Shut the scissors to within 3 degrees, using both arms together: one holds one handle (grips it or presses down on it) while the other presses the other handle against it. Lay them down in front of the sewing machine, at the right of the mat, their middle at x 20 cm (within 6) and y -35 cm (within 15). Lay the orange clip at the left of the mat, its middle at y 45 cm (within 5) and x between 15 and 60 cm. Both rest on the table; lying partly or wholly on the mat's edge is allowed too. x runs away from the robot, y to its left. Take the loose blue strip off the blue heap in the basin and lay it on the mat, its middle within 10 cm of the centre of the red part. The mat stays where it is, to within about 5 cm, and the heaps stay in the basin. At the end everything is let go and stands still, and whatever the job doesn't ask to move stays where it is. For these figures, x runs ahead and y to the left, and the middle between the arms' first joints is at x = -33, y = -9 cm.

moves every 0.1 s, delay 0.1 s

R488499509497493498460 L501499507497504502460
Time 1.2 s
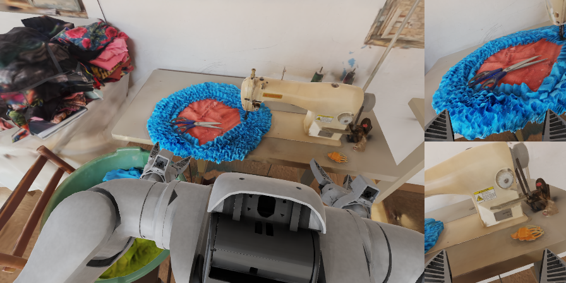C549 R601658364522533592591527468119e556625206 L464664388514540591592529473119e407610241

R475498518495486495460 L502499514493508504460
R480495515497490496460 L503497511496506503460
R480495516497490496460 L504496512496506503460
R475496520495486495460e545541536 L505498514493509504460
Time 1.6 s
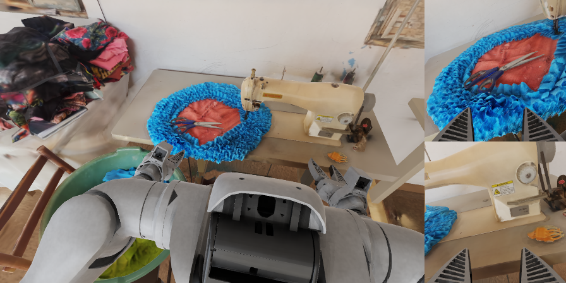C549 R592658370510539591596520481042e565634212 L464664392520548585588530462042e404615247

R482495515497490496464e537529527 L503495512496506503465
R481493516497489495479 L504495513497506503480
R474495520495486495500 L505497515494509504500e481511548
R484493517498490496506 L501497513496506503506e483503537
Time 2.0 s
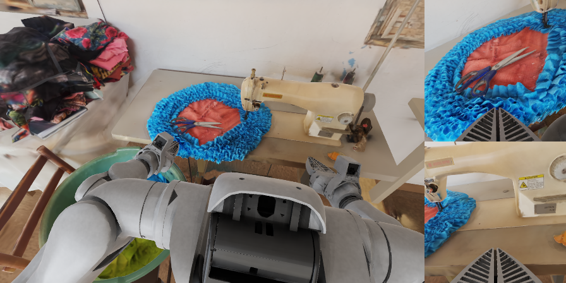C549 R582658376495546589599515497000e580646227 L466664397527556578581530450001e400621260

R487492518498490495505e546516548 L501496514496506504506
R476496519494486494505e560513568 L502499515493508505505
R488495516497491494505 L500495514497505504500
R488493519498490494505 L500494514497506504500e483476535
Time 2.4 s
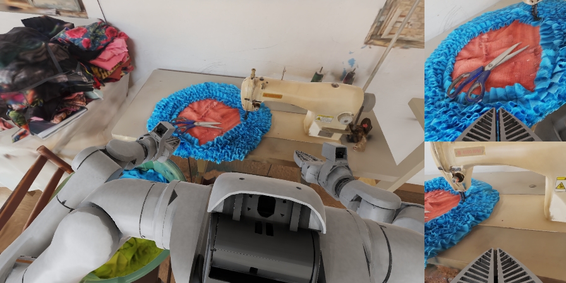C549 R575656382486550585599509510001e598653249 L466663402530562572575531442002e394620277

R475497519495485495505e561481553 L503498514493509504500e479462544
R490494517498491494505e555475530 L498496515497506504500
R490495517498492494505 L500495513496506504500
R475498517495486494505 L503497514493509505500
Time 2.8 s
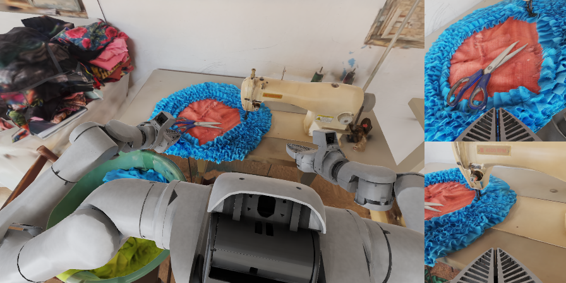C549 R565657387474557578596506527001e615646265 L467663406534570563568529432002e389609290

R490493517498491495504e543462532 L500496513496506504500e492460526
R492491519498492495500e543452532 L501496513496506504500e495456524
R477498517495487494505 L502502512493508505500
R490491518499492495505 L502500509495506503500
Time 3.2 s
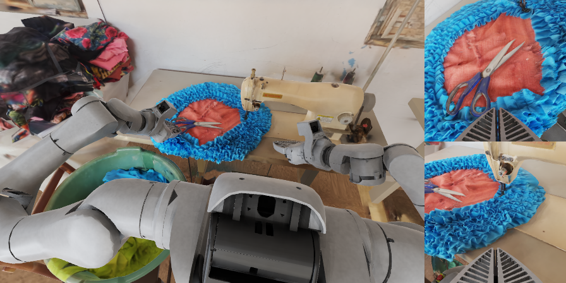C549 R554659391465565567590504544001e629633280 L467662411535577554559527423002e387595302

R490484522500492495504e514469541 L502497512496506503500
R474496517495486495500e505472557 L502497515494509504500
R488484522500491496505 L501496514496506504500
R485481523504497498505 L501497512497505504500
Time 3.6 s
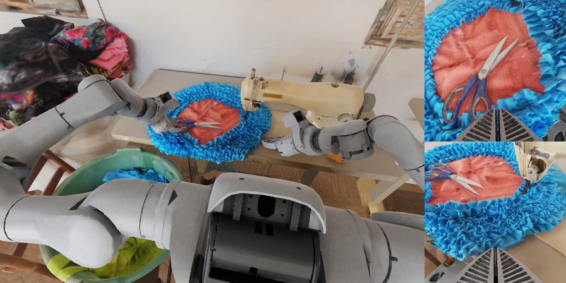C549 R548658396461570560584501554001e632625295 L468662415536581545551523417002e389585311

R472495517e490499529 L503497510496506503500
R466494518502498501500e488498531 L502496514496507503500
R468488522503499502500 L502481523498507503500
R467494520503500502500 L502475528499507503500e507502535
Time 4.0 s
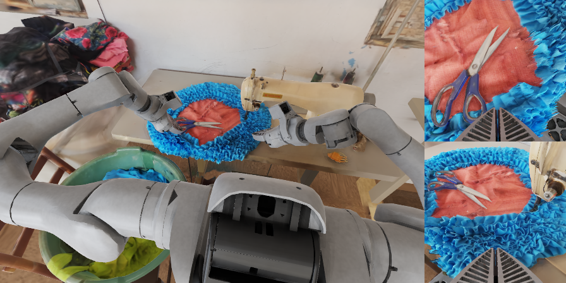C549 R538657402459570559582500557001e628624308 L469667415536587534543517412002e392581319

R464495518502500502500 L502474530498508504500e509508540
R478496511e494494516 L504474526499506502500e507509532
R477495510502499501500e495492515 L507473525499507502500e510508535
R474496515 L508473526499508502500e512503534
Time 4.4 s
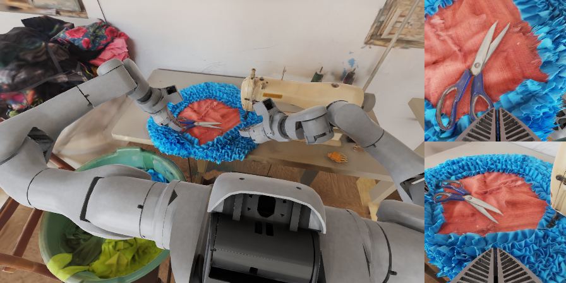C549 R525657408458568560582500557001e621626317 L467666421533591525534513407002e395583330

R466498516502500501500 L509477524499507502500
R478496511 L507482517501504500500
R478498510e490497513 L507486513499504500500
R472501513502500501500e485497516 L503496510496506502500
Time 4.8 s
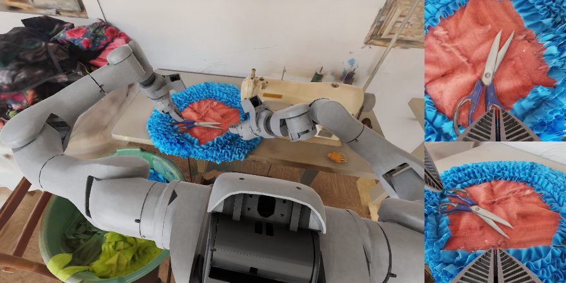C549 R515659411457567560582501558001e614627324 L468662426532593519527510404002e399583340

R466496516503500501500 L506492514496507502500e514479523
R478497509 L504489512499504501500
R477498509502500501500 L504478518502504501500
R472501513 L503493511497506502500
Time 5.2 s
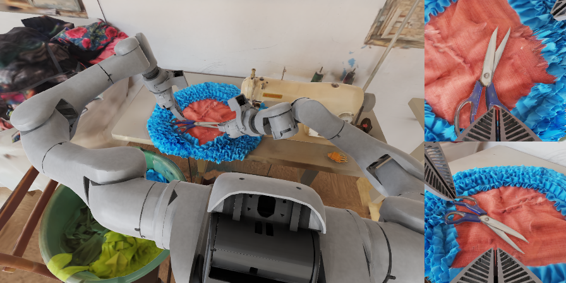C549 R505658416457565562582500558001e608627330 L469664428529595511520505402002e403578348

R464502512501499501500e477497517 L506488514497507502500
R478498509e490493511 L505482516501504501500
R479497511 L507484518501503500500
R472503514502500501500 L506498515498504501500e519483516
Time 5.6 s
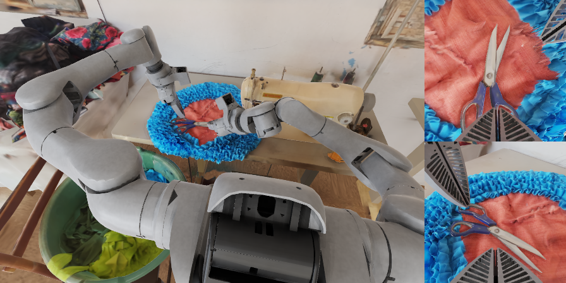C549 R495660420456565562581500558001e600627334 L469663432527596504514501401002e409570354

R467505513 L508496517499504501500
R478503508 L507492515
R484504508 L507501509
R486506510 L507507507e513491509
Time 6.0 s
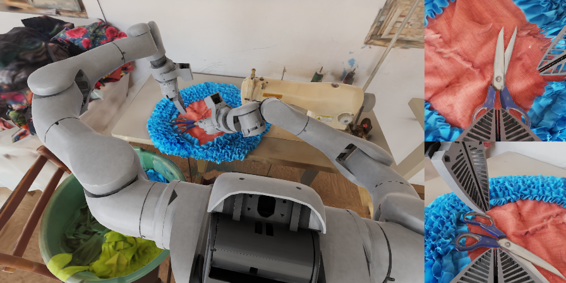C549 R485662424455563563581500558001e593628337 L471662438526597503511500401002e415566359

R486506508 L507509507e514490508
R488505507 L506498513
R491504506 L505500508
R493503505 L504504504
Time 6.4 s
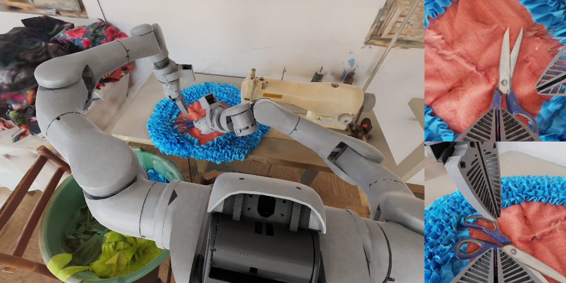C549 R481665427455564563581500558001e589628338 L473665440526597503511500401002e419564361

R494502505 L504505503e509493504
R494502504 L504504502e509490504
R495502504e499496503 L504495507
R495502504e500496503 L504497506
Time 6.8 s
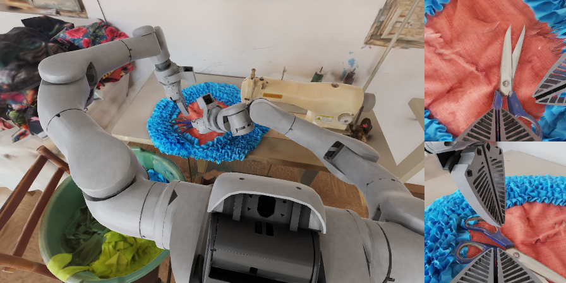C549 R479667428455564563581500558001e587628339 L473667441526597503511500401002e421563362

R496500505 L503502503
R496500503 L503502502
R498499502 L502502500e506494502
L502501499e505494502
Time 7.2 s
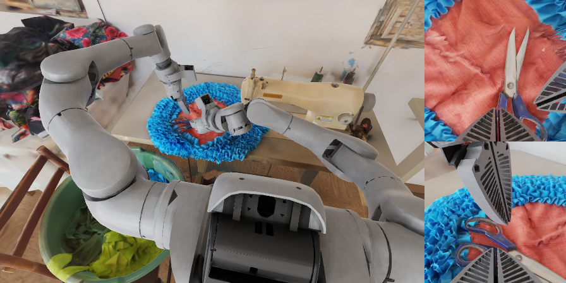C549 R478667429455563563581500558001e587627339 L474668442526597502511499401002e422562363

L503494504
L503497502
L502498501
hold
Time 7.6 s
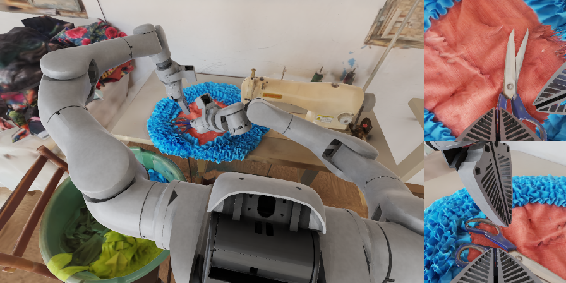C549 R478667429455563563581500558001e587627339 L474667442526597503510500401002e422561363

hold
hold
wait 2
R500506499 L501507500
R501511499500499500500 L501512500
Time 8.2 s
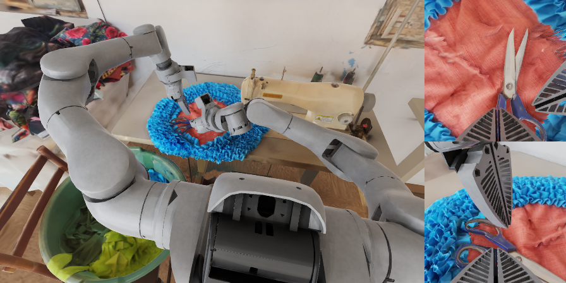C549 R478667429455563563581500558001e587627339 L474668442526597503510500401002e422561363

R501513499 L500514498
R503512500500499500500 L500512498499499500500
R502510499 L500510498
R503509499 L499509499e504497502
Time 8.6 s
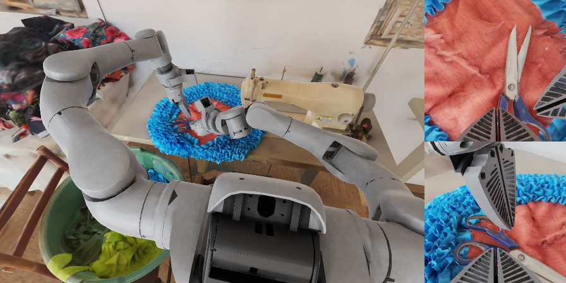C549 R477670429454563563580499560001e588628338 L475672442526596503511500401002e423562364

R502508499 L499508499e505496502
R502507499 L501501503
R502508499 L501502501
R502508500 L500505500
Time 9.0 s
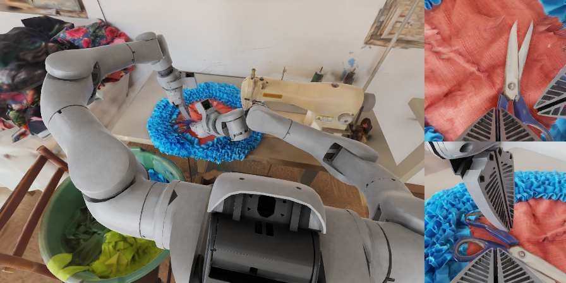C549 R477672429453562563580499560001e588629338 L474674442526596503511500401002e424562364

R502506500 L500505499
R502504500 L500503498
R502503499 L500502498
R502503499 L500502499
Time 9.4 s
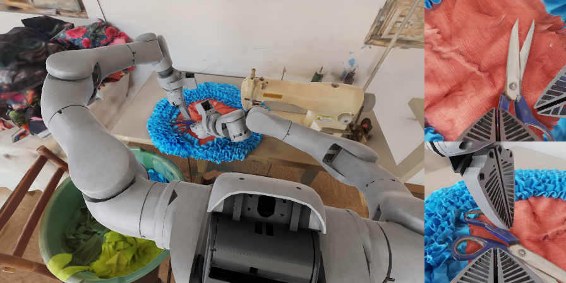C549 R478673429453563563580499560001e588629337 L474675443526596503511500401002e424562364

R501503499 L500502499
R501502499 L500502498
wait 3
R500502500 L499501500
R500503500 L499502500
L500502500
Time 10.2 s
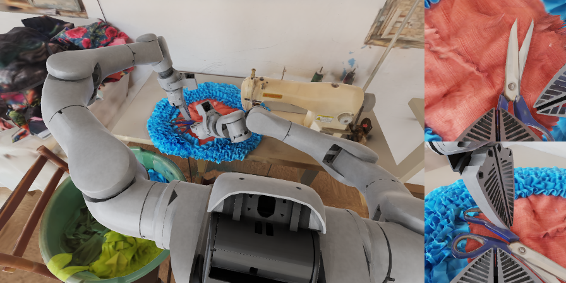C549 R478674429454563562580500560001e588630337 L474676442526596503511500401002e424562364

hold
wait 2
R500503502
R500506503
R498504504
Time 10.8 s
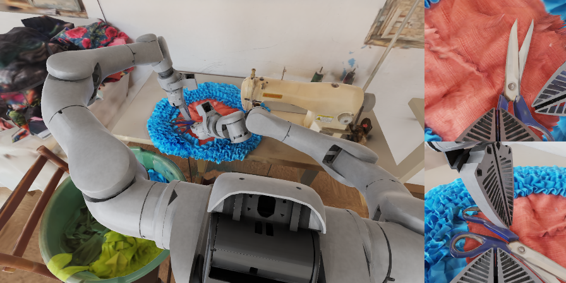C549 R478676430454563563580499560001e588630337 L474676442526596503511500401002e424562364

R496501505
R493498506
R493497507
R493497507 Le504494501
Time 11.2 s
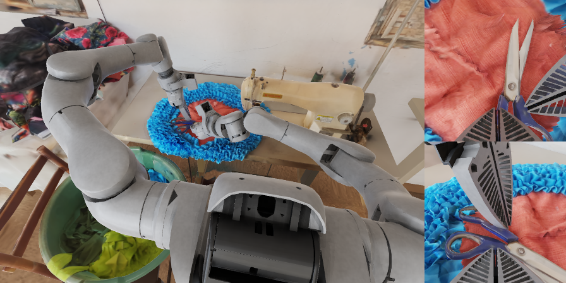C549 R477677432454563562580500560001e586630337 L475676442526596503511500401002e424562364

R494497507 Le505494501
R498495500
R502493494 L500500498
R506487491 L500494498
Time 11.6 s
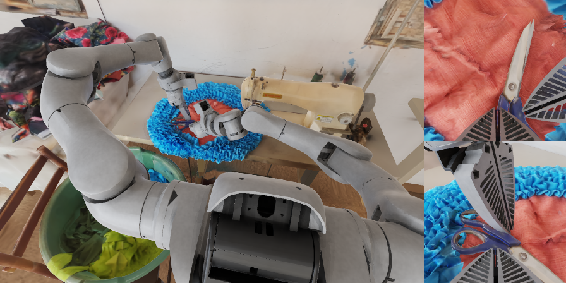C549 R476676432454563563580499560001e586629338 L474676443526596503512500401002e425560364

R507482489 L500489498
R508481489 L501485499
R508480489 L500484500
R515479486500500500540 L503490498500500500540
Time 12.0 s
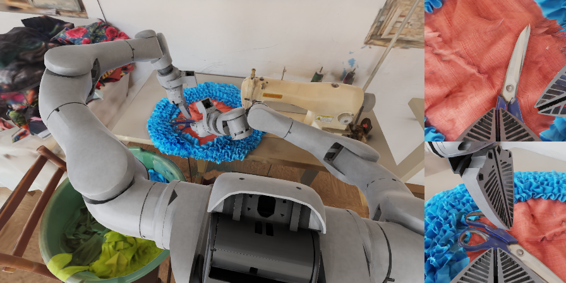C549 R479669428454563562580500560001e590628337 L475672442527596502511499401002e425559364

R522479482500500500540e517502493 L506496496500500500540
R524483482500500499530e519502492 L508498494500499500537e503492499
R516494485499500499512 L506498497500499500519e504491499
R513492489500500500506 L505495501501500501509
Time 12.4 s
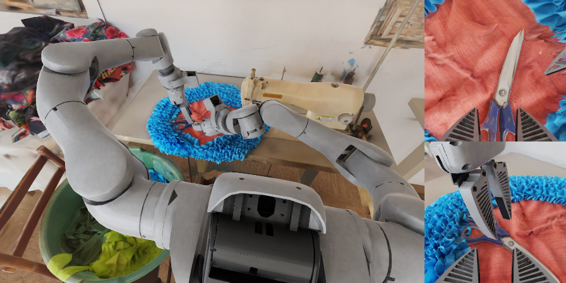C549 R486662421454563563580500560048e596628335 L477672439527596502512499401055e425557363

R513491489 L505497500
R513492489 L504499497
R511493491 L504498498
R508494493e512491501 L503498499
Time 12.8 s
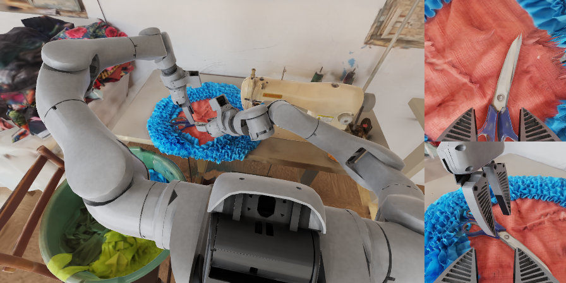C549 R490659418453562563580500560048e600628334 L479671439526597502511499401056e426556363

R507495494e511489502 L502498500
R506493498 L502498500
R505495498 L502498500
R504496496 L502498500
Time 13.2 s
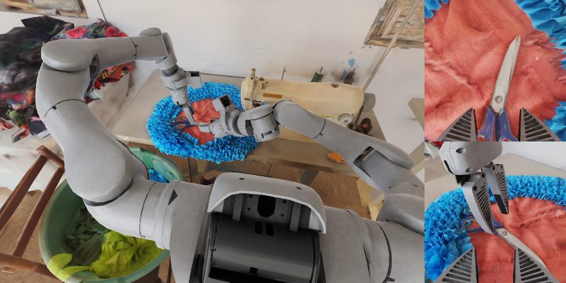C549 R493658416454563563580500560048e604625334 L479671438526597502511499401056e426556363

R504495497 L502498500
R504494497e509488503 L502498500
R503494498e509486504 L502497501
R502494501 L501497501e503494500
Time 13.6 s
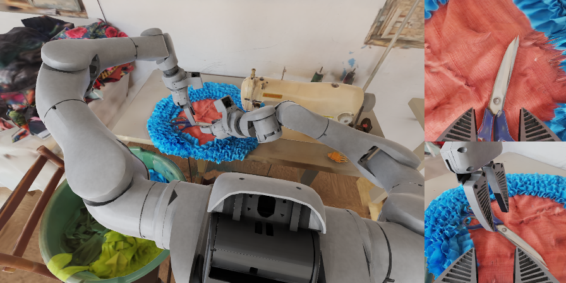C549 R494657415454563563580500560048e606624333 L480672438526597502511499401056e426556363

R499496500 L500497501e503494499
R498498498 L501495504
R498499498 L502496504
R499499498 L500500501
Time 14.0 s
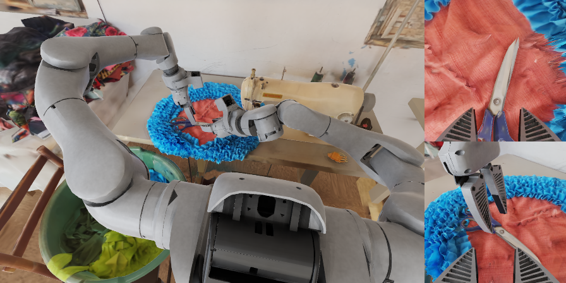C549 R495656415454563563580500559048e607622334 L480671438526596502512499401056e426555363

R499499499
hold
hold
hold
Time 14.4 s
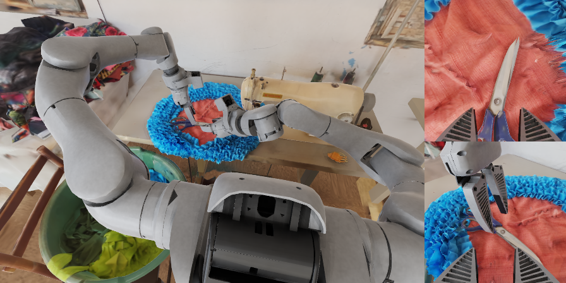C549 R495656415454563563580500560048e609622333 L480671438526597502512499401056e427555363

hold
R513499493500501500500 L499504501
R526499485500502500500 L498509501
R535499485501504500500 L497512501
R525501491501503500500 L498509500500501500500
R525502490501503500500 L498507500
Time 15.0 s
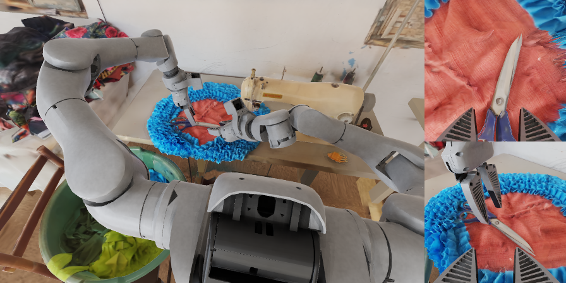C549 R504656409455562564582500558048e617621326 L480674438526596502511500401056e427556364

R531499486501503501500e529492475 L498507500
R536500484501504501500e533489469 L497508500
R527501491501503500500 L497506500
R525501491501503499500 L498506500
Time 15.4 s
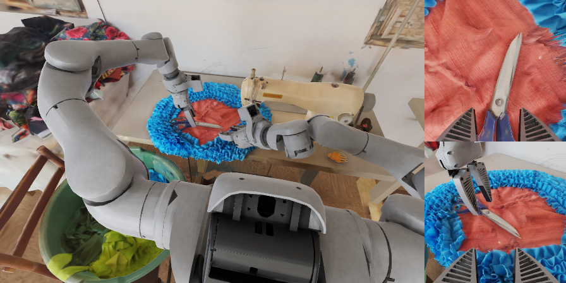C549 R514656403456561566584500555048e626619316 L480676438526596502510500401056e427557364

R530498489501504500500 L498506500
R535499485501504500500 L498507500
R526501490 L498505500
R526501490501503500500 L498503500500500500464
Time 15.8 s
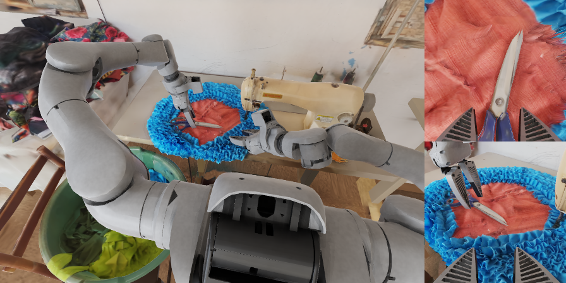C549 R525655397459561568585500552048e634614304 L480677438526596502510500401056e427557365

R531499488502503500500 L498502500500500500464
R537501485502504500500 L498502500500499500483
R527501490501503499500 L498502500499499500490
R527502489500503499500 L498502499499500500490
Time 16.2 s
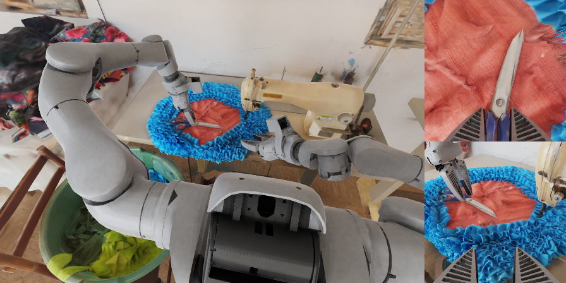C549 R535654392461559571587500549048e641607290 L480677439526596503511500401031e427558365

R526500490500504499500 L499502499499500500490
R525502492501503499500 L500501498
R525500489502502500500e493519456 L499501498
R519517479497501502500e485545451 L499501498
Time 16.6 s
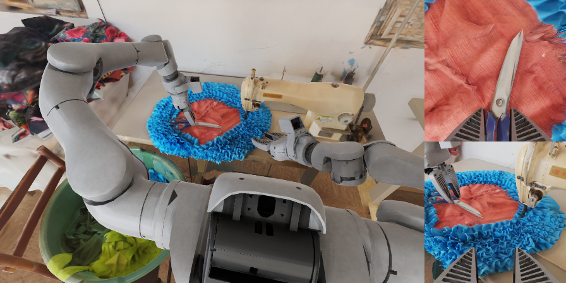C549 R542649392464556574589496546048e642604282 L480677439527596502511500401031e427558365

R531520471496503503500e473568434 L500496498
R548519468496506503500e464575418 L500490498
R568520466496509502500e457572404 L500486499
R572524471494511501500e464553413 L499490501
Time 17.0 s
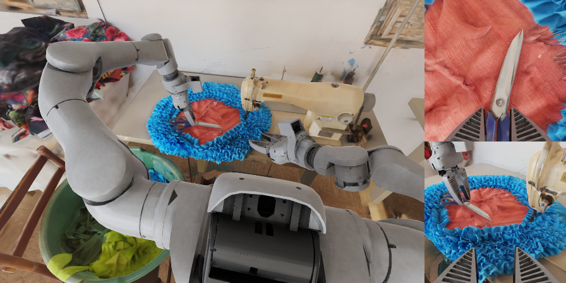C549 R540647388457552574586497552048e637618272 L480675438527596501510499401031e427557364

R568530475493512500500e472533429 L499495502
R551531478492510500500e480517448 L499497501
R530526477494505501500 L503484499
R530508483500503500500 L507471496
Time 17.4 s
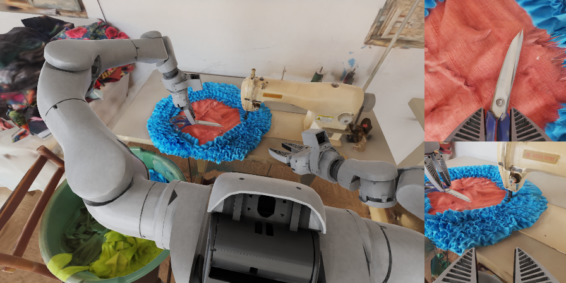C549 R559653381465555576590499543048e628629253 L480673438526596501510498401031e427555364

R533508480500504501500 L510464496
R522508484499503501500 L508474498
R523509485499503501500e484496467 L517483494501498500490
R531506485500503500500e481492459 L527486487501497500490
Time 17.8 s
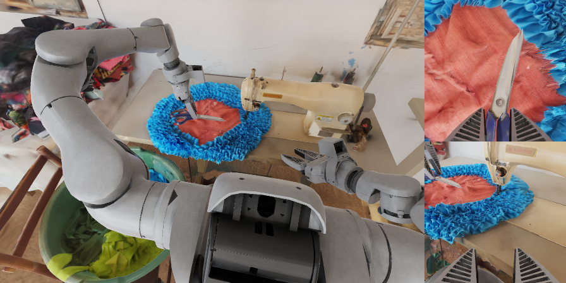C549 R570654376467554578592499540048e619632238 L484663435526597502512499401031e427550362

R534508481500504501500 L531485486501497500490
R523506487500503501500 L519490492
R523506486500503501500 L520494491500498500490
R532504485501503500500 L527495488500497500490
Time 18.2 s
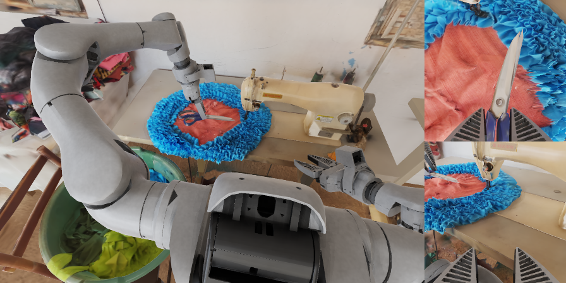C549 R579655370469553579593499537048e611629225 L494659431526596503515499401031e429548361

R537507483501504500500 L531496484500497500490
R526506488500504500500 L520499489
R526506488500504500500 L520499489500498501490
R533505485501503500500e484485478 L527497487500497501490
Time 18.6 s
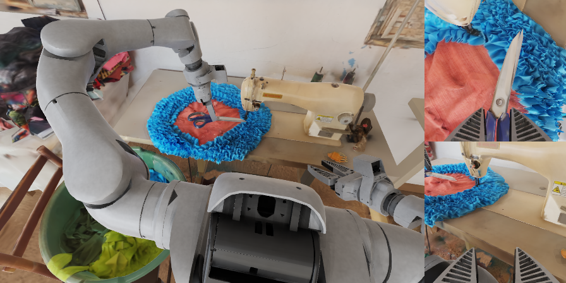C549 R590656365471551581594500534048e604625215 L505658426527596505519500402031e432547363

R539506483501504500500e482484478 L531498483500498501490
R527506487501503500500 L519500488
R526506488501503500500 L519501489499498501490
R532506485501503500500 L527499488500496500490
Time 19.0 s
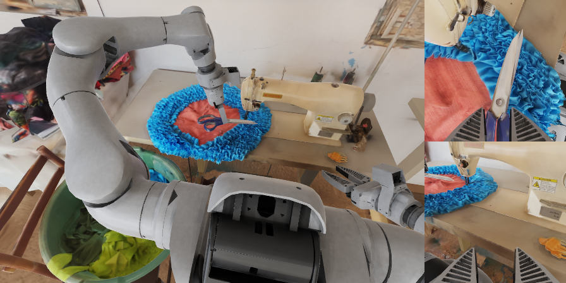C549 R601657360473549583595500531048e599622210 L515657421526596505522499402031e437547365

R538507483501504500500 L531500486500497500490
R527505488500503499500 L519502490e518492502
R527505488500503499500 L520502492500498501490e522489501
R532506485501503499500e489505498 L532495496502498500490
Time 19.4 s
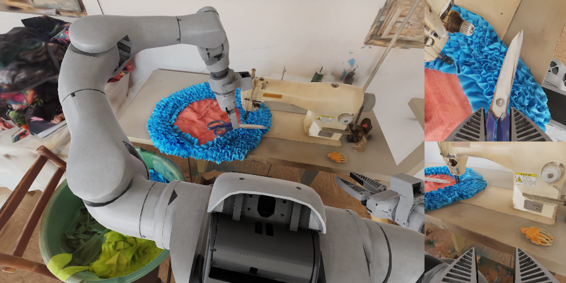C549 R611658355475547585596500528048e595621207 L525658416525597505526499404031e444546367

R538507482501504499500e489507499 L536497492501498500490
R527503489501503500500 L521501493
R527503489501503500500 L521503494
R533503486502503499500 L529504494e531490498
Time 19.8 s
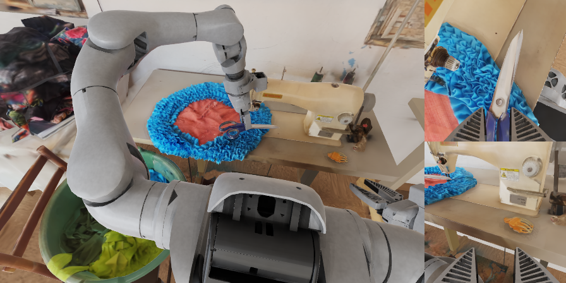C549 R622660349477545586597501525048e592623207 L536658414525596507528499404031e453545367

R538505483502503499500 L535504492e537489496
R527504489 L528496500
R527504489500503499500 L526500499
R532504486501503499500 L531504498
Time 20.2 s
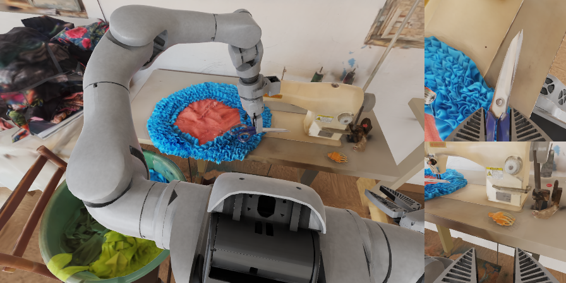C549 R633661344480544588598501522048e592624208 L547660411525597507528499404031e465543367

R536505484501503499500 L537506496e536501496
R525503489 L526504497e527497494
R512501496 L527503498
R504501499 L534504498
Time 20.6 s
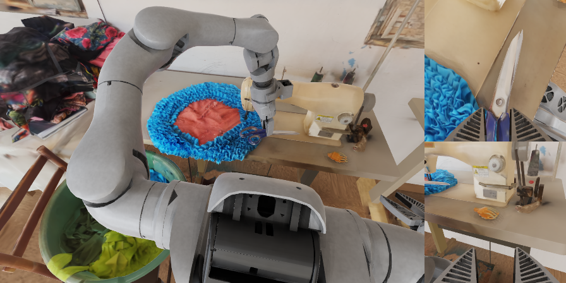C549 R642662340482542589598501519048e593625209 L558662411525597507528500404031e476545366

R503501499 L536507494
R503501499 L526505494
R503501499 L520507494
R503501499 L518508496
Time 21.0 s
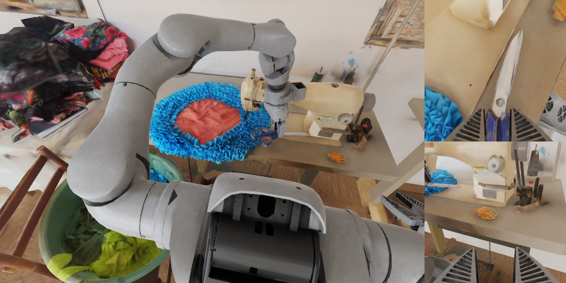C549 R642663340482542589598500519048e593625209 L569665410525597507528500404031e486548364

R502500499 L516508496e519503492
L513506497e517501492
L515501498
L512501498
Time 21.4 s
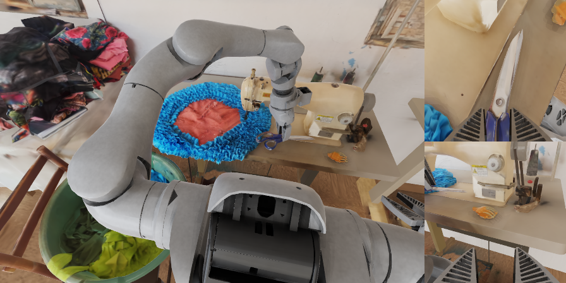C549 R643663340483543589598500519048e593625209 L574668409525597507528500404031e492550362

L508502498
L507502498
L507502499
L507502499
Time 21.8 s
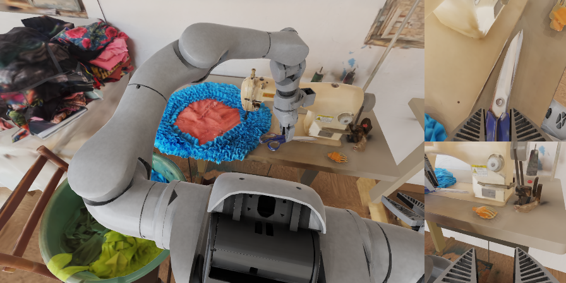C549 R643662340483543589598500519048e593625209 L576669408525597507528499404031e495551361

L506502499
L504501500
L502500501e505497496
Le503496496
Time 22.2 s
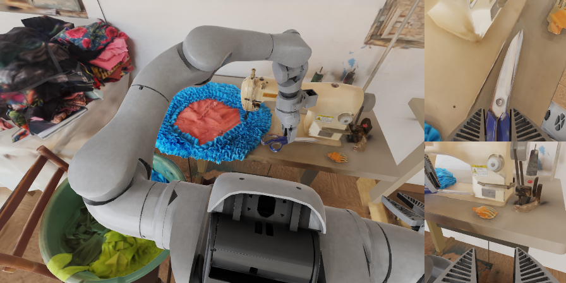C549 R643662340483543589598500519048e593625209 L576671407524597506528499404031e497551360

L505496501
L504497500
L503497500
L502498500
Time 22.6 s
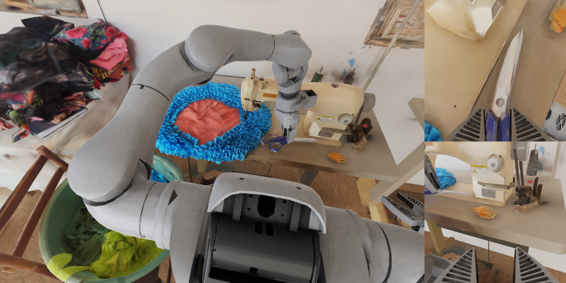C549 R643662340483543589598500519048e593625209 L577670408525597507528500404031e498551359

L501498500
hold
hold
hold
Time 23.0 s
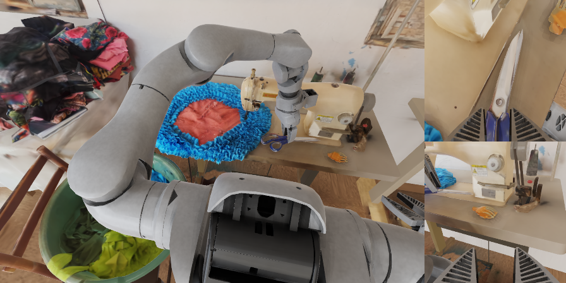C549 R643662340483543589598500519048e593625209 L578670408525597507528500404031e497551360

hold
L499507496500504500490
L498513494500506500490
L497514495500506500490
L497512496500505500490
L498510497500504500490
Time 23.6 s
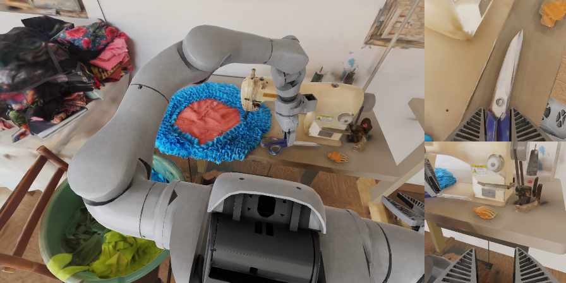C549 R643662340483543589598500519048e593625209 L578673405526596505521499402031e496552360

L498507498
L498506499
L498507501
L498507502
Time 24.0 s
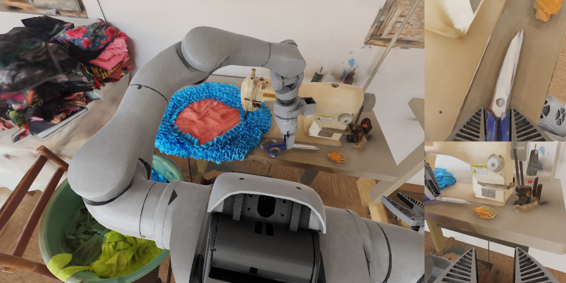C549 R643662340483543589598500519048e593625209 L578676404527596504518499402031e496552361

L498507502
L498508502
L498506502
L498503502
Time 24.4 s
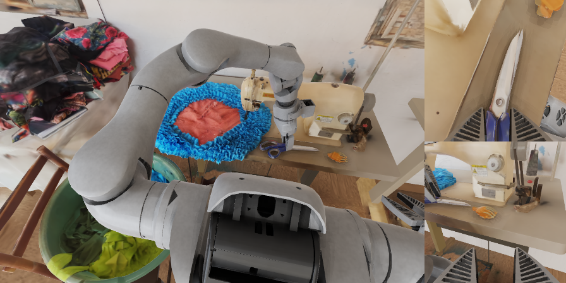C549 R643662340483543589598500519048e593625209 L578678404527596504518499402031e496553362

L498502502
L498502502
L498502502
L499502502
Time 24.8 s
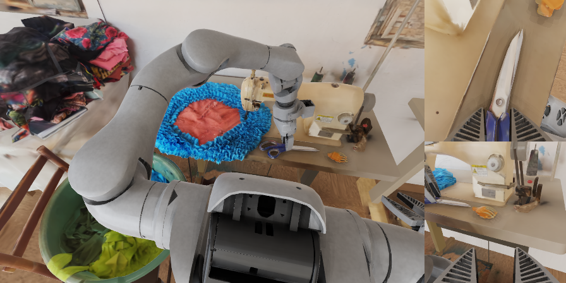C549 R643662340483543589598500519048e593625209 L577678404527596504518499402031e496554362

L499501501
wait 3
L499501500500501501526
L499501500500501501526
L500500499500500500517
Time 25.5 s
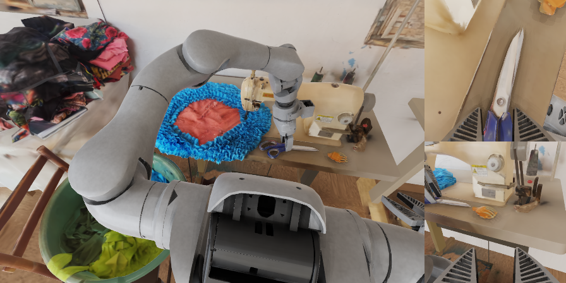C549 R643662340483543589598500519048e593625209 L577678405526596504517500402046e496554362

hold
L501499498
L501499499
hold
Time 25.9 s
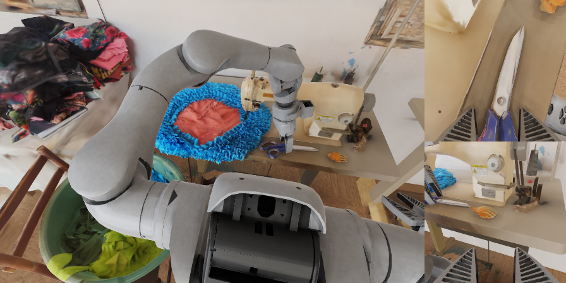C549 R643662340483543589598500519048e593625209 L577679404526596504518500402056e496553361

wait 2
L500485499
L500471500
L508469499500502497507
L515474497500503495507
L525485494501507490500
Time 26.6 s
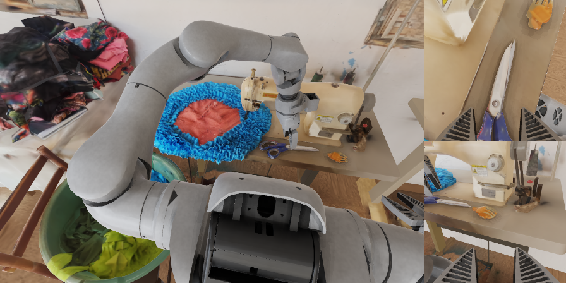C549 R643662340483543589598500519048e593625209 L580668402529596502516498401061e493549361

L533493492501510486500
L521498495500507490500e483509513
L521501494499506491500e486514513
L527504490499508489500
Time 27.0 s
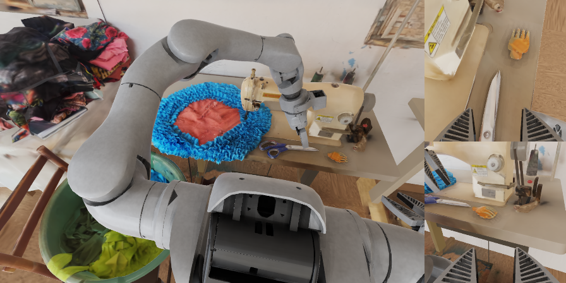C549 R643662340483543589598500519049e593625209 L592665400544590499504497400062e488551364

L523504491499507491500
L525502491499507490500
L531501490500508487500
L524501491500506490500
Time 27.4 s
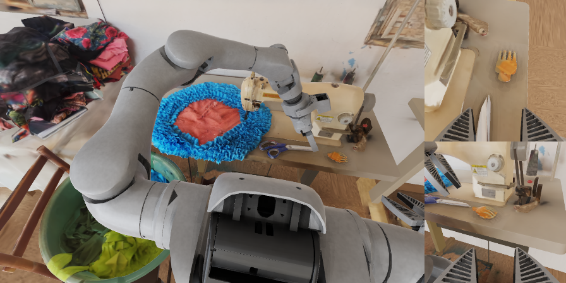C549 R643662340483543589598500519049e593625209 L602666397556583494494497400062e486556367

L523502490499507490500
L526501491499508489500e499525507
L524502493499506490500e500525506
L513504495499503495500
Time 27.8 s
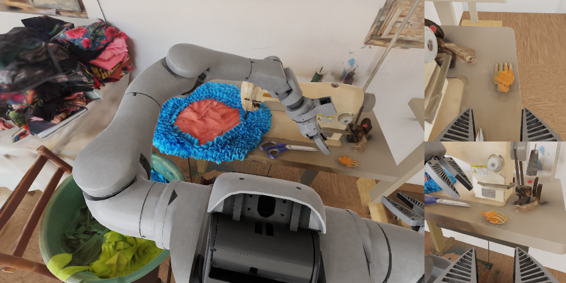C549 R643662340483543589598500519049e593625209 L612665393566574487483498401062e486563370

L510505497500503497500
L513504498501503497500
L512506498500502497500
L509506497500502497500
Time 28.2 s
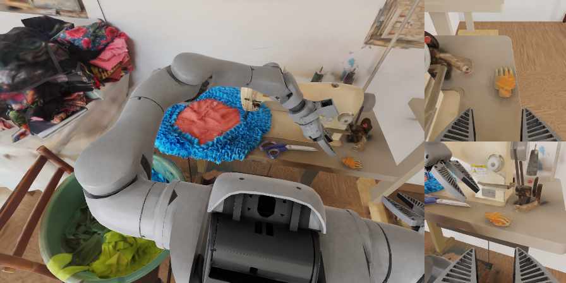C549 R643662340483543589598500519049e593625209 L618667392570570484480498402062e488568370

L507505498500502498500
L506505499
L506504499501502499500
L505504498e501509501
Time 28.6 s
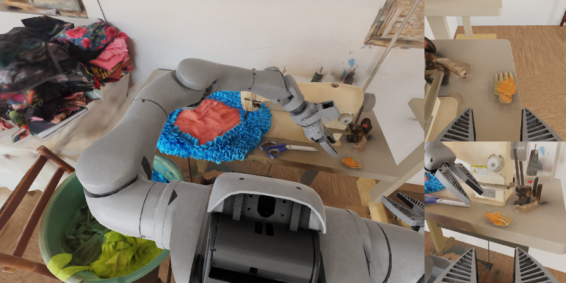C549 R643662340483543589598500519049e593625209 L620668391571568483478498402062e490571370

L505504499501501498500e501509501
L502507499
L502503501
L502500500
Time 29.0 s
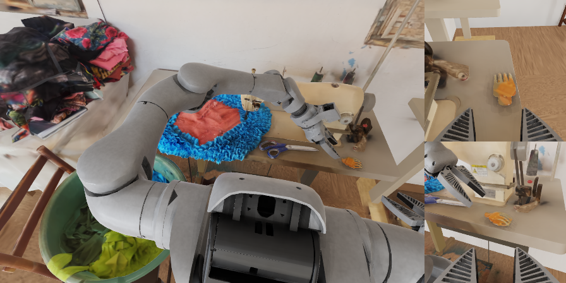C549 R643662340483543589598500519049e593625209 L622669391572567482477499403062e491573369

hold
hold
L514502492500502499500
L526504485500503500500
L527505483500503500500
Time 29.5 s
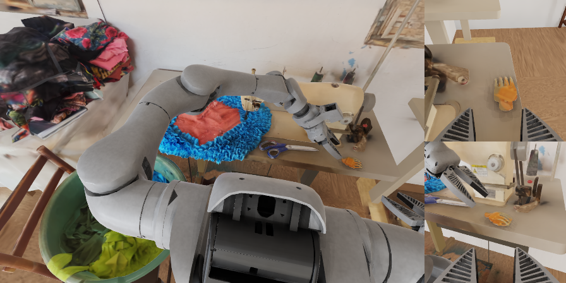C549 R643662340483543589598500519049e593625209 L627669389572567481476499403062e495575367

L522508486
L517511490
L514510492500502500500
L510507494
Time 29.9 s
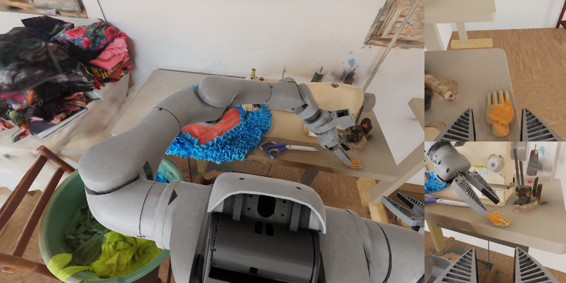C549 R643662340483543589598500519049e593625209 L634672385572566480474499403062e504579362

L507508496
L504509497
L503508498
L503507498
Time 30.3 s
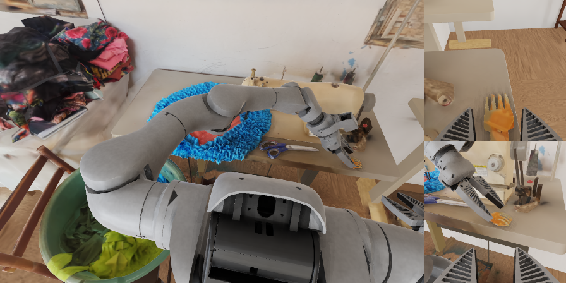C549 R643662340483543589598500519049e593625209 L637675384572566479474499404062e508582359

L502505499e501508499
L501505499e499507500
L498510498
L499509499
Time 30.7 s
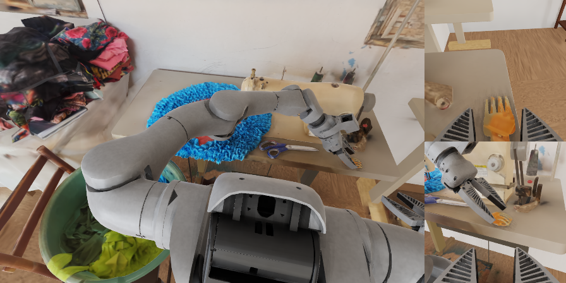C549 R643662340483543589598500519049e593625209 L638676383572566479473499404062e509584357

L500507499
L500505499
L499502499
L499502500
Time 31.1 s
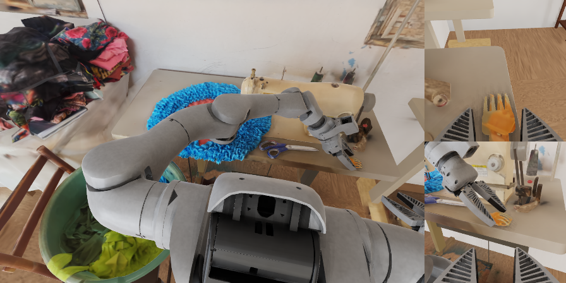C549 R643662340483543589598500519049e593625209 L638677383572566479473499404062e510586356

L499501501
L499501501
hold
hold
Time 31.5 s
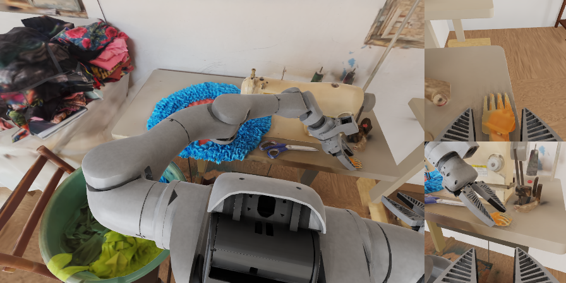C549 R643662340483543589598500519049e593625209 L638678383572566479473499404062e510586356

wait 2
L500500500500500500472
L500500500500500500472
L500500500500500500489
L499500500500500500494
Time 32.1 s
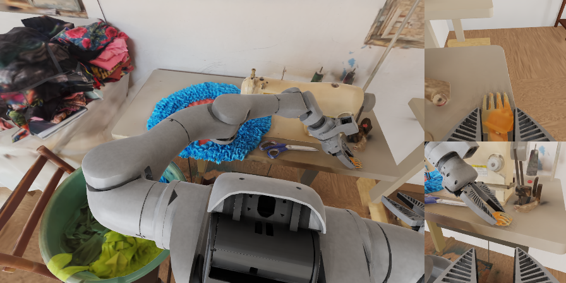C549 R643662340483543589598500519049e593625209 L638678383572566479473499404041e510585357

L497494501500500500494
L496489502500500501493
L485473507
L474461509500499500504e453474535
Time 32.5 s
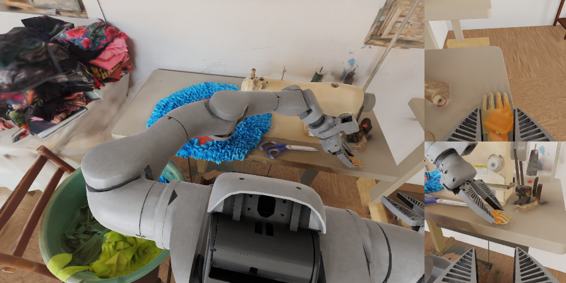C549 R643662340483543589598500519049e593625209 L637675382571567478472499404041e506583359

L465468517501491500500e437479538
L462483519500484501490
L473494509499490501490
L474495509500491501504
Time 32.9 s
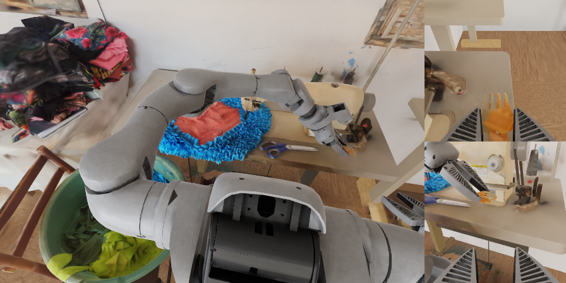C549 R643662340483543589598500519049e593625209 L626664387574566487484499401041e486576372

L470493510500487500500
L471495509500489500500
L469497508499489501500
L466495509499486501500
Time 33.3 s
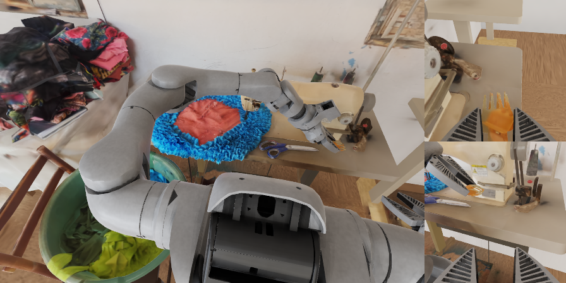C549 R643662340483543589598500519049e593625209 L614661391575566501502500400041e470576376

L471497508500489501500e468514503
L471498507499489501500e469517502
L465501507499486501500
L470500505499489501500
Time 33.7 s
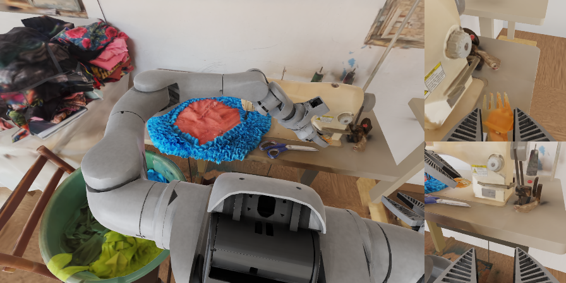C549 R643662340483543589598500519049e593625209 L602658395574566515521500402041e459580377

L471498506499489501500
L470496508500488500500
L473496506500490500500
L485497503499494500500
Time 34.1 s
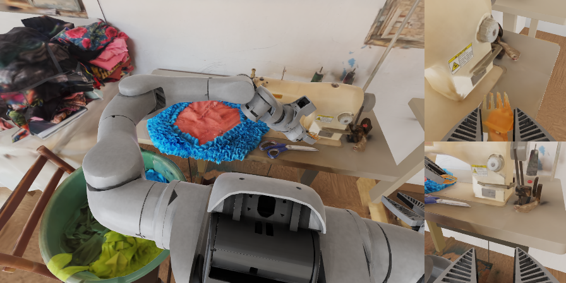C549 R643662340483543589598500519049e593625209 L591657398570567526535500406041e450583376

L488496503500495500500e491507498
L487496504500494500500e490508498
L485501501499495501500
L487500501499496500500
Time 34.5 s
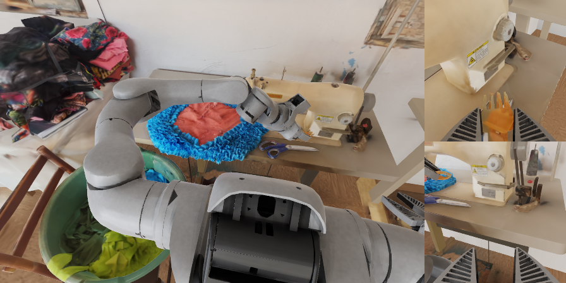C549 R643662340483543589598500519049e593625209 L587655400568567531542499409041e446584375

L490498501500496500500
L492499501500497500500
L495498500500498500500
L494498501499497500500
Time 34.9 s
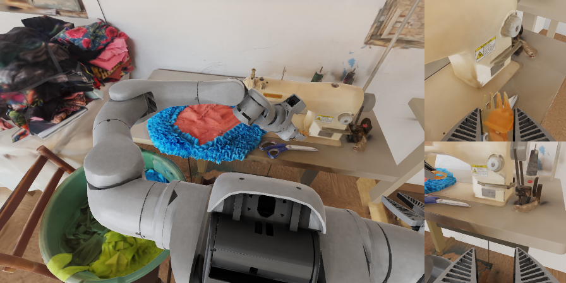C549 R643662340483543589598500519049e593625209 L583655401566567534546500411041e444585375

L494497501
L494498501500497499500
L496499500
L498500498e499495500
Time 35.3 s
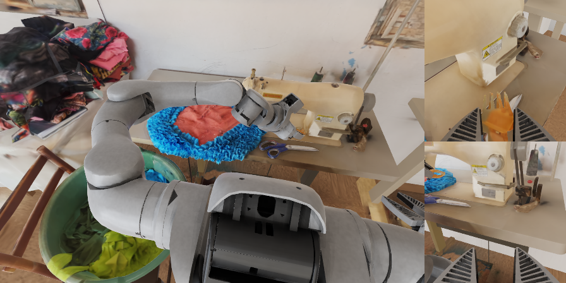C549 R643662340483543589598500519049e593625209 L582654402566566536549499413041e443585374

Le500493500
L500496500
L500497499
hold
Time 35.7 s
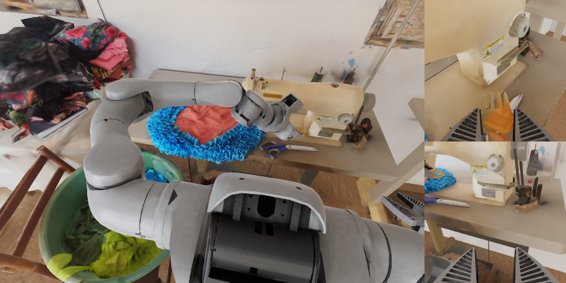C549 R643662340483543589598500519049e593625209 L581655402565566537549499413041e443584374

hold
hold
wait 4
L485500504
L471500508
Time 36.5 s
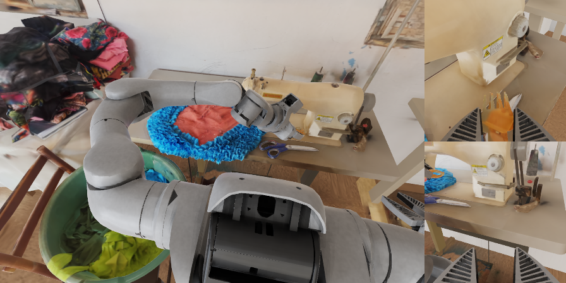C549 R643662340483543589598500519049e593625209 L580654401566566535549498413041e440583373

L463500513
L474502510
L473503510
L468502510
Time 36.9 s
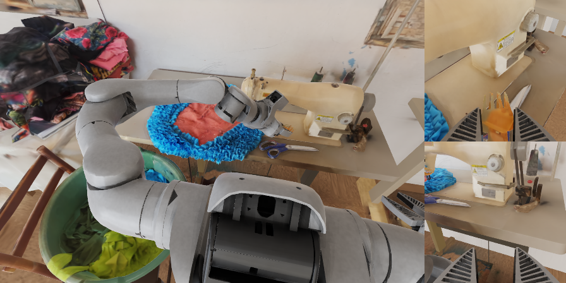C549 R643662340483543589598500519049e593625209 L569653404566566536549498413041e429582369

L462502513
L473502509
L473503509e480503486
L467502509e475503482
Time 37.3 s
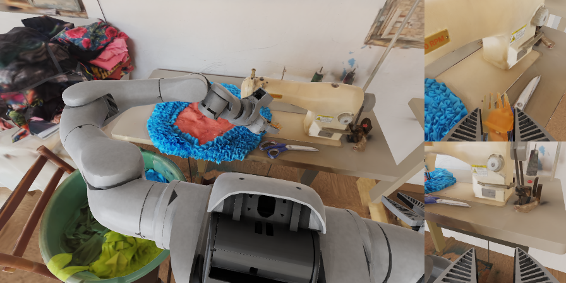C549 R643662340483543589598500519049e593625209 L558652408567565536549498413041e419581363

L460507510
L472506508
L473504509
L467502509
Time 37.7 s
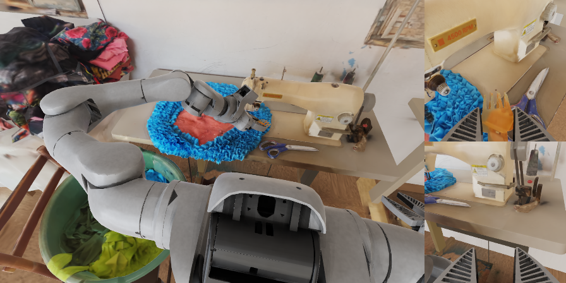C549 R643662340483543589598500519049e593625209 L546653411567566536549498413041e410580356

L461503512
L472504509
L472504509
L467503510
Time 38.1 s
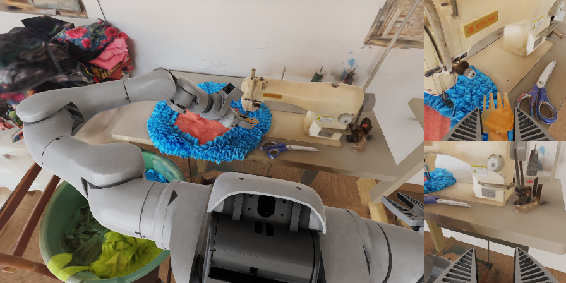C549 R643662340483543589598500519049e593625209 L535653414566566536548498413041e403578348

L461503513e484499476
L473502510e490502484
L471512506498499502500
L466508509
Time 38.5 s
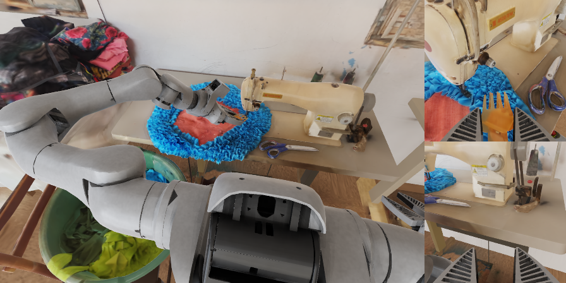C549 R643662340483543589598500519049e593625209 L525652417567566536548499412041e399577341

L460504515
L474502511
L474502511
L468501513501498501500
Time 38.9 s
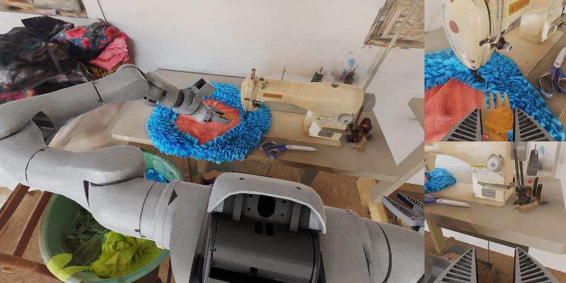C549 R643662340483543589598500519049e593625209 L513652421566566535548499412041e396575335

L460510512499497501500
L467526499495498502500e496519484
L461530499494497502500e496518483
L458531501494496502500
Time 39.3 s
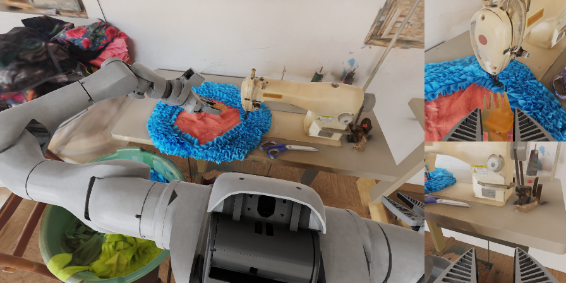C549 R643662340483543589598500519049e593625209 L502646428566564540550503413041e394579328

L457532502494496502500
L472525500496498501500
L474519503497498501500e497515493
L468512509498497501500e496519493
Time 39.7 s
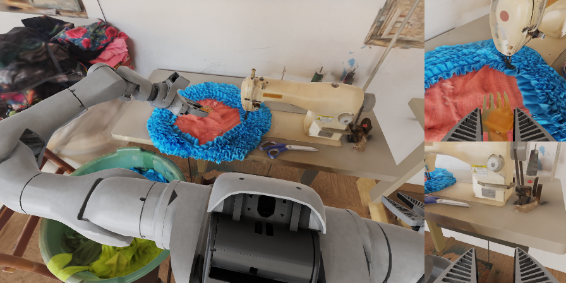C549 R643662340483543589598500519049e593625209 L491652430564566540552500415041e393582324

L464513510498496500500
L475512505498497500500
L476513505498497500500
L469507512499497501500e498521497
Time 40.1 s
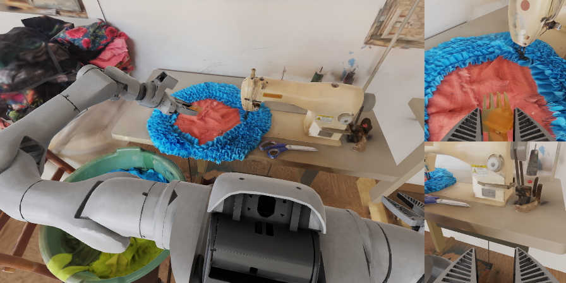C549 R643662340483543589598500519049e593625209 L479654434563566542556499417041e392587321

L464507514499496501500e498524498
L478501510500497499500
L476503510500497499500
L469506512499497500500
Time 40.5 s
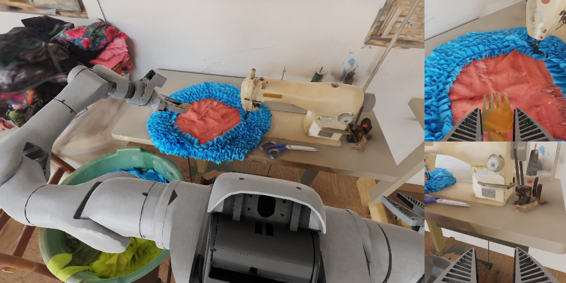C549 R643662340483543589598500519049e593625209 L468655438561566543558499419041e391593320

L464506515500496500500e501514501
L475504511e501519501
L478502510499497499500
L469503513499497500500
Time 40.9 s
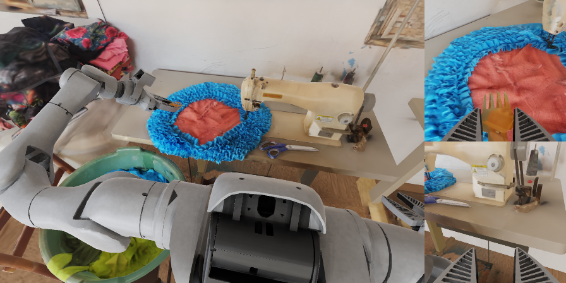C549 R643662340483543589598500519049e593625209 L457657442560566545561498421041e391596320

L463502516501496501500e502507504
L475501511e502511503
L479501510500498499500
L469503513499497500500
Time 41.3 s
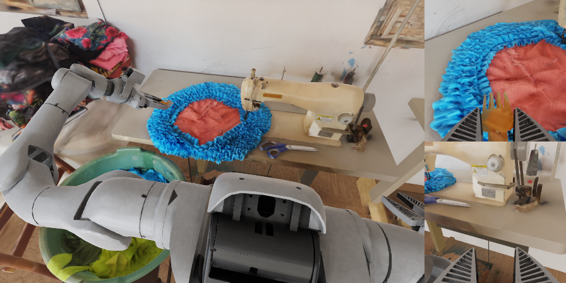C549 R643662340483543589598500519049e593625209 L446658447558566547563498423041e392597322

L462501517500496501500
L474498512e502504505
L475499512501497500500e502505505
L471504513500497499500
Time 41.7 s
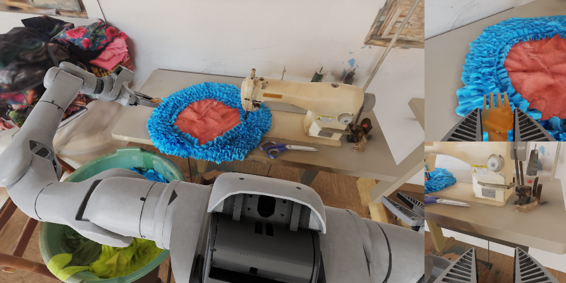C549 R643662340483543589598500519049e593625209 L436658451556567548566499425041e393597324

L464505515501496500500
L476498513502497500500
L478507509
L472515510500499500500
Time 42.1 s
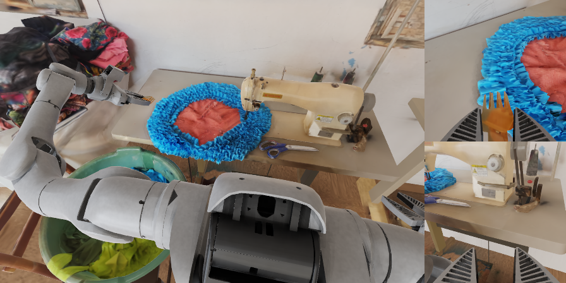C549 R643662340483543589598500519049e593625209 L425660455555566551568499427041e394597327

L468515513500497500500
L481506510
L486512507
L482527504
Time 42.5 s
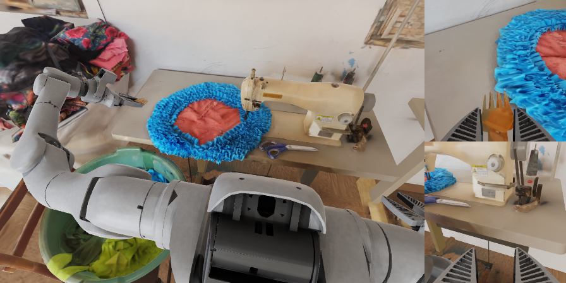C549 R643662340483543589598500519049e593625209 L415666458554567552570499429041e396598333

L481531505
L489518505
L497510504e504497509
L498513501e503497507
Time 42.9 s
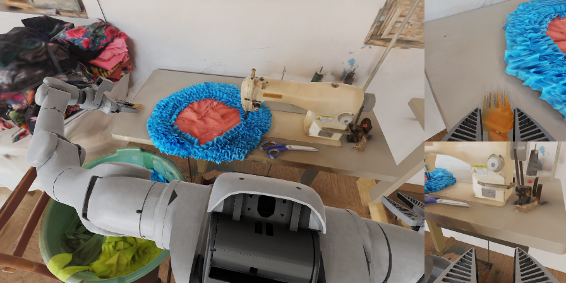C549 R643662340483543589598500519049e593625209 L411677459555567551569498428041e399600338

L494505502501499501522
L497501502501500500522
L498502500500500500513
L499502500
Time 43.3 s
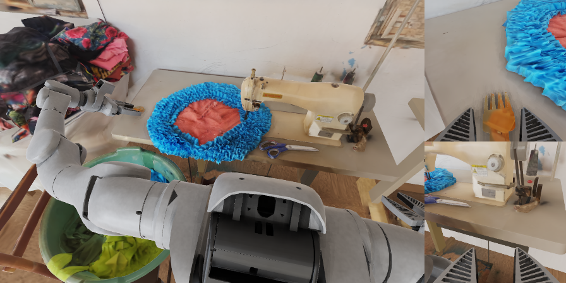C549 R643662340483543589598500519049e593625209 L410677460554566552570499428061e399599339

L495480496
L491458492
L491470493
L495494496
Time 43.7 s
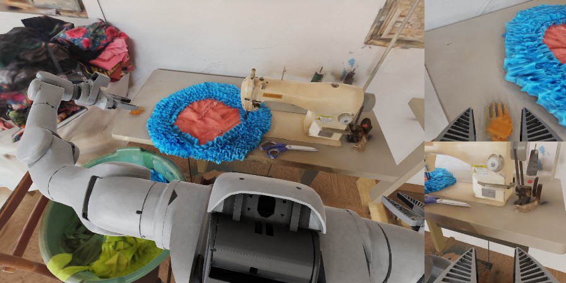C549 R643662340483543589598500519049e593625209 L408666459554566552570500428061e398596337

L499502497
L499502498
L499502499
hold
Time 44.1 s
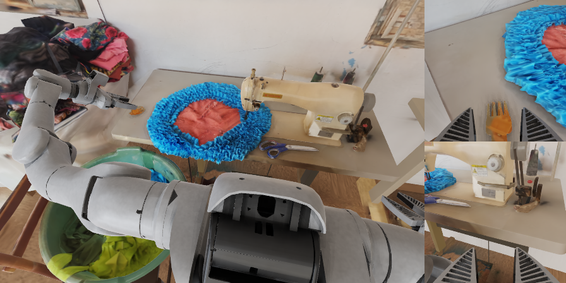C549 R643662340483543589598500519049e593625209 L408666458554566552570499428061e397594336

hold
L507498490497505506474
L514495481494510512474
L515492478492512515490
L515489480493511514500
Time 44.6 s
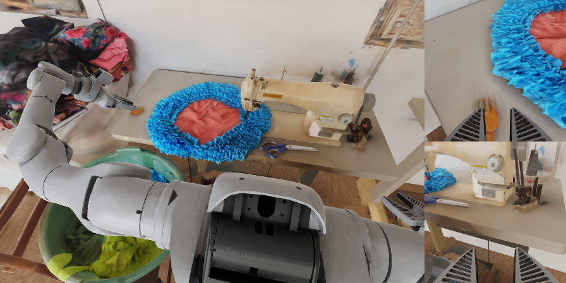C549 R643662340483543589598500519049e593625209 L412667451550577539561501421034e397590336

L516485483494511513500
L514484482494512514500
L514473487496512513500
L516468488497512513500
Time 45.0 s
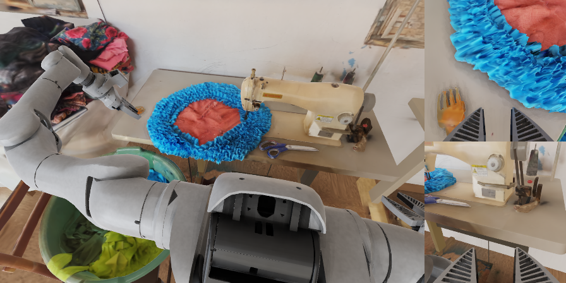C549 R643662340483543589598500519049e593625209 L418669440539590521547500412034e397579338

L519469484497513514500e504452504
L521469480496515516500e508448505
L521471475496516518500e511444504
L522472471495518520500e515443504
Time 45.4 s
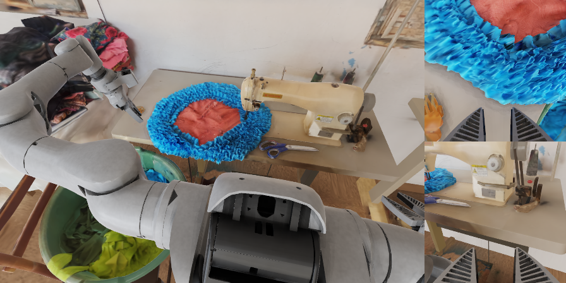C549 R643662340483543589598500519049e593625209 L424667432529595508535497406034e399567340

L520473467498518522500e510451496
L517475466501518522500e504460488
L514476480504513515500e501472487
L515481488505510509500
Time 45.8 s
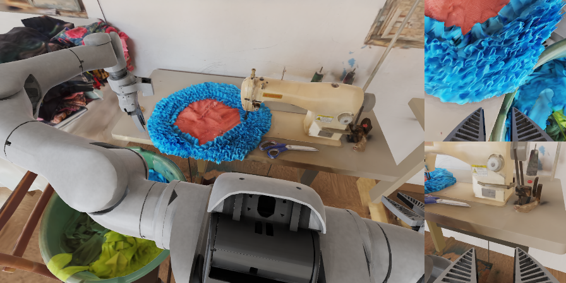C549 R643662340483543589598500519049e593625209 L431663418506600500516499401034e402556340

L511495479503509511500
L512500477501508509500
L511500477501508509500
L510503472501509511500e509482501
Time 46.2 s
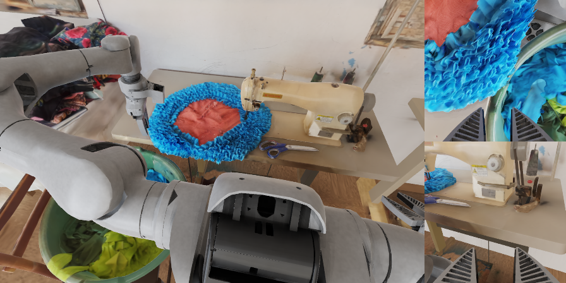C549 R643662340483543589598500519049e593625209 L434664408492600502504502400034e402551338

L510502475501509510500e512478503
L509500478502510511500
L508506473501511512500
L506507479501508510500
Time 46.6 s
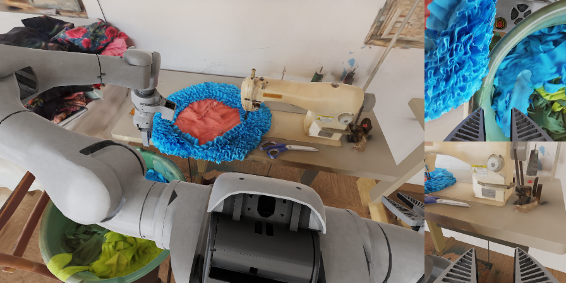C549 R643662340483543589598500519049e593625209 L438666396477597504491502400034e408545341

L502514480500509511500e527484521
L501521477500511513500e537487530
L495528480500508509500
L492534485499503504500
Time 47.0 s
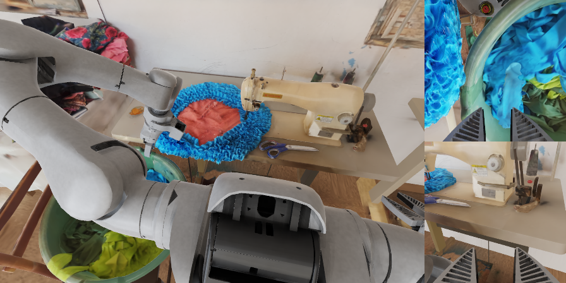C549 R643662340483543589598500519049e593625209 L439672389466594508480501402034e416541348

L492536488
L495523493
L493523497
L490530503
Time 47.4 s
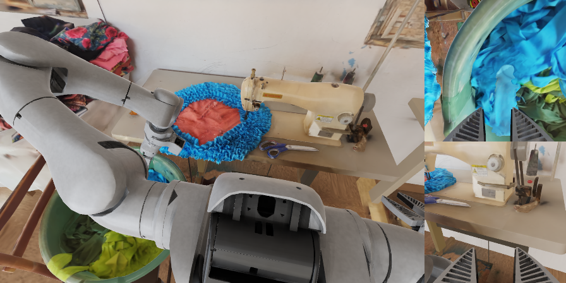C549 R643662340483543589598500519049e593625209 L435684386463593508479500402034e417549354

L488534502e499516507
L492525500e501510505
L494519500
L495519501
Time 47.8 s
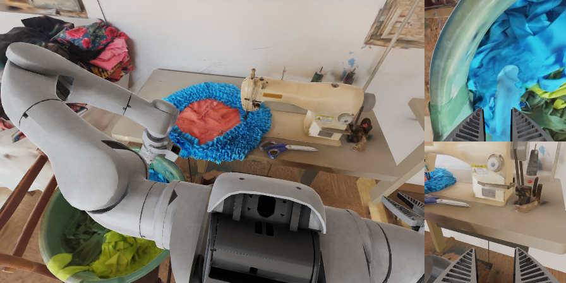C549 R643662340483543589598500519049e593625209 L431694386463593508479500402034e416555356

L495518501
L496515502
L497512502
L498510502
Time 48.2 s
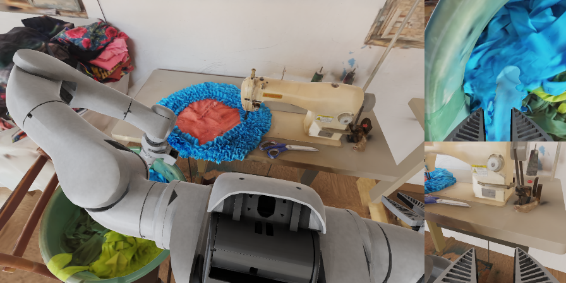C549 R643662340483543589598500519049e593625209 L429700387463593507480500402034e416558357

L499509502
L499508502
L500507502
L500506502
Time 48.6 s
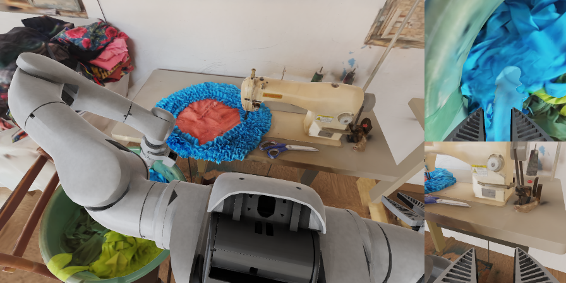C549 R643662340483543589598500519049e593625209 L428703386463593507480499402034e416560358

L500506502
L501505503
L501503503
L502501503
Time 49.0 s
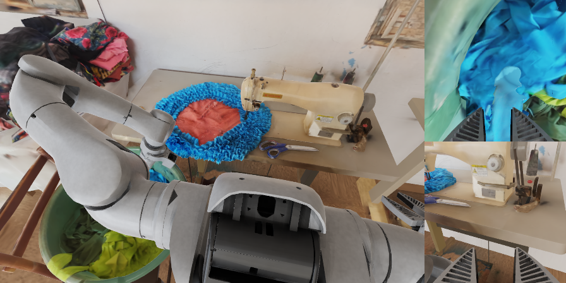C549 R643662340483543589598500519049e593625209 L427704386463593507480499402034e416561358

L502501503
L502501503
L502501503
L502500502
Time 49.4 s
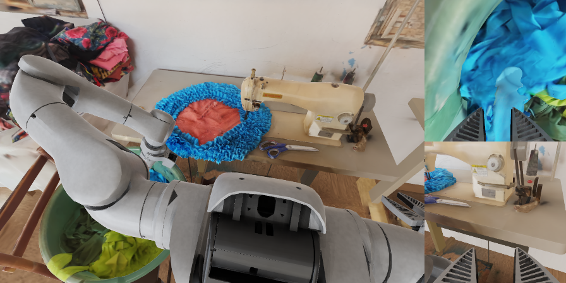C549 R643662340483543589598500519049e593625209 L427705387463593507479500402034e416561358

L501500501
hold
L491501503
L483502505500499500500
L484499508
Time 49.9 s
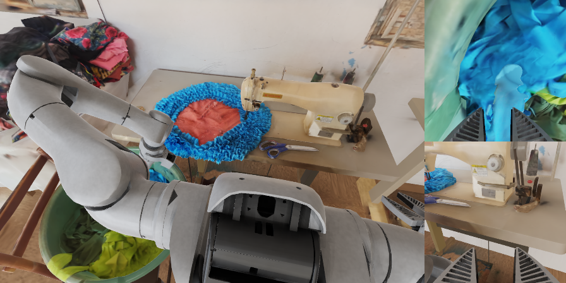C549 R643662340483543589598500519049e593625209 L424706388463593508479500402034e415561357

L492498505
L494498504500499499500
L491500503
L492499504
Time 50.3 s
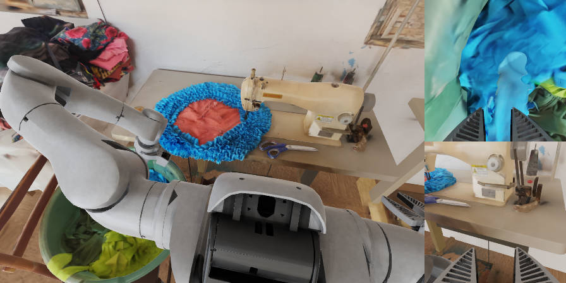C549 R643662340483543589598500519049e593625209 L420706390464593507480500402034e413560355

L494499503500499500500e493504494
L494499502e492506494
L494501498
L494501498
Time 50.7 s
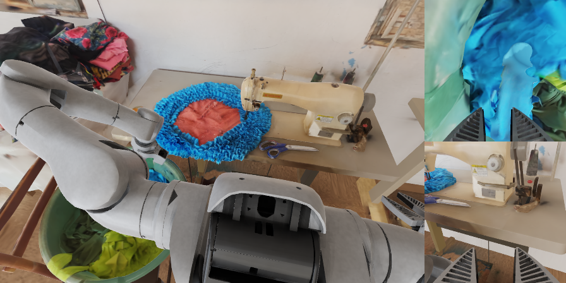C549 R643662340483543589598500519049e593625209 L418706390464593507481500402034e411561353

L495499502500499500500
L496499501
L498500500
hold
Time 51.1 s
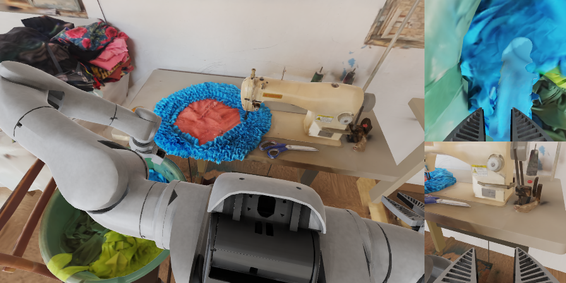C549 R643662340483543589598500519049e593625209 L416706391464593507481500402034e410561352

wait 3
L499501499
L498503500
L497505500
L498504500
L499504501
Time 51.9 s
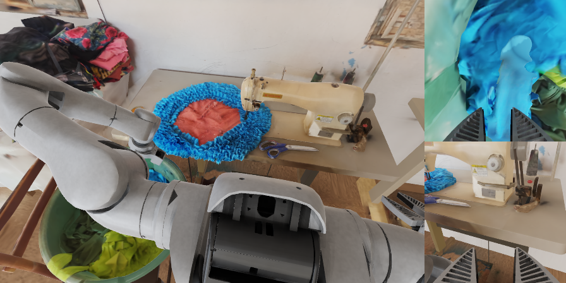C549 R643662340483543589598500519049e593625209 L415707391464593506482499402034e409562352

L499505502501501500500e495508497
L498506502e494509496
L498506496
L498504498499501500500
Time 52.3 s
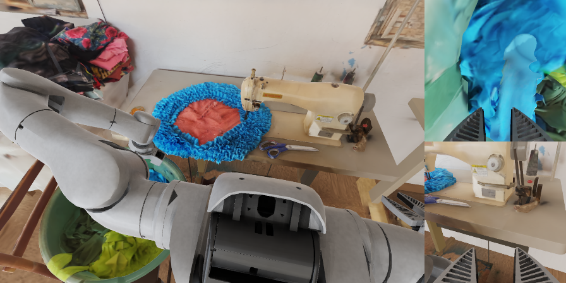C549 R643662340483543589598500519049e593625209 L415709392464593508481501402034e408564352

L498504500
L497505500
L498504500
L499504501e496507497
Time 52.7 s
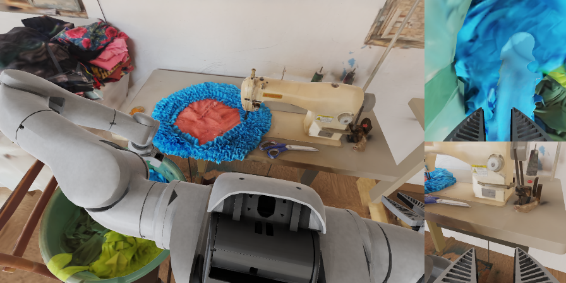C549 R643662340483543589598500519049e593625209 L414711391464593507480499402034e408565352

L499505502e495508497
L498506496
L498505497
L499504500
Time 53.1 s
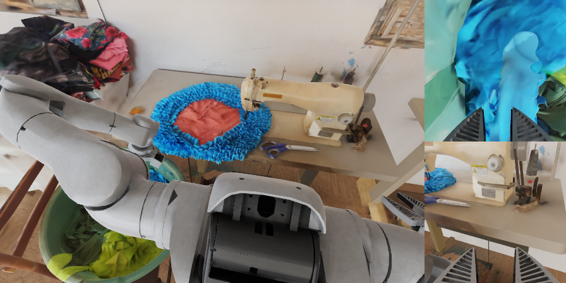C549 R643662340483543589598500519049e593625209 L413712392464593507480500402034e407567351

L499505500
L499505500
L500505500
L500505500
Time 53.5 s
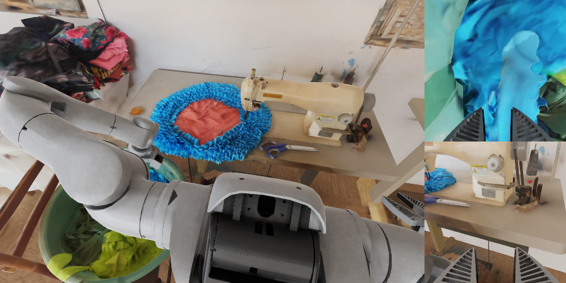C549 R643662340483543589598500519049e593625209 L413714392464593508480500402034e407568352

L499505499
L500505499
L500505499
L500500500
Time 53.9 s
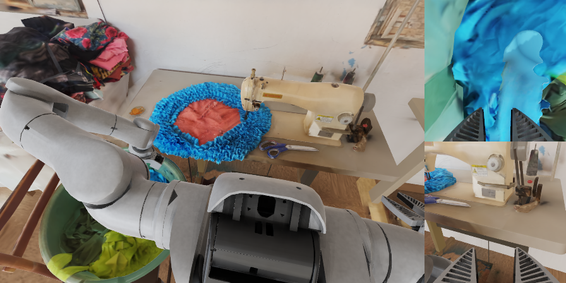C549 R643662340483543589598500519049e593625209 L413715392464593508479500402034e408569352

L500500500
hold
hold
L500500499500500500466
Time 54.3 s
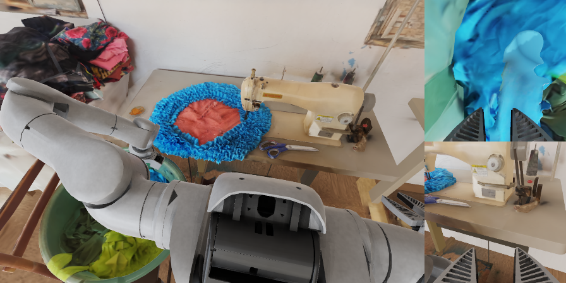C549 R643662340483543589598500519049e593625209 L413715393464593508479500402034e408569352

L500498499500500500466
L500498499500500500486
L501499499500500500493
L501500499500500500493
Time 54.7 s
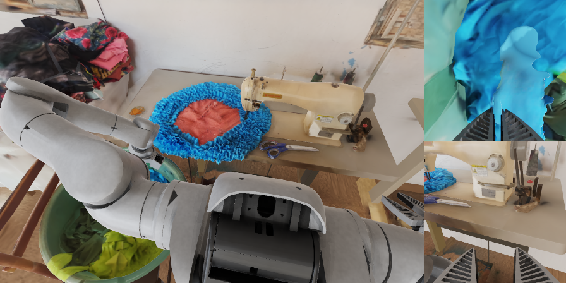C549 R643662340483543589598500519049e593625209 L413715393464593508479500402008e408569352

L500500499500500500493
L500496499
L500491499
L504483501
L508478501
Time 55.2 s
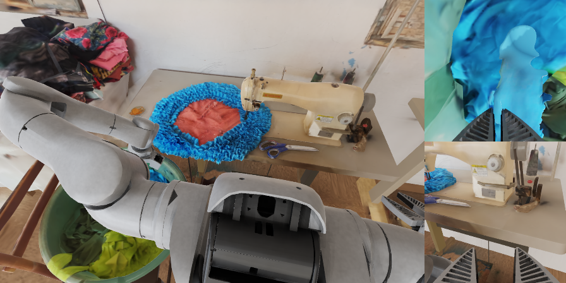C549 R643662340483543589598500519049e593625209 L413712391464593507479499402008e407567351

L512468502
L514461501
L517455503e498477489
L518452503e500474490
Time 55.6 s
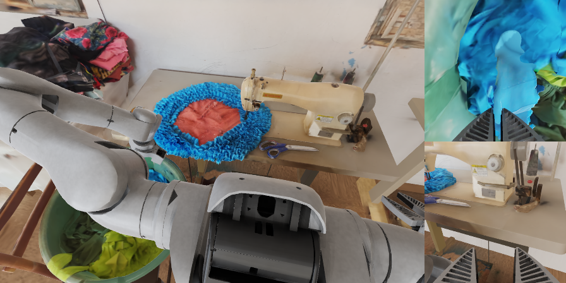C549 R643662340483543589598500519049e593625209 L418701389464593506479499402008e407561349

L511470503
L503488504
L499498499
L499500498
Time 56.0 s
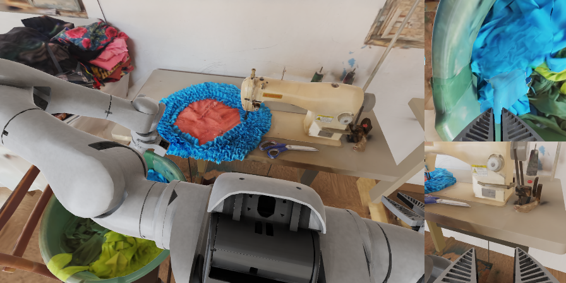C549 R643662340483543589598500519049e593625209 L422691391464593509479501402008e407555346

L499500498
L499500498
hold
hold
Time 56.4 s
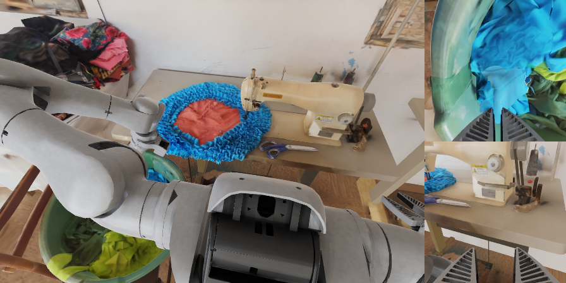C549 R643662340483543589598500519049e593625209 L422691391464593508479501402008e407555346

hold
hold
hold
hold
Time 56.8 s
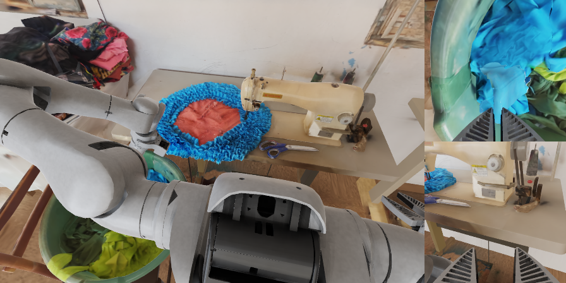C549 R643662340483543589598500519049e593625209 L422691390464593508479501402008e407555346

hold
hold
hold
hold
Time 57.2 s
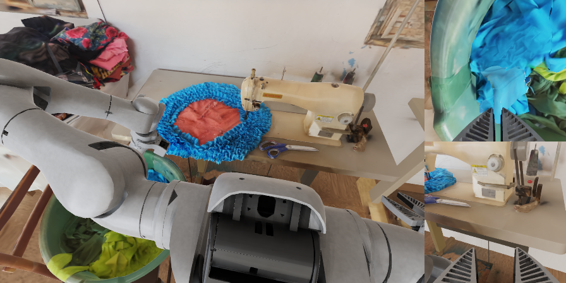C549 R643662340483543589598500519049e593625209 L422691390464593508479501402008e407555346

hold
hold
hold
L510479499
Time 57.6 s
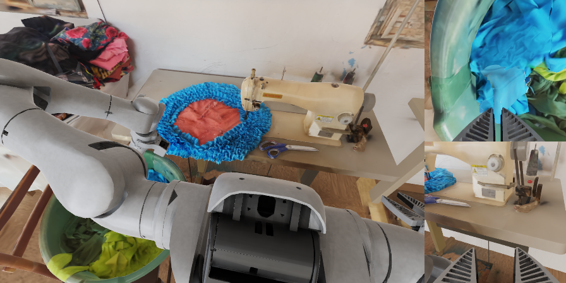C549 R643662340483543589598500519049e593625209 L422691390464593508479501402008e407553346

L520458499
L526447505
L526447503e518460493
L525448502e521457492
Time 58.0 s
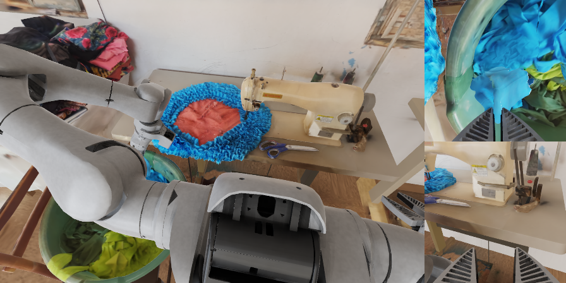C549 R643662340483543589598500519049e593625209 L431674387464593505480498402008e411544344

L524445508503501501493
L524447505
L525449503
L530454507e528466490
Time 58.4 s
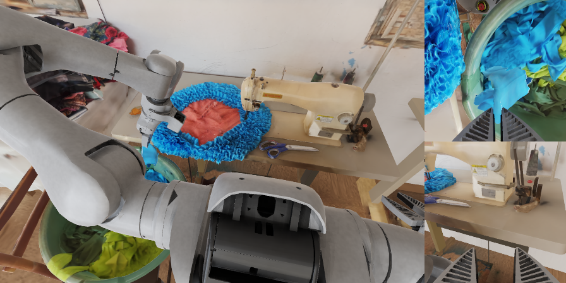C549 R643662340483543589598500519049e593625209 L441655388464593507480499402008e418531341

L534458512e536467494
L533468521502507501493
L531481519501512500493
L529488515500513500493
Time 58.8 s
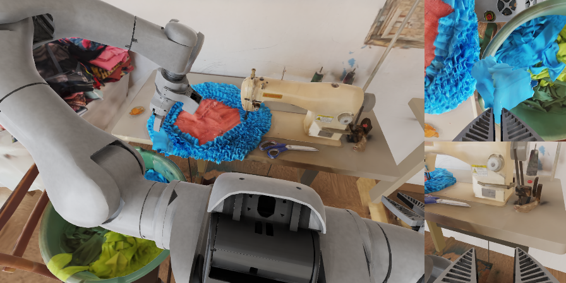C549 R643662340483543589598500519049e593625209 L454640392464593510475500403008e429521339

L529492517500513500493e527486499
L530496521500513500493e531486500
L532495525501513500493
L522497516501508500493
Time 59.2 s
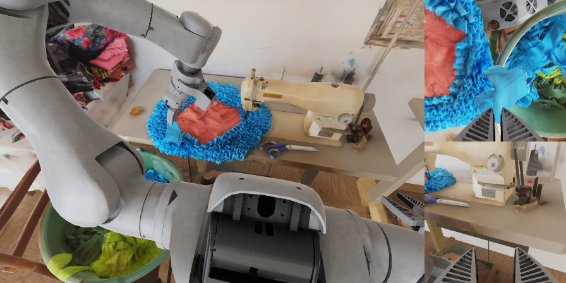C549 R643662340483543589598500519049e593625209 L467637400467593516457500410008e439516339

L521500515501508500493e522494501
L528500521501511500493e528493501
L532498524501512500493
L521499515500508500493
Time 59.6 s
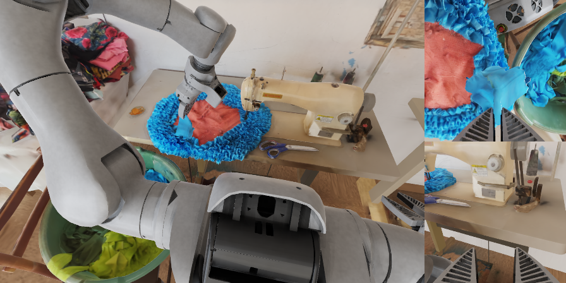C549 R643662340483543589598500519049e593625209 L477637406469593520446500416008e447515340

L521500515500508500493
L528500520500511500493e526497501
L532500522500512500493e530497501
L522498515501508500493
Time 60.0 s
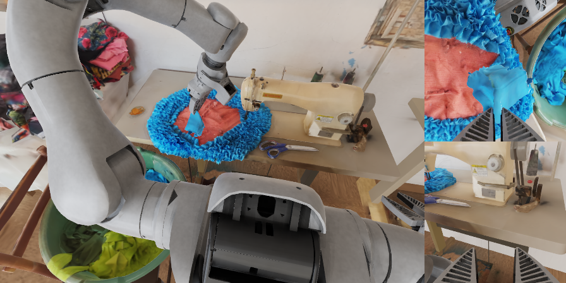C549 R643662340483543589598500519049e593625209 L487637413471593523436499423008e455515343

L523499515501508500493
L529500520500511500493
L533501522500513500493e523504504
L521501513500508500493e520500498
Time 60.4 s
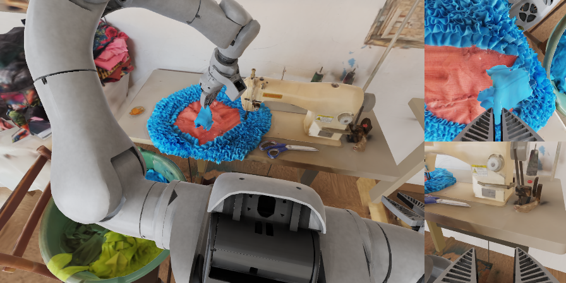C549 R643662340483543589598500519049e593625209 L497637420475593527427500432008e462516344

L521500514500509500493
L528500520500512499493
L531503522500513499493
L525511523500511500493e520512511
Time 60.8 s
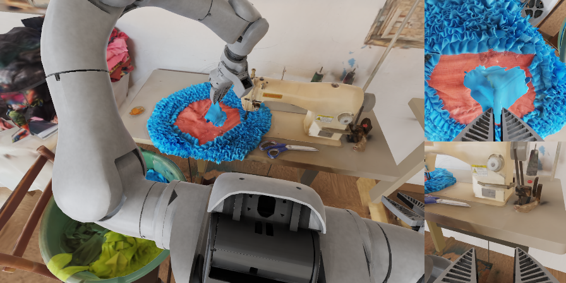C549 R643662340483543589598500519049e593625209 L506637426479593530418500443008e468519347

L521518526500509500493e522515513
L516517522500507500493
L504521519500504500493
L494527520
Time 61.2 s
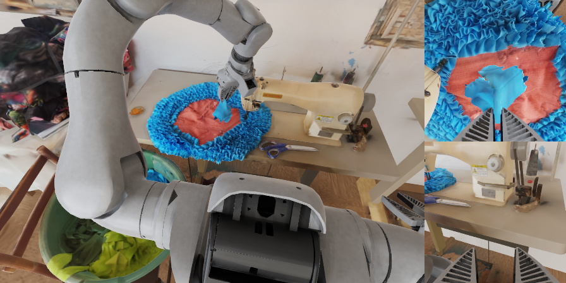C549 R643662340483543589598500519049e593625209 L511643434481593532414500449008e474524351

L491530520
L496518512
L495516513
L492520521
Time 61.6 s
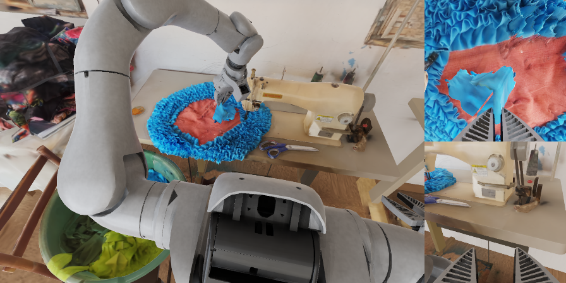C549 R643662340483543589598500519049e593625209 L508652440481593532414499450008e475530356

L492519518
L492519518
L490521523
L491519517
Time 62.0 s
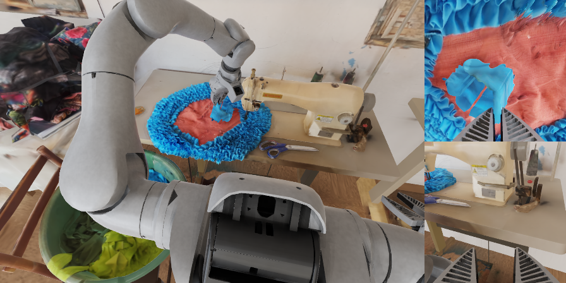C549 R643662340483543589598500519049e593625209 L503660451481593533414500450008e475537361

L492521515
L490524519
L490521514
L491518514
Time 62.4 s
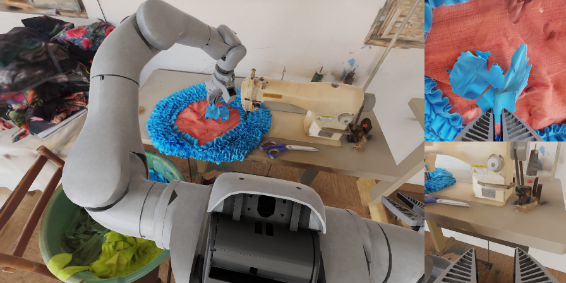C549 R643662340483543589598500519049e593625209 L499668457481593532414500450008e476545366

L491515519
L489515520
L490513519
L495508511500501500533
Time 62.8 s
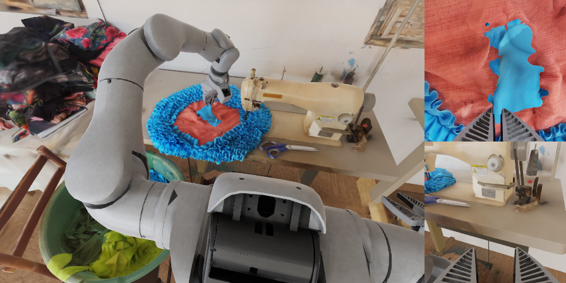C549 R643662340483543589598500519049e593625209 L496672464481593532414500450008e476551369

L499504503500501500533
L501501501500501500523
hold
hold
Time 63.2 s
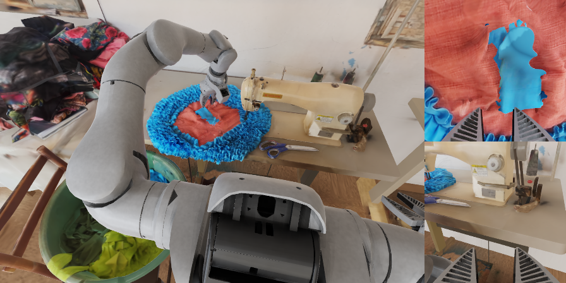C549 R643662340483543589598500519049e593625209 L495674465481593532414500450039e476554370

hold
hold
hold
hold
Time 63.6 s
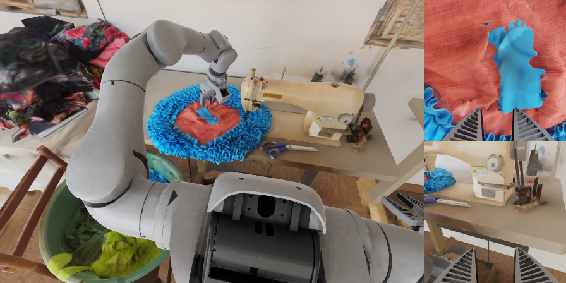C549 R643662340483543589598500519049e593625209 L495674465481593532413500450039e476552369

L499479499
L498458498
L491450492
L484453485
L478454481
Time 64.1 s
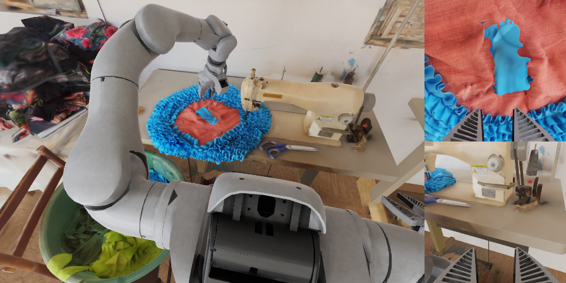C549 R643662340483543589598500519049e593625209 L491658462481593532413499451039e471543366

L477453481e468463480
L486470490e478479488
L495488499
L498498500
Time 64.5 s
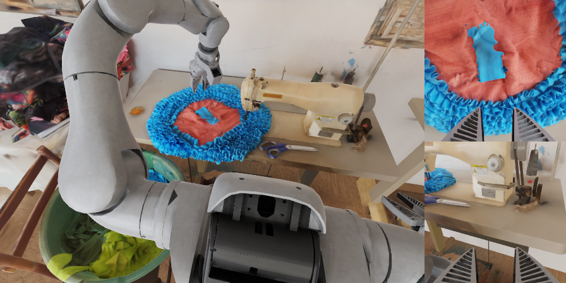C549 R643662340483543589598500519049e593625209 L486647457482593532413500451039e463533361

L498498500
L498498500
L498498501
hold
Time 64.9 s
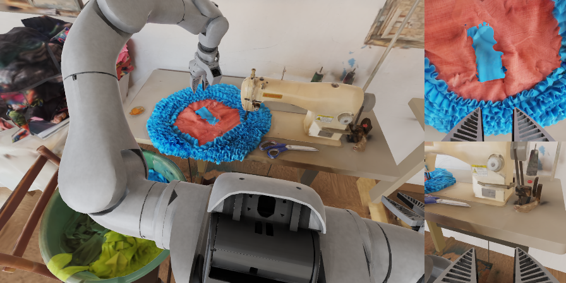C549 R643662340483543589598500519049e593625209 L486647457482593532413500451039e463533361

hold
hold
hold
hold
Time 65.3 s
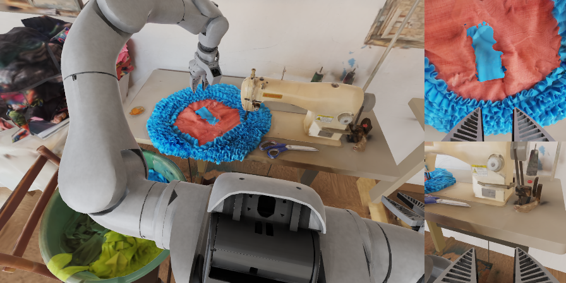C549 R643662340483543589598500519049e593625209 L486647457482593532413500451039e463533361

hold
hold
hold
hold
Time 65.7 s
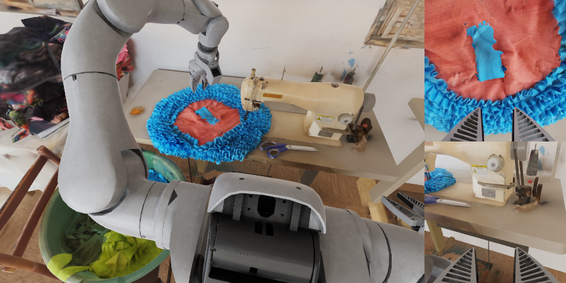C549 R643662340483543589598500519049e593625209 L486647457482593532413500450039e463533361

hold
hold
hold
hold
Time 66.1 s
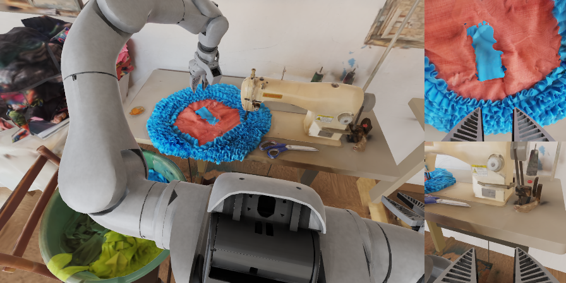C549 R643662340483543589598500519049e593625209 L486647457482593532413500450039e463533361

done
